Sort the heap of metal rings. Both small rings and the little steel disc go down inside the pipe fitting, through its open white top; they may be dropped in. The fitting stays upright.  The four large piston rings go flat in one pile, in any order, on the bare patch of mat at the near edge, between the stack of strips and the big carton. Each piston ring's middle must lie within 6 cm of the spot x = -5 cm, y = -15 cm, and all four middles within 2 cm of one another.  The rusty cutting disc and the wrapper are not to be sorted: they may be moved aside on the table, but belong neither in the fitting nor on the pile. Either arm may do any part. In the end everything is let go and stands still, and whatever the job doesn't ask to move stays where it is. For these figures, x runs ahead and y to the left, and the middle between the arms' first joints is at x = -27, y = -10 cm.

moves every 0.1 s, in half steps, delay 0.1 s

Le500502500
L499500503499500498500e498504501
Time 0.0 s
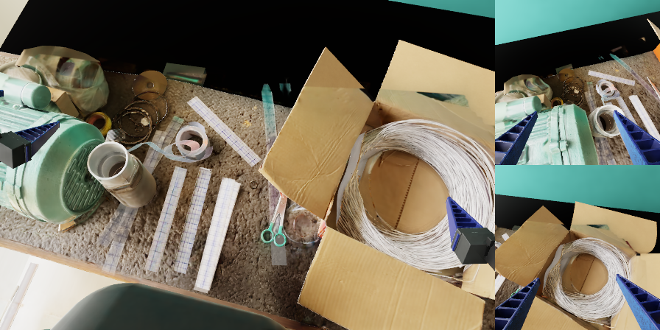C568 R577607284497559581600500503104e585573165 L424611319539561569587500450103e359579221

L497500503499498496500e497508503
L496500506497496493500e495514504
L497502508498496490500e494518507
L497502510497496488500e495524509
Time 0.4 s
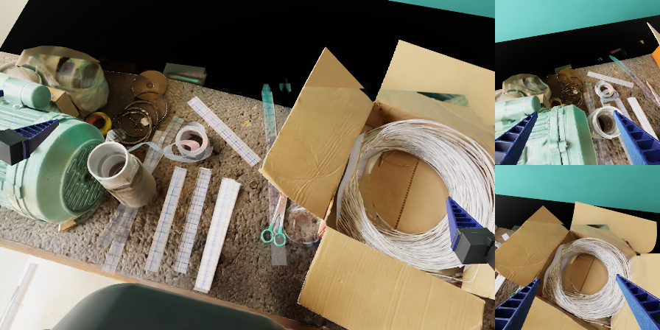C568 R577607284497559581600500503104e585573165 L424611320541560569588496452103e359582222

L497504510497496486500e494526511
L496504512494496485500e493530514
L497508514493496483500e494532517
L502508514493496483500e494536522
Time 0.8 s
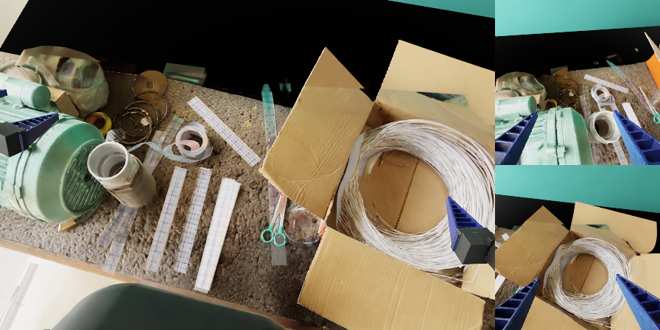C568 R577607284497559581600500503104e585573165 L423612323545558568588485455103e357588225

L506512515491496482500e495538526
L511514517490498480500e497538529
L516516517488500481500e498538533
L519520516488500481500e500540537
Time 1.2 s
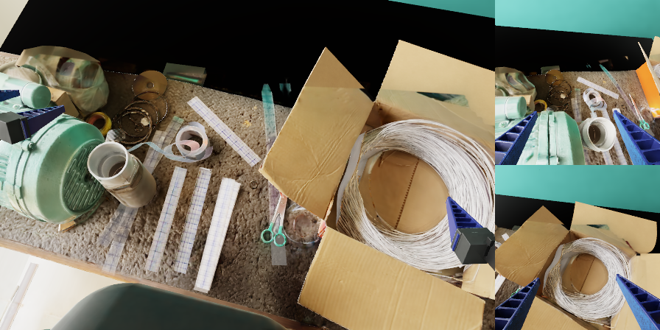C568 R577607284497559581600500503104e585573165 L426615325552557564585470458103e357595230

L526520517486502482500e502540542
L535524516484504483500e506538547
L539524517485504484500e508534551
L545526514484506487500e510530552
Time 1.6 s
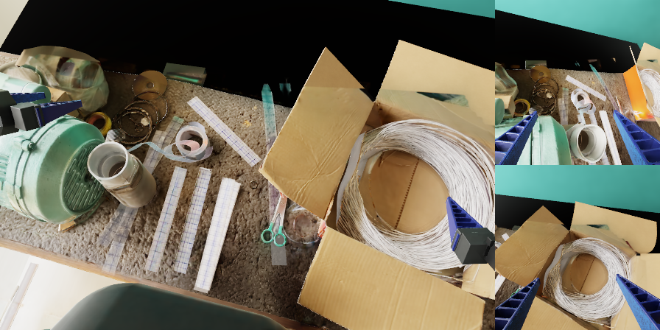C568 R577607284497559581600500503104e585573165 L432620329560556557580455460103e358602240

L550528512483508490500e514528557
L554528511484510492500e518524560
L559528506483510494500e520518561
L561530506481510497500e524512564
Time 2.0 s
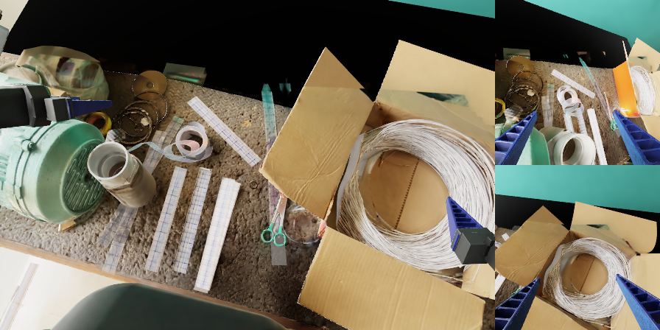C568 R577607284497559581600500503104e585573165 L443626330567559546574445462103e361607252

L560530504483512500500e527506562
L557530503484512502500e529500562
L556528501485512506500e531494561
L554528500487512510500e533488560
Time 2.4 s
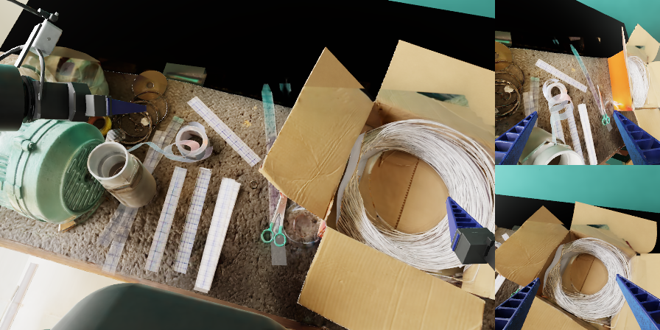C568 R577607284497559581600500503104e585573165 L455633331569565532572442462103e367607264

L548526500488510513500e536482557
L539526501489510515500e537476554
L533524502490508519500e537472550
L525522503493506520500e538468545
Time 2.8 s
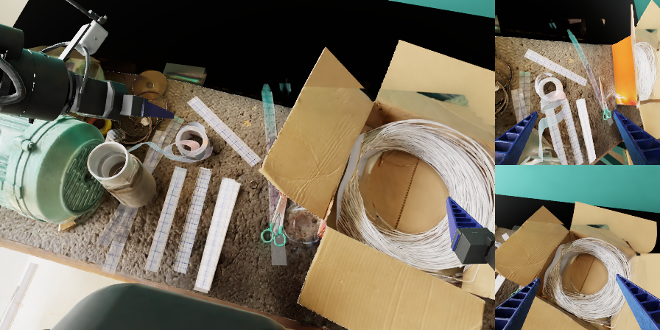C568 R577607284497559581600500503104e585573165 L463638331563574522576447462103e374603275

L517518506496504521500e535464540
L509518511496502523500e536460535
L502514514497500525500e534456531
L492508518499498524500e535454527
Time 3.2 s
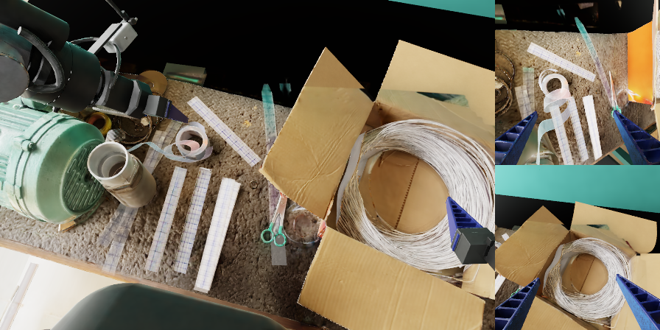C568 R577607284497559581600500503104e585573165 L466642332551584519583459462103e381595282

L487504520502498525500e530454520
L480500525503496524500e528456517
L476494527505494524500e526456511
L470490527505490522500e523456508
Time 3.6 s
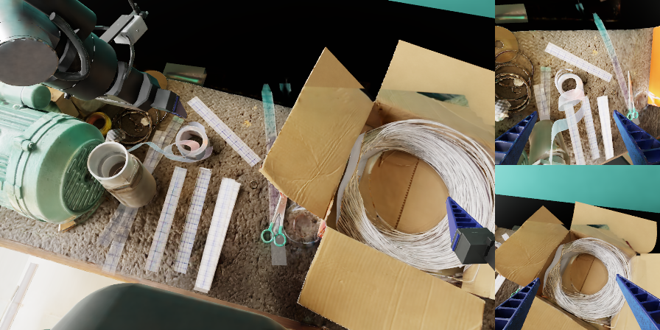C568 R577607284497559581600500503104e585573165 L462642337535591521590474464103e387586286

L470486527506490521500e521458504
L468484528507490519500e518462501
L469482525507492517500e517464500
L467480524507492517500e514468498
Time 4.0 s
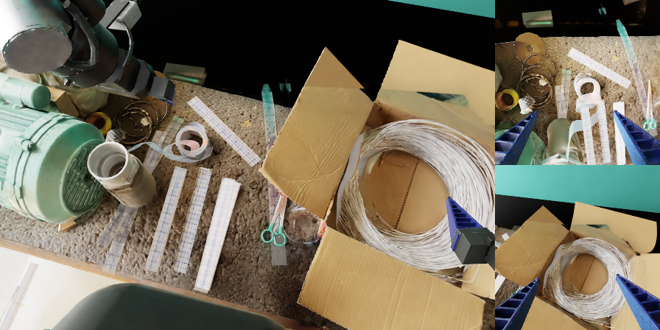C568 R577607284497559581600500503104e585573165 L456639342521594527594488470103e391578287

L468480522506490515500e512472497
L473482519504492511500e510474498
L476482516504492509500e507478497
L481484512505494507500e506484498
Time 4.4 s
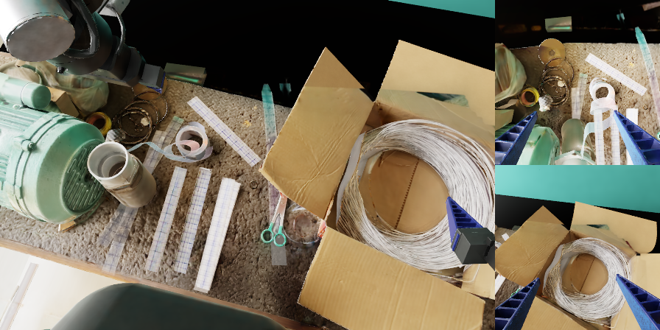C568 R577607284497559581600500503104e585573165 L450636346511594532597497475103e393573286

L487490510504496505500e503488497
L490494506e504492499
L495496504e502496499
hold
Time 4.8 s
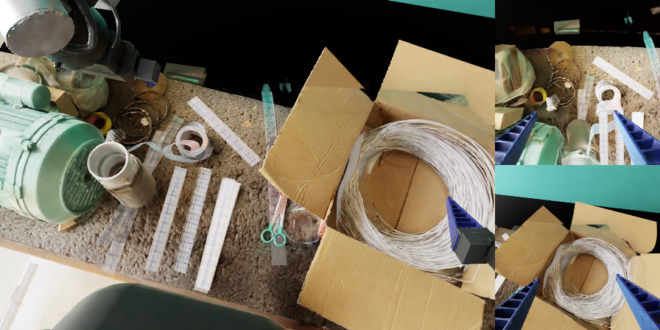C568 R577607284497559581600500503104e585573165 L448634347508594533597500477103e393571286

hold
hold
hold
L494516502493502503460
L488534503487504505460
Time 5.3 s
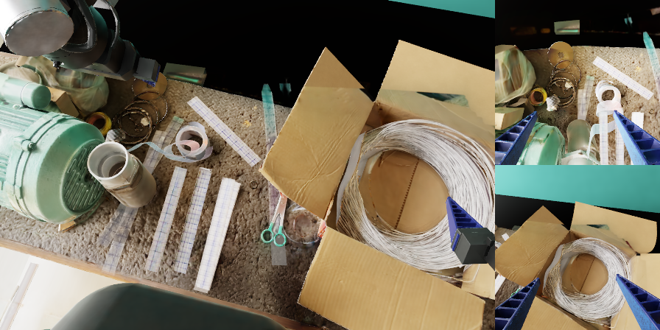C568 R577607284497559581600500503104e585573165 L448635348508594532597500476090e395572287

L478566505475506508460
L469586508467506509460
L467606509465504510469
L469614508468506511485
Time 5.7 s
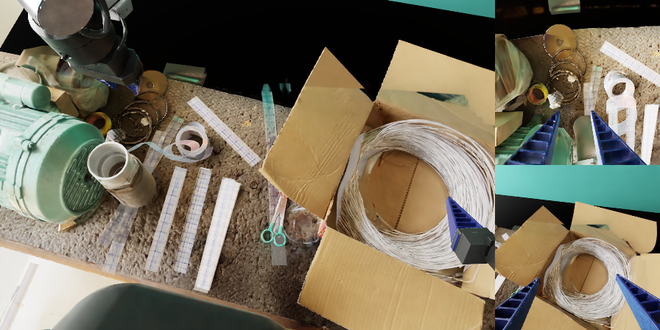C568 R577607284497559581600500503104e585573165 L443651349504599512595500470031e401579292

L477612503479502506500
L483606500493498503500
L488588498
L496574495
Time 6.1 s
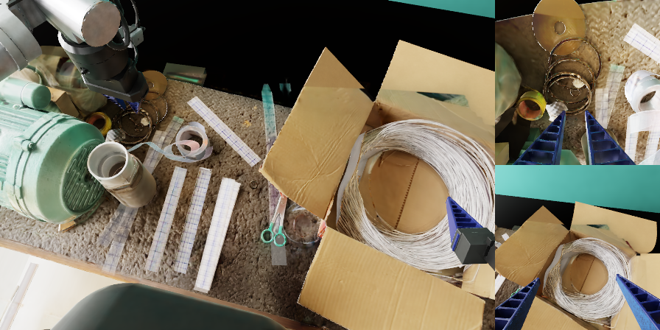C568 R577607284497559581600500503104e585573165 L439672350501600503595500469028e407589296

L500548496
L499534496
L497516499
L499508498
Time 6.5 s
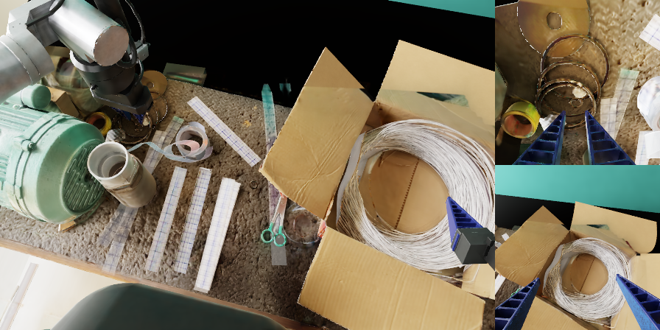C568 R577607284497559581600500503104e585573165 L439679349501600503595500469028e407592296

hold
hold
L499506498
L499510498
L499514496
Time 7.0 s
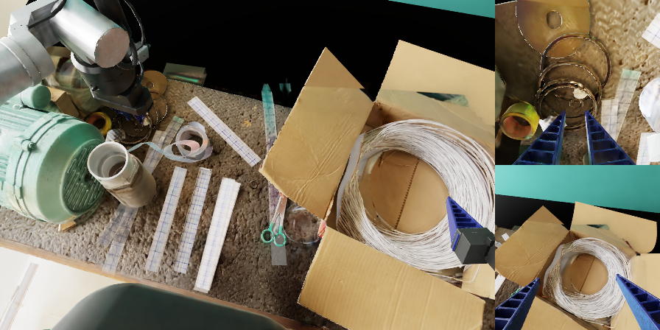C568 R577607284497559581600500503104e585573165 L439679350501600503595500469028e407593296

L500512496
L500512496
L501512497
L500514496
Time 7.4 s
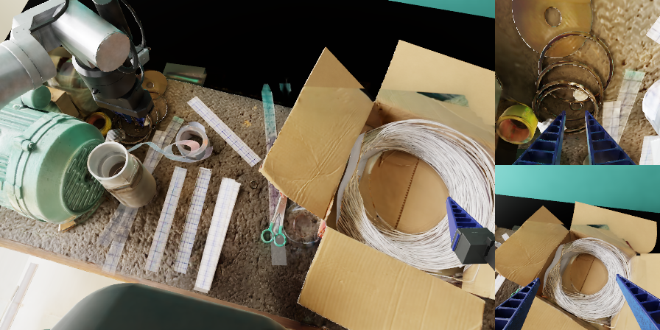C568 R577607284497559581600500503104e585573165 L439681349501600503595500469028e407594296

L501512497
L499512498
L499512498
L499510498
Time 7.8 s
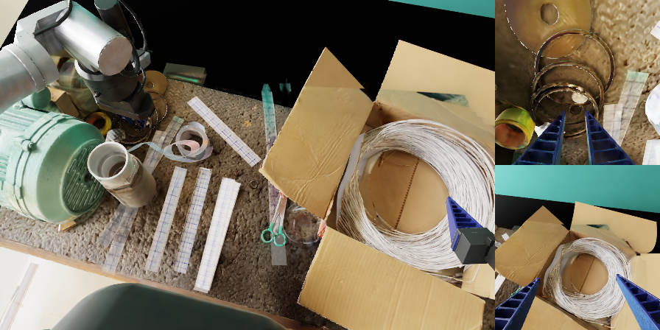C568 R577607284497559581600500503104e585573165 L439683349501600503595500469028e407595296

L501508497
L502508499
L499510498
L499510498
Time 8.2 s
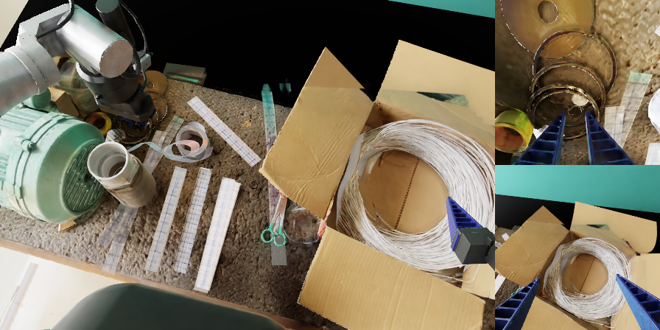C568 R577607284497559581600500503104e585573165 L439685349501600503595500469028e407595296

L499508498
L500500500
hold
hold
hold
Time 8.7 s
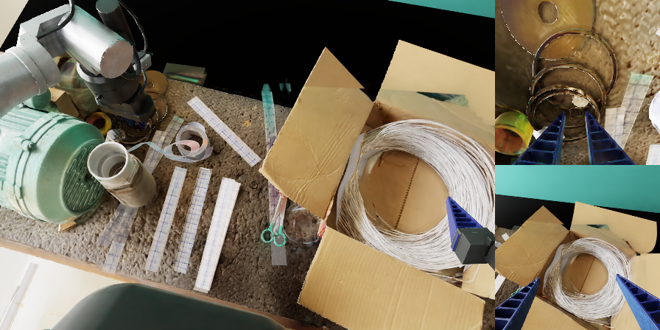C568 R577607284497559581600500503104e585573165 L439685349501600503595500469028e407595297

hold
L499504498
L499504498500500500471
L500502500500500500471
L499502498500500500482
L499502498500500500482
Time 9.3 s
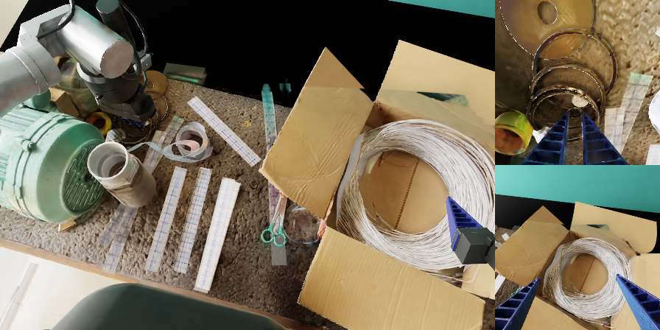C568 R577607284497559581600500503104e585573165 L439685349501600504595500469019e407595296

L499502498500500500482
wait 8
L499486498
L499468498
L502434499504500499490
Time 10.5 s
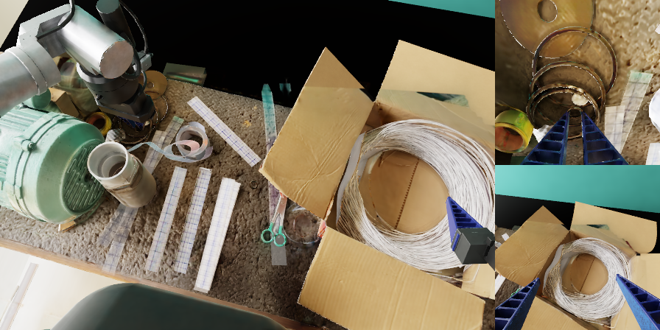C568 R577607284497559581600500503104e585573165 L439682349500600503595501468019e406593296

L504410500507500497490
L506390500507500495490
L506380498507500495490
L507376495509500496490
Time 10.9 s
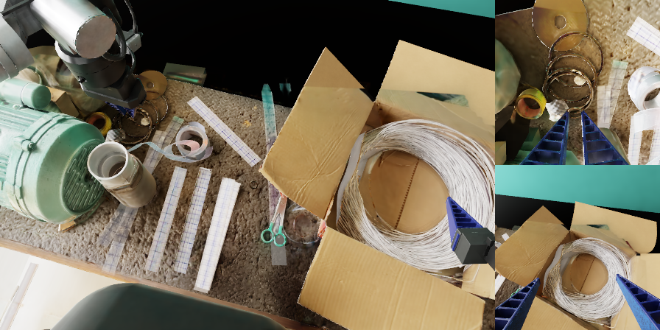C568 R577607284497559581600500503104e585573165 L439662348502600507595500469019e402584293

L507378491509502496490
L508384471509502496490
L507390454511500496490
L511424420513502495490
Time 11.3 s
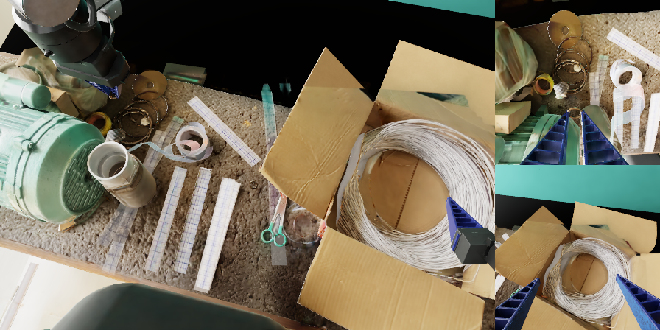C568 R577607284497559581600500503104e585573165 L439639343504599514595500470019e394574287

L513456398515502494490
L511484390511504496490
L513494393512504497490
L510506412508504499490
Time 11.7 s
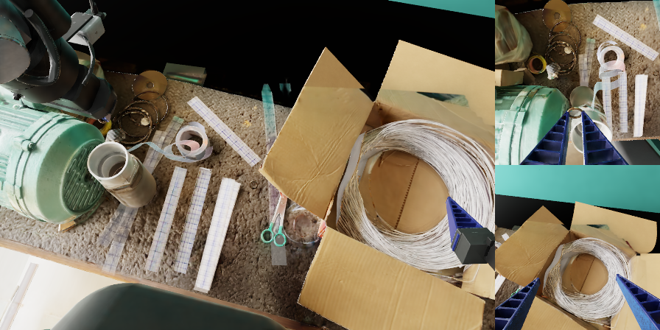C568 R577607284497559581600500503104e585573165 L441634322507597522596500471019e383569277

L508512430506504498490
L505512453
L502510469
L503504486
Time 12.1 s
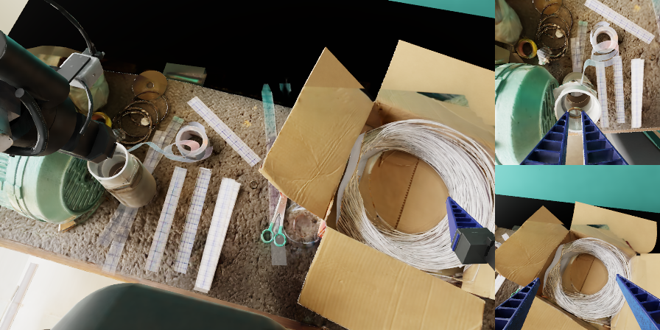C568 R577607284497559581600500503104e585573165 L442637311508597524595500469019e378569272

L502500495
hold
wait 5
L500500500500500500514
L500500500500500500510
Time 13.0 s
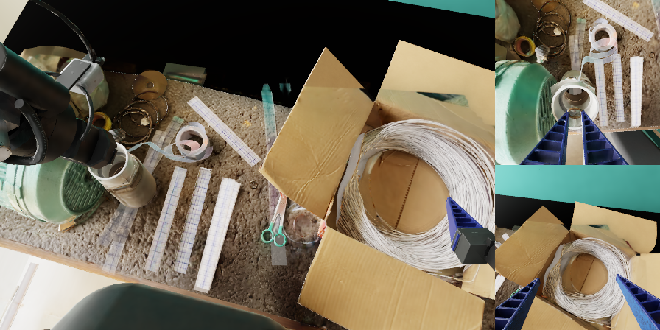C568 R577607284497559581600500503104e585573165 L442637310508597524595500469020e378569271

L500500500500500500508
hold
hold
hold
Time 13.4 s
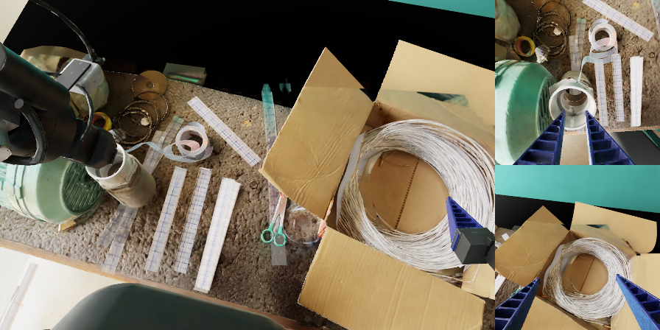C568 R577607284497559581600500503104e585573165 L442637310508597524595500469028e378569272

L502494521498494501540
L504490542498488501540
L506488573496478501540
L507488597496470500525
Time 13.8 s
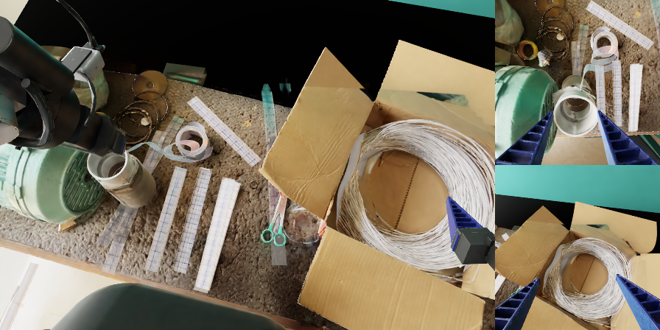C568 R577607284497559581600500503104e585573165 L443635318506597524597500477073e383569276

L510492615496462500513
L508500622494458500500
L509514624493454499500
L506524623493452499500
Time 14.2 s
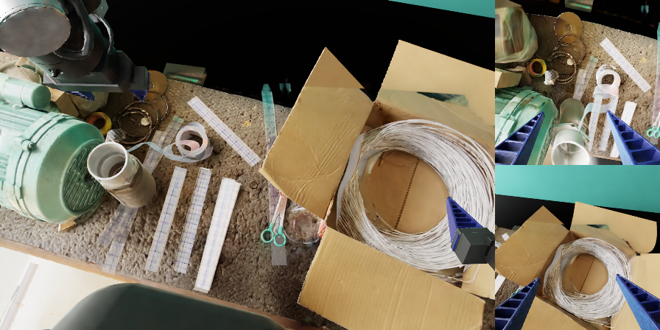C568 R577607284497559581600500503104e585573165 L447634343501598522600498505085e398571287

L503558602492452501500
L501586582494454500500
L495612552494460500500
L493622531494466500500
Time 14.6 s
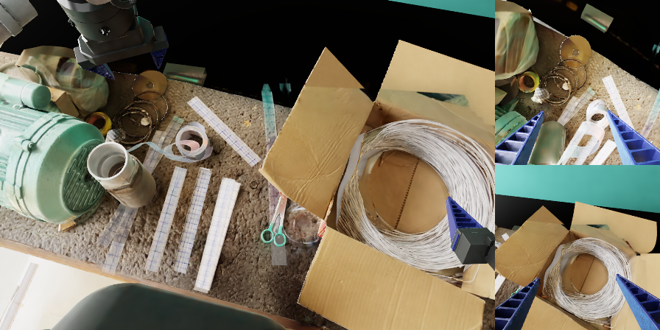C568 R577607284497559581600500503104e585573165 L448649360496598517594498535085e415580296

L493622514494474502500
L493618505496478501500
L494598500496482501500
L493582499496484501500
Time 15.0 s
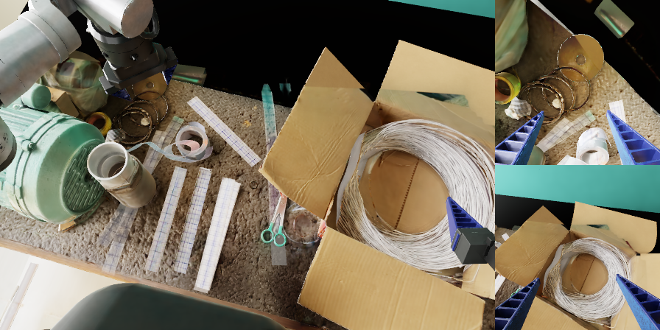C568 R577607284497559581600500503104e585573165 L447672362493599513586500550085e421591299

L496554500498490501500
L493538499498494501500
L498520501
L497510499
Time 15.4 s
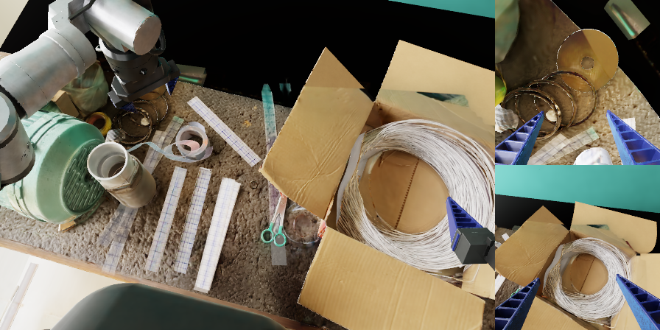C568 R577607284497559581600500503104e585573165 L447680362492599512584500555085e424597299

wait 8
L500504500
L500508500
L499510498500498500500
L499508498
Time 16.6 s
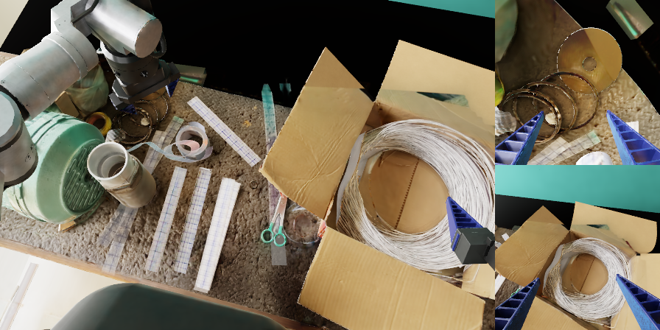C568 R577607284497559581600500503104e585573165 L447681362492599512583500555085e424598299

L499510498
L498510501
L499510498
L500510500
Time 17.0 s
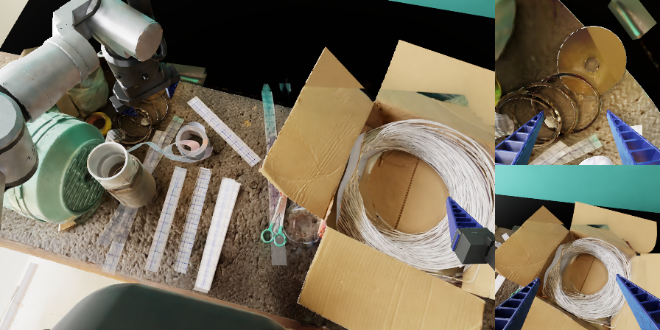C568 R577607284497559581600500503104e585573165 L447683362492599512583500556085e424599299

L500510500
L500508500
L502506499
L500506500
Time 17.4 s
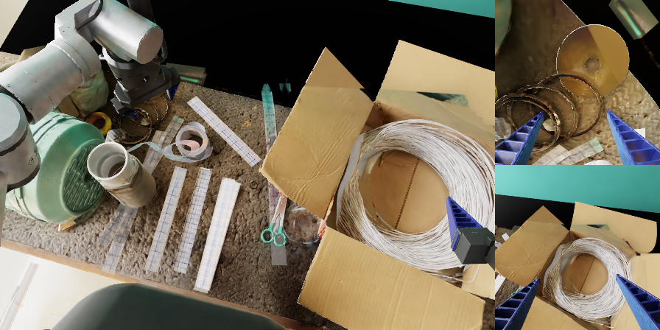C568 R577607284497559581600500503104e585573165 L446685362492599512583500556085e424599299

L500500500
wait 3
L500502500
hold
L500502500500500500460
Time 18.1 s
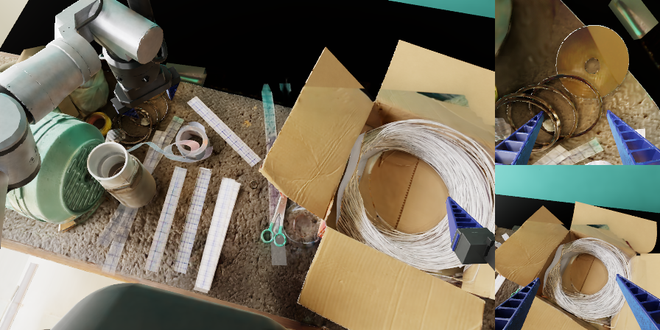C568 R577607284497559581600500503104e585573165 L446685362492599512583500556086e424599299

L500502500500500500460
L502502499500500500460
L502502499500500500460
L502502499500500500468
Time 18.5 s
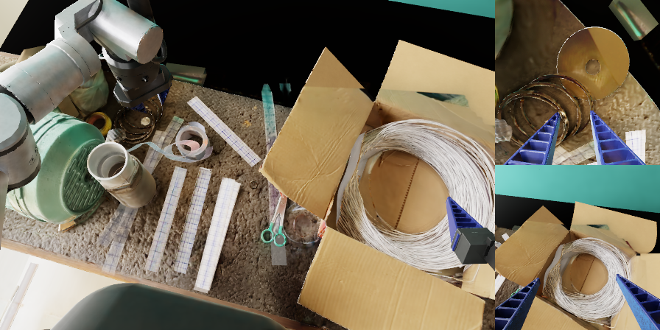C568 R577607284497559581600500503104e585573165 L446685362492599512583500556027e424599299

L503502497500500500483
L503502497
hold
hold
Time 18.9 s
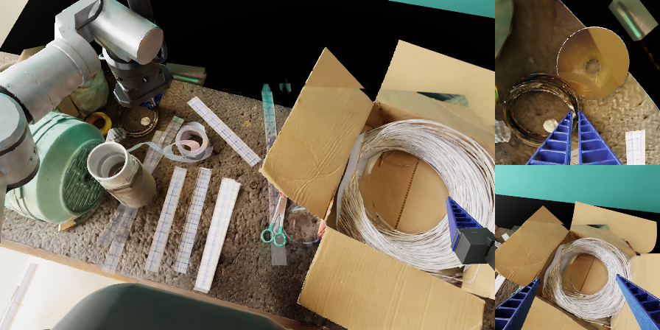C568 R577607284497559581600500503104e585573165 L446685362492599512583500556010e424599299

hold
L501502497499490498500
L501502497499478498500
L501502497498474501500
L501502497498474501500
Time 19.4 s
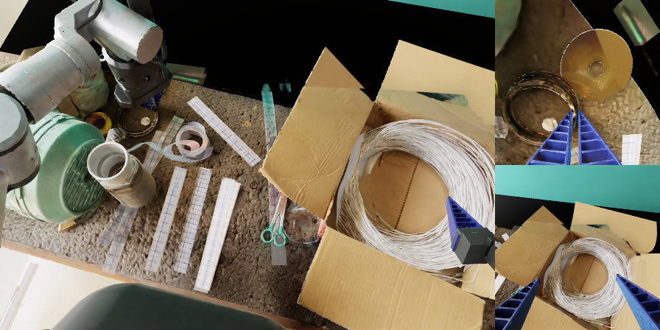C568 R577607284497559581600500503104e585573165 L446685362491599511575500566010e425600299

L503502497500486500490
L503502497500496500490
L504502499498500501495
L504502499
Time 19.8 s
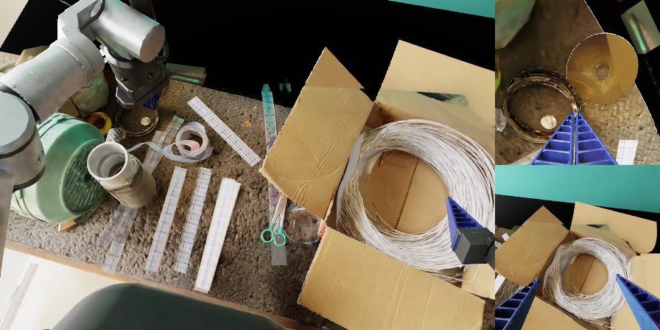C568 R577607284497559581600500503104e585573165 L446685362489599510571500571005e426600299

L504502499
L503494497
L505484496
L509478496
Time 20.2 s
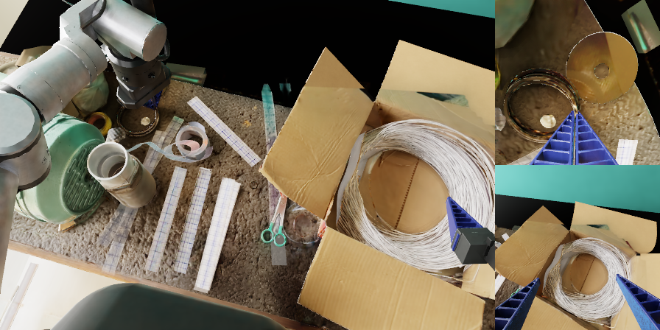C568 R577607284497559581600500503104e585573165 L447684362489599509571501570005e428600299

L511474500
L512478497
L512482497
L506490500
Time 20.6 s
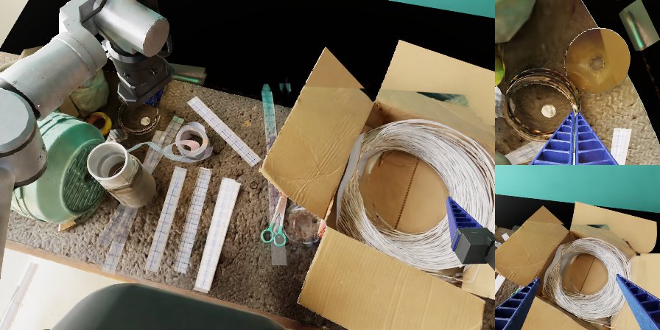C568 R577607284497559581600500503104e585573165 L448680361489599510571501571005e427598299

L503494501
L502496499
L504496499
L504496499
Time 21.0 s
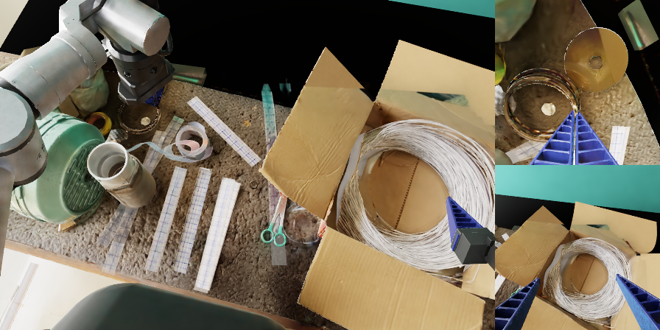C568 R577607284497559581600500503104e585573165 L449680361489599510571501570005e428597299

L503496501
hold
hold
hold
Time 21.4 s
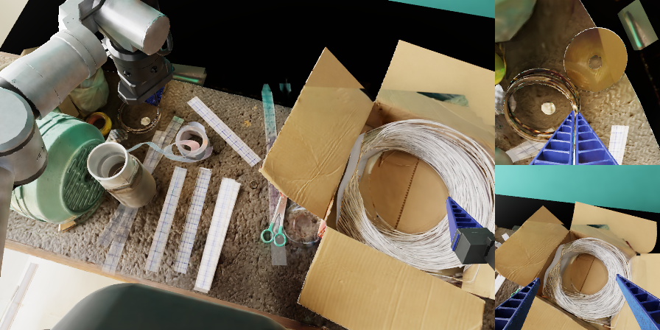C568 R577607284497559581600500503104e585573165 L449680361489599510571501571005e427597299

hold
L506480498
L509460496501498497496
L520428490501496497496
L526408483500494500496
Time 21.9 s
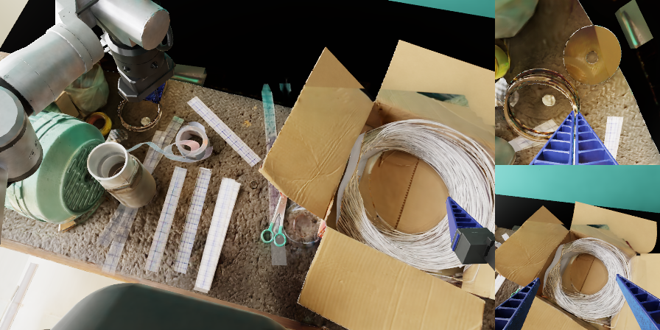C568 R577607284497559581600500503104e585573165 L450672360490599509569500572005e427592299

L556408467502484499496
L571420452502472499496
L586448429500470500496
L588470419500468500496
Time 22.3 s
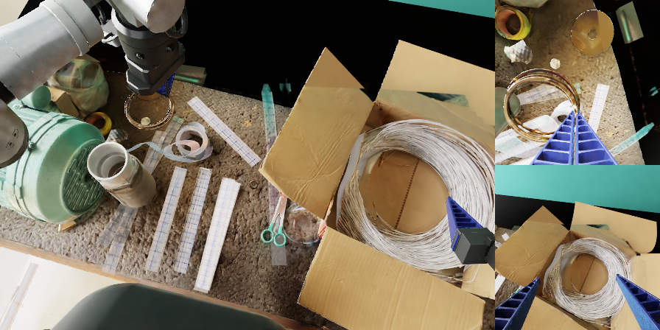C568 R577607284497559581600500503104e585573165 L464656351489599508553499585005e427583298

L576486400500472500496
L562490393500476500496
L546494384500480500496
L537496379500484500496
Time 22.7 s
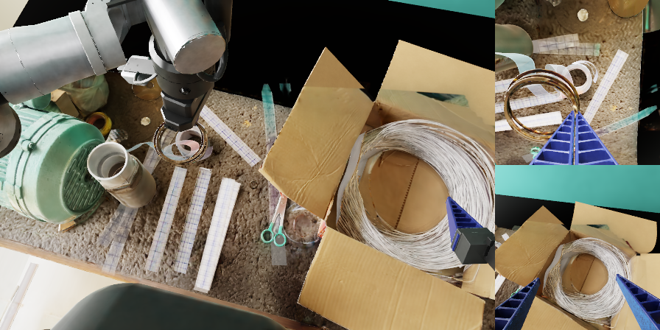C568 R577607284497559581600500503104e585573165 L477654329487599505534500594005e427577296

L529498378500486500496
L526502377500484500496
L529510378500482500496
L534518381500482500496
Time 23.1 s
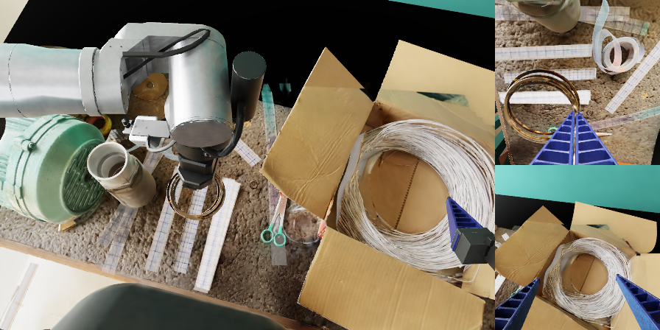C568 R577607284497559581600500503104e585573165 L483654304487599503519499598005e428573295

L551534391500488500496
L561548404500492500496
L567566425500490500496
L569578442500488500496e587554495
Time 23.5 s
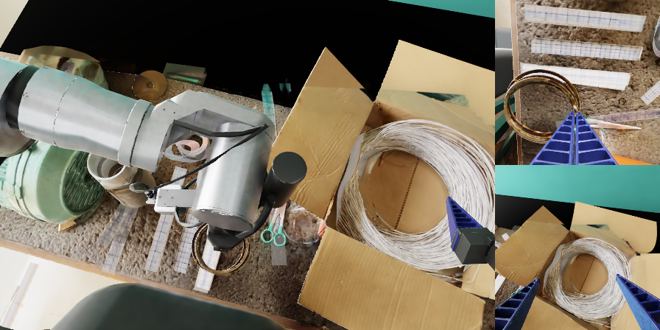C568 R577607284497559581600500503104e585573165 L495664284487599502510499600005e440575294

L552582464500492500496e566562497
L535580475
L517566489
L506552493
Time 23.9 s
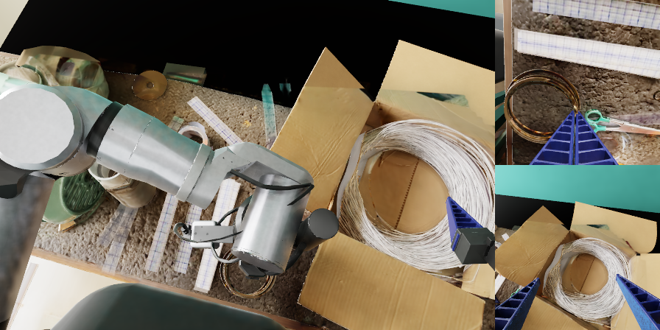C568 R577607284497559581600500503104e585573165 L504679277487599502507499600005e451584293

L502534499
L500522500
L501510502
L501506502
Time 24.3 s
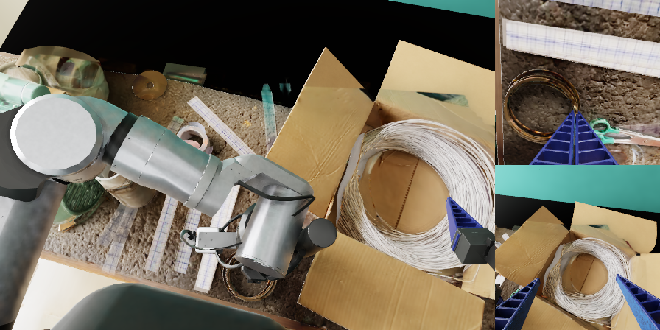C568 R577607284497559581600500503104e585573165 L504683277486599502507499600005e453588293

hold
hold
hold
L501502502500500500514
L500502500500500500514
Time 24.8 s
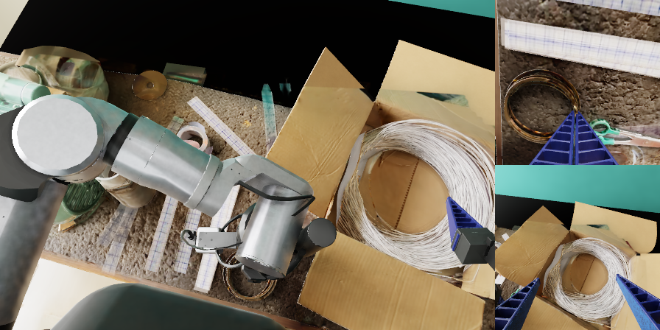C568 R577607284497559581600500503104e585573165 L504684278487599502506499600007e453588293

L500502500500500500511
hold
hold
hold
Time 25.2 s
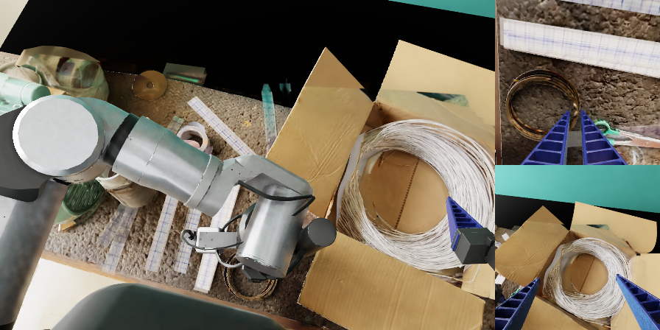C568 R577607284497559581600500503104e585573165 L504684278486599502506499600017e450587294

hold
L496480501498502494500
L493460505497506488500
L476454531495512472512
L461462553492520460512
L461480585492518460508
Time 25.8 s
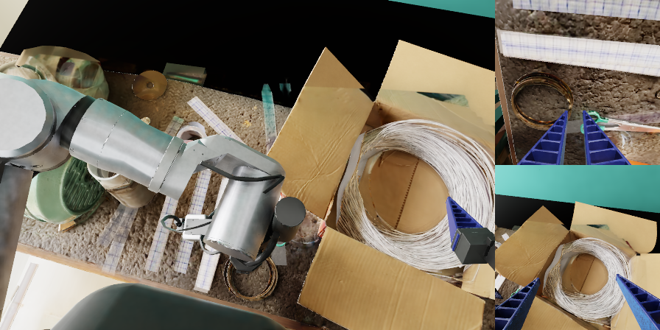C568 R577607284497559581600500503104e585573165 L500676284505600499516501599028e436585297

L479492597491518463500
L507504607494508474500
L526510608497500486500
L536514585498502490500
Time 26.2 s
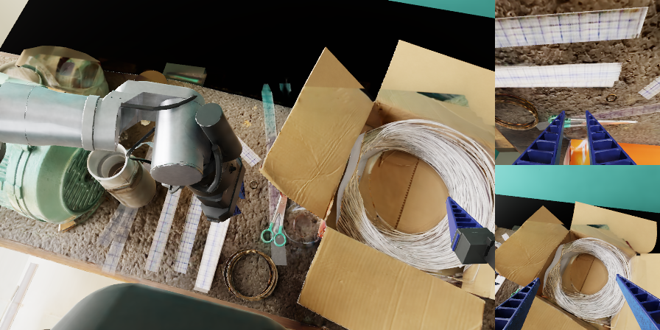C568 R577607284497559581600500503104e585573165 L500676304524597493527501596030e419590298

L527520571500500494500
L517520543
L513516527
L506508510
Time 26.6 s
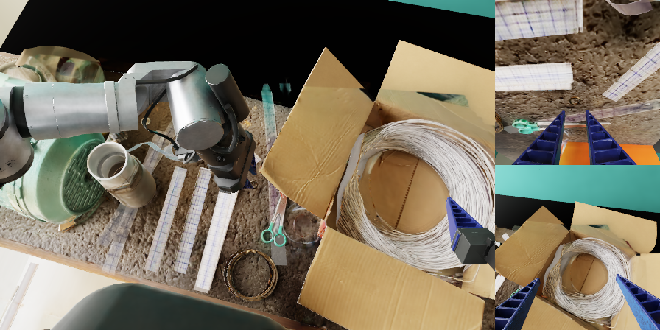C568 R577607284497559581600500503104e585573165 L504680315526596493527500596030e423595299

hold
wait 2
L499502496
L498504494
L499506492
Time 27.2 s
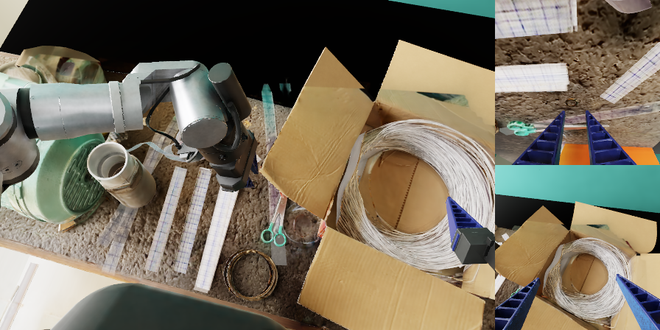C568 R577607284497559581600500503104e585573165 L505681314526596492527500596030e424596299

L498506494
L497508497
L497510499
L497510499
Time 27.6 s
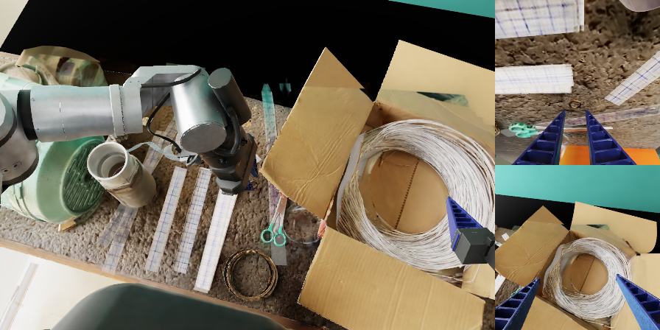C568 R577607284497559581600500503104e585573165 L504683314526596493527500596030e424597299

L499508498
L500508500
L500508500
L500508500
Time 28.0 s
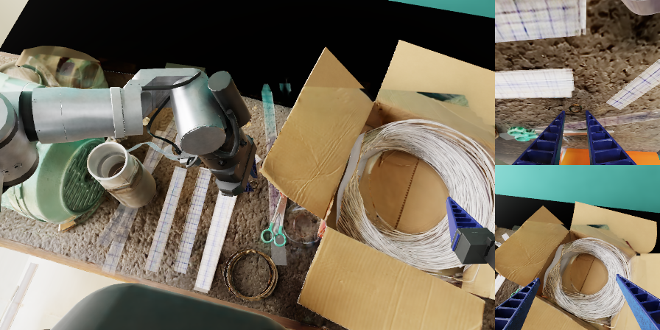C568 R577607284497559581600500503104e585573165 L504684313526596492526500596030e424597299

L500506500
L500506500
L501508502
L501508502
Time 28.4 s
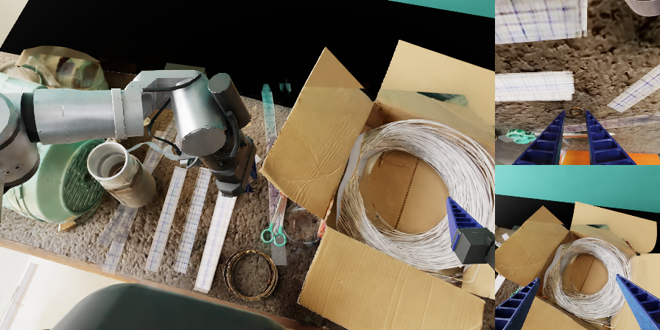C568 R577607284497559581600500503104e585573165 L504685313527596493527500596030e424598299

L500500500
L500500500
hold
hold
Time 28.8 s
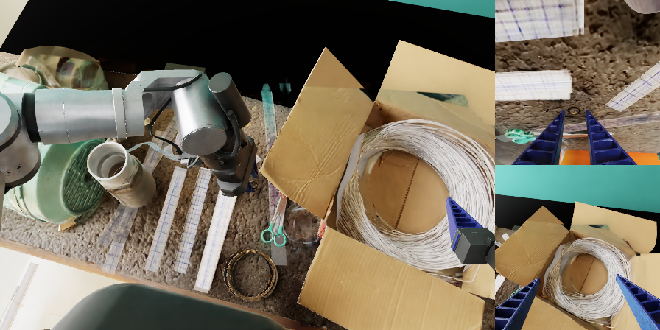C568 R577607284497559581600500503104e585573165 L505685314527596493526500596030e424598299

hold
L500504500
hold
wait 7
L497502499500500500470
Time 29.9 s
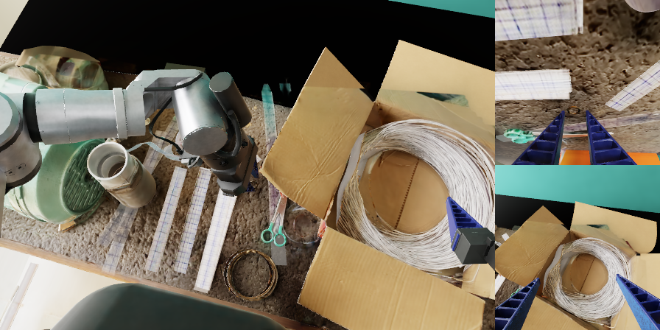C568 R577607284497559581600500503104e585573165 L505685314527596493526500596030e424598299

L497502499500500500470
L498502501500500500482
L498502501500500500485
L497502499500500500485
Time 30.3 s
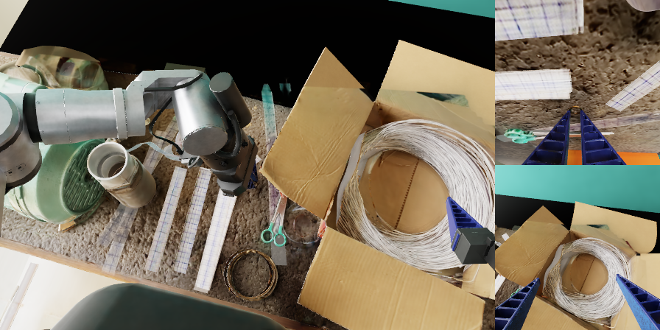C568 R577607284497559581600500503104e585573165 L505685314527596493527500596015e424597299

L497502499500500500485
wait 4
L494488500
L490472502
L487444505
L486424508
L473406509503508501490
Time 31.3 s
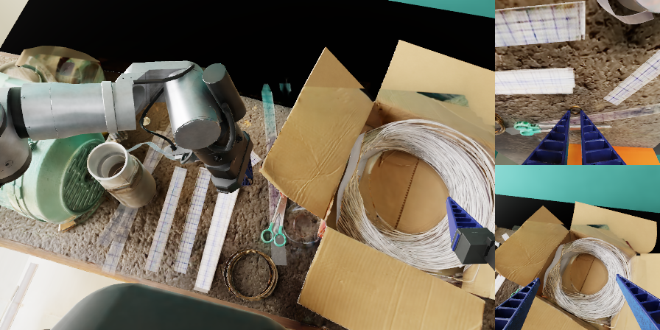C568 R577607284497559581600500503104e585573165 L501676314526596492526501596015e421593299

L462394507504516505490
L449388508508530510490
L439390505512542513490
L436394507512546514490
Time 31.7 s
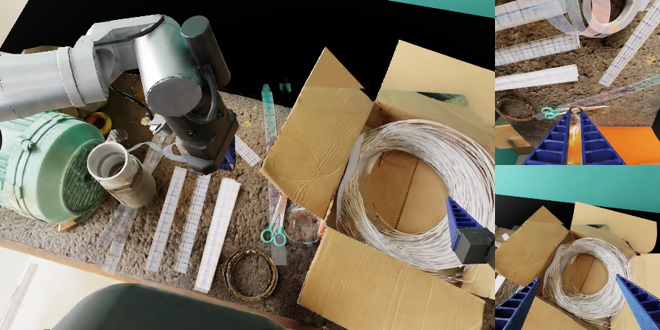C568 R577607284497559581600500503104e585573165 L490656315517598492547499588015e416582297

L433398505512546514490
L432410502512544514490
L429422501513544516490
L413442492519544516490
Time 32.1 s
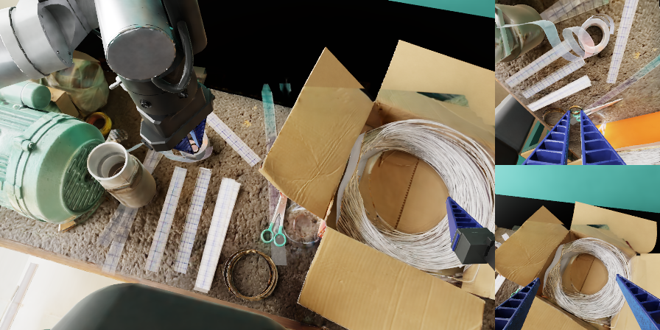C568 R577607284497559581600500503104e585573165 L474638315502600497574500568015e410573293

L399454489525542514490
L392476483525540514490e414466453
L399492480523538514490e414474448
L413506483517528510490
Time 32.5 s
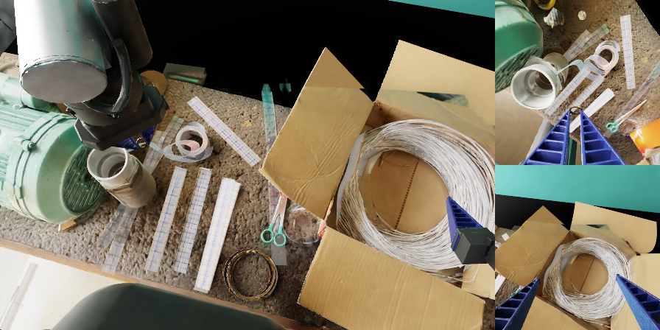C568 R577607284497559581600500503104e585573165 L453633313493599514590500544015e397568285

L432512486511516506490
L455514490505506502490
L471512492
L488506496
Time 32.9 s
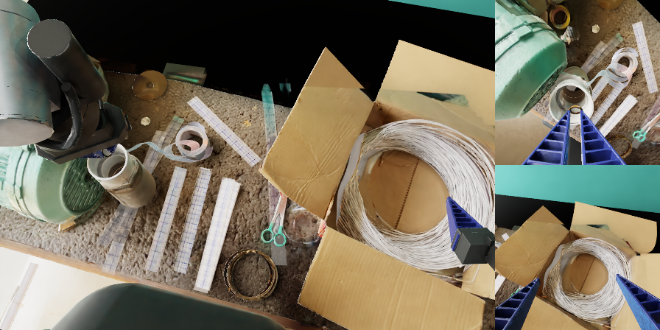C568 R577607284497559581600500503104e585573165 L442636311492598520593500538015e387567279

L497502499
L502498499
hold
L502498499500502500517
L502498499500500500517
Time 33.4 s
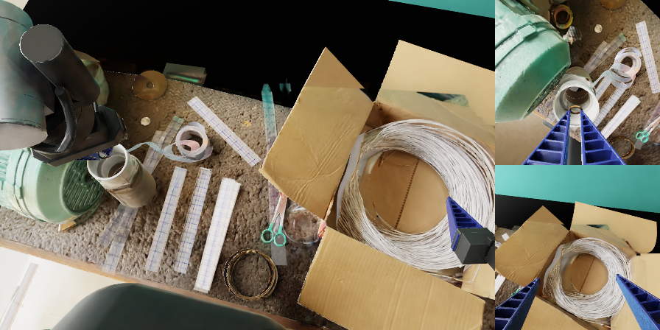C568 R577607284497559581600500503104e585573165 L442636311492598520593500537017e386568278

L500498500500500500514
hold
hold
hold
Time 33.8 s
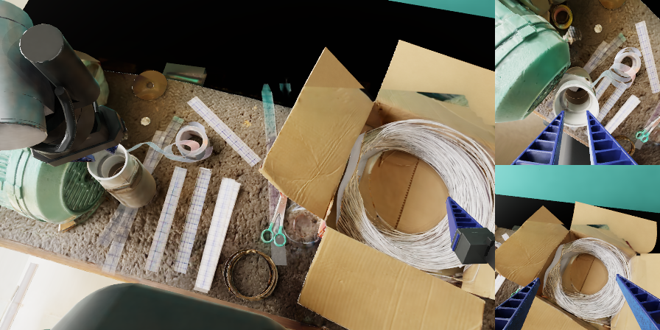C568 R577607284497559581600500503104e585573165 L442636311492598520593500537031e386568279

hold
L501494519497502499500
L502490538497504499500
L501488566495506498500
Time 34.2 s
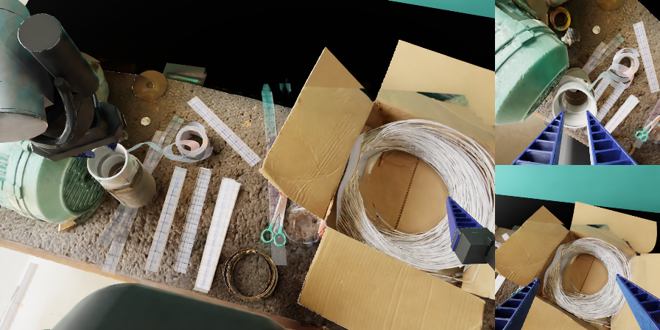C568 R577607284497559581600500503104e585573165 L442634314493598519594500535031e388568280

L500488586493508499500
L500496606493508499500
L501504614491510499500
L497528611490510497500
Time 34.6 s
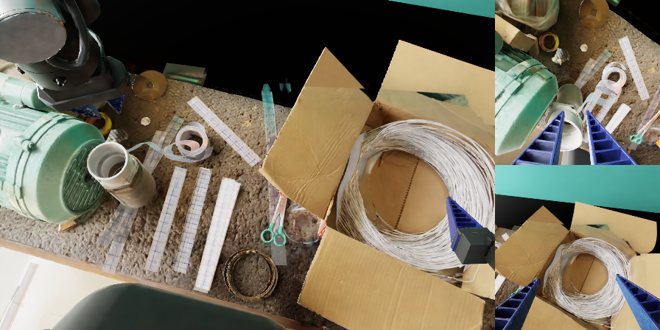C568 R577607284497559581600500503104e585573165 L443633334496599514597501525031e396571287

L499548604490510496500e576526543
L496582575490508497500e559536534
L494600554494504500500
L492616527494504500500
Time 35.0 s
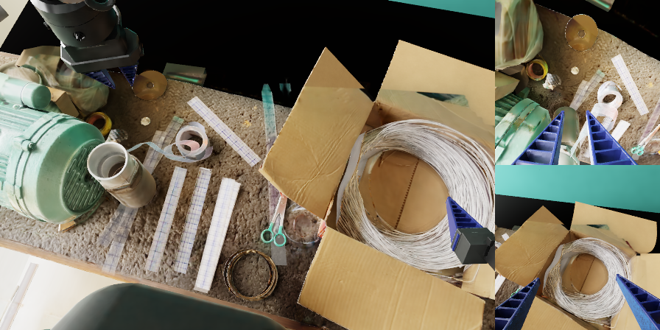C568 R577607284497559581600500503104e585573165 L444647351499600508599500517031e408578294

L494620513496504500500
L493614505496506500500
L496608501494506500500
L494588502
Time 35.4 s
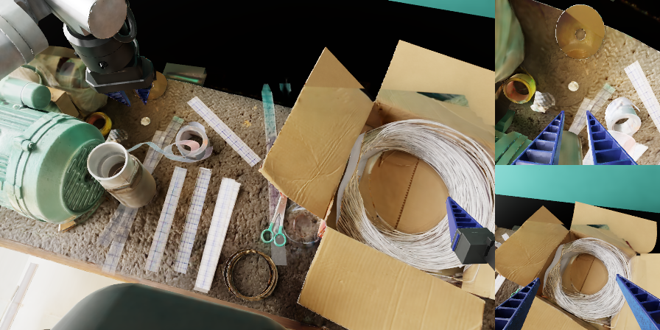C568 R577607284497559581600500503104e585573165 L443669353500600505599499513031e411588297

L494572502498502501500
L494548502
L496536500498502501500
L496518501
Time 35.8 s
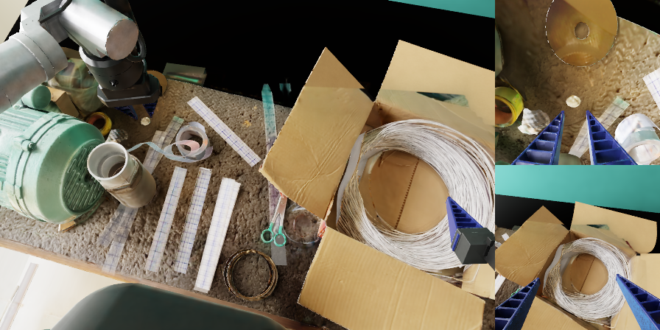C568 R577607284497559581600500503104e585573165 L443680353500600504599499511031e413594298

L498508501
hold
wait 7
L497504499
L496508500
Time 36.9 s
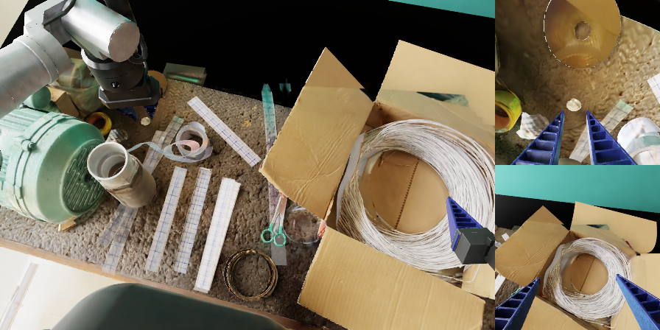C568 R577607284497559581600500503104e585573165 L443681353500600503599499511031e413595298

L496510500
L496508501
L498508501
L498510501
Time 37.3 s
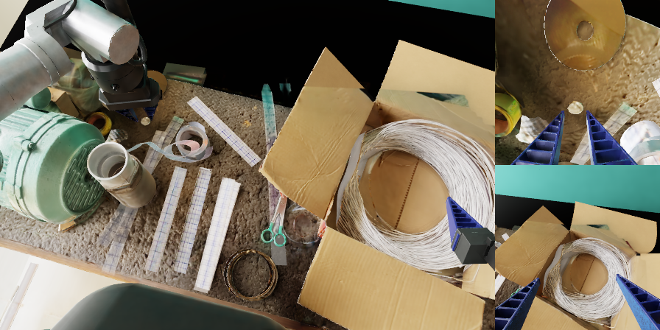C568 R577607284497559581600500503104e585573165 L442683353500600503599499511031e413596298

L498510501
L498508501
L500506500
L500506500
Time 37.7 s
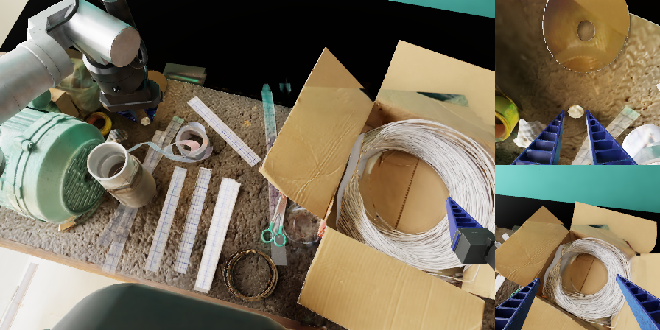C568 R577607284497559581600500503104e585573165 L442685353500600503599500511031e414597298

L500506500
L500500500
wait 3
L500502500
hold
L500502500500500500469
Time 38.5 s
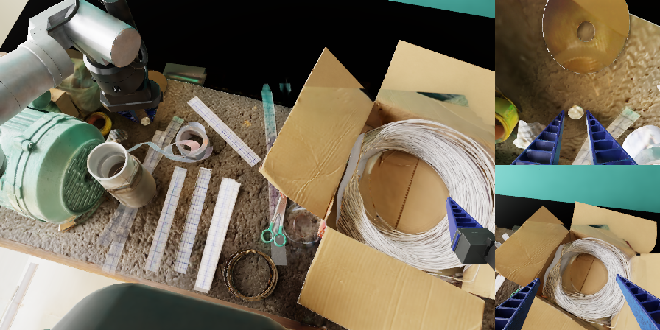C568 R577607284497559581600500503104e585573165 L442685353500600503599500511031e414597298

L500502500500500500469
L502502499500500500481
L502502499500500500481
L502502499500500500481
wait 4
L501484497
L501466497502502499490
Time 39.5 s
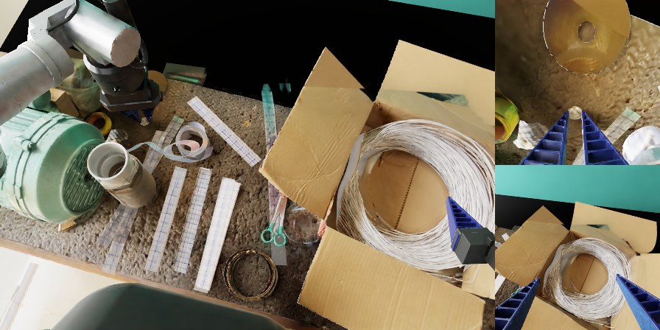C568 R577607284497559581600500503104e585573165 L442684353500600503599500511019e413595298

L500428500504504500490
L502404499506504500490
L504382500508506499490
L504376499506506500490
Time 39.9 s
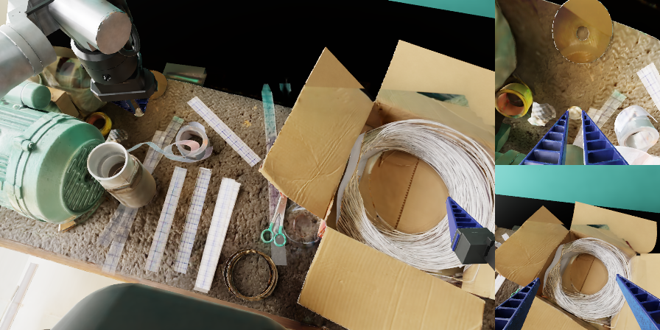C568 R577607284497559581600500503104e585573165 L441667353499600507600500508019e409587296

L506372493508506499490
L505372485511506500490
L503384460511506500490
L504396436513506499490
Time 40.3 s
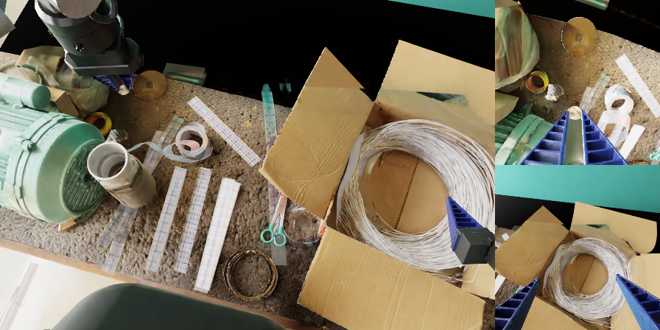C568 R577607284497559581600500503104e585573165 L442643349499599513600500505019e402576291

L503432406513506501490
L504464386513504501490
L503490380512504502490
L503494384511504500490
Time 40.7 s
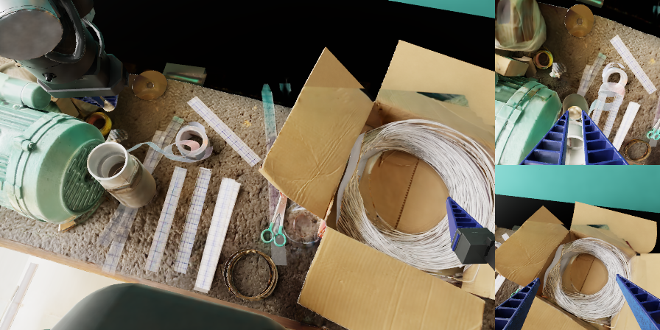C568 R577607284497559581600500503104e585573165 L442634328499598522600500505019e390568282

L501504407509506501490
L500512425506504500490
L501514450
L500510468
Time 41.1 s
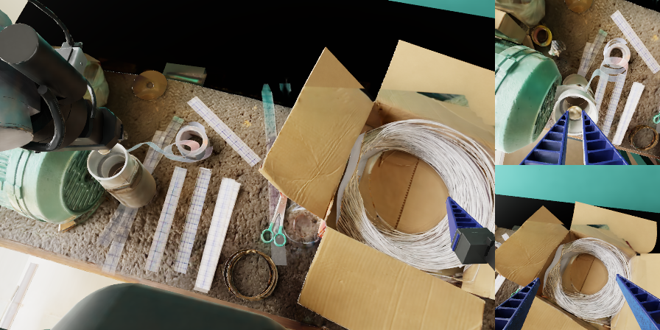C568 R577607284497559581600500503104e585573165 L442636312499597526600500503019e382567275

L500502485
L500498496
hold
hold
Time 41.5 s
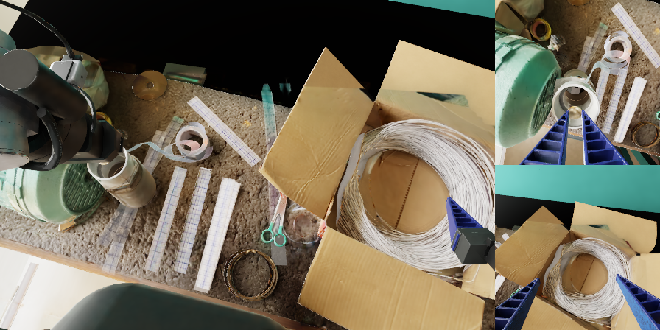C568 R577607284497559581600500503104e585573165 L442636310500597526600500503019e381567274

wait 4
L500500500500500500521
L500500500500500500521
L500500500500500500518
hold
hold
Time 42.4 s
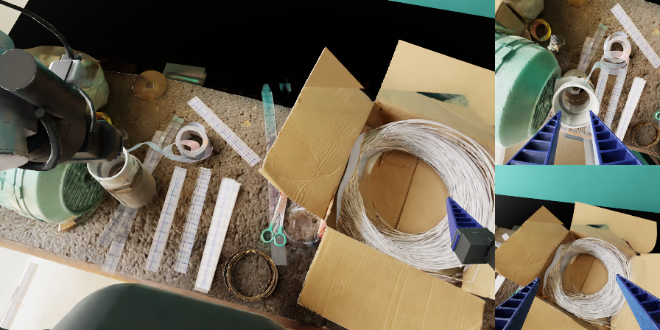C568 R577607284497559581600500503104e585573165 L442636310500597526600500503039e381567274

hold
hold
L507480506
L514458514
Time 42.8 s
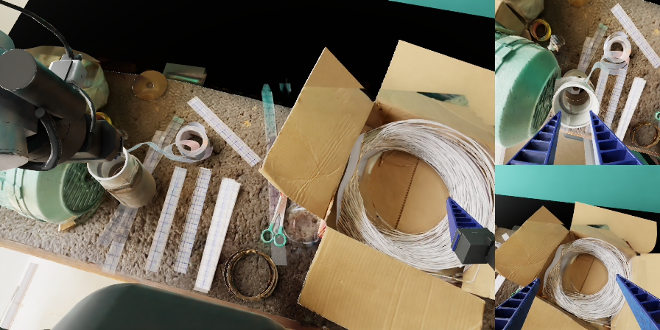C568 R577607284497559581600500503104e585573165 L442635310500597526600500503039e383566275

L521440524
L523434525
L519446520
L512464514
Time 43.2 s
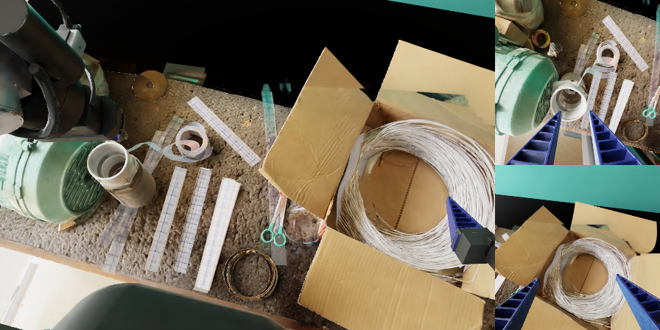C568 R577607284497559581600500503104e585573165 L446623315500597526600499503039e387564277

L505484507e511504511
L503494503e506508509
hold
hold
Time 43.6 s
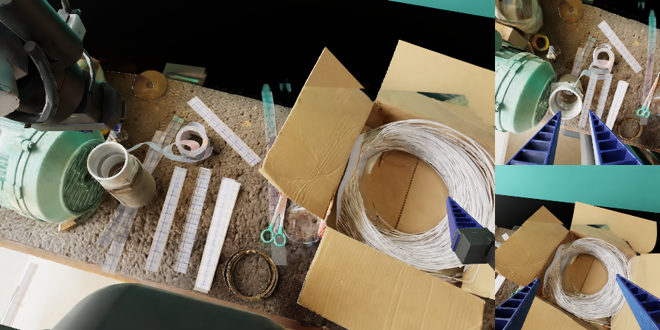C568 R577607284497559581600500503104e585573165 L448621315500597526600499503039e388564278

hold
hold
hold
hold
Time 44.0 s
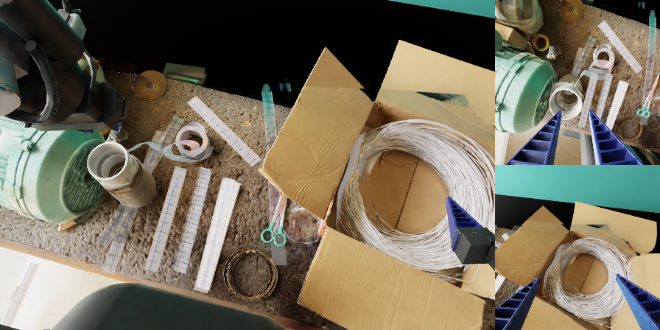C568 R577607284497559581600500503104e585573165 L447621315500597526600499503039e388564278

hold
hold
hold
hold
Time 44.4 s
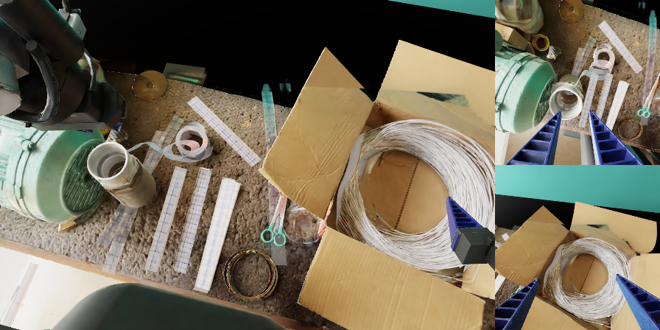C568 R577607284497559581600500503104e585573165 L447621315500597526600499503039e388564278

hold
hold
hold
hold
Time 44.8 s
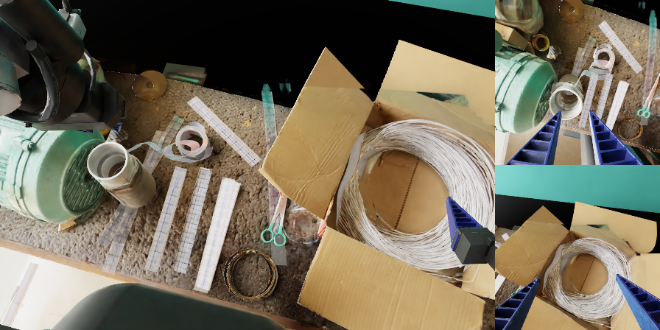C568 R577607284497559581600500503104e585573165 L447621315500597526600499503039e388564278

done
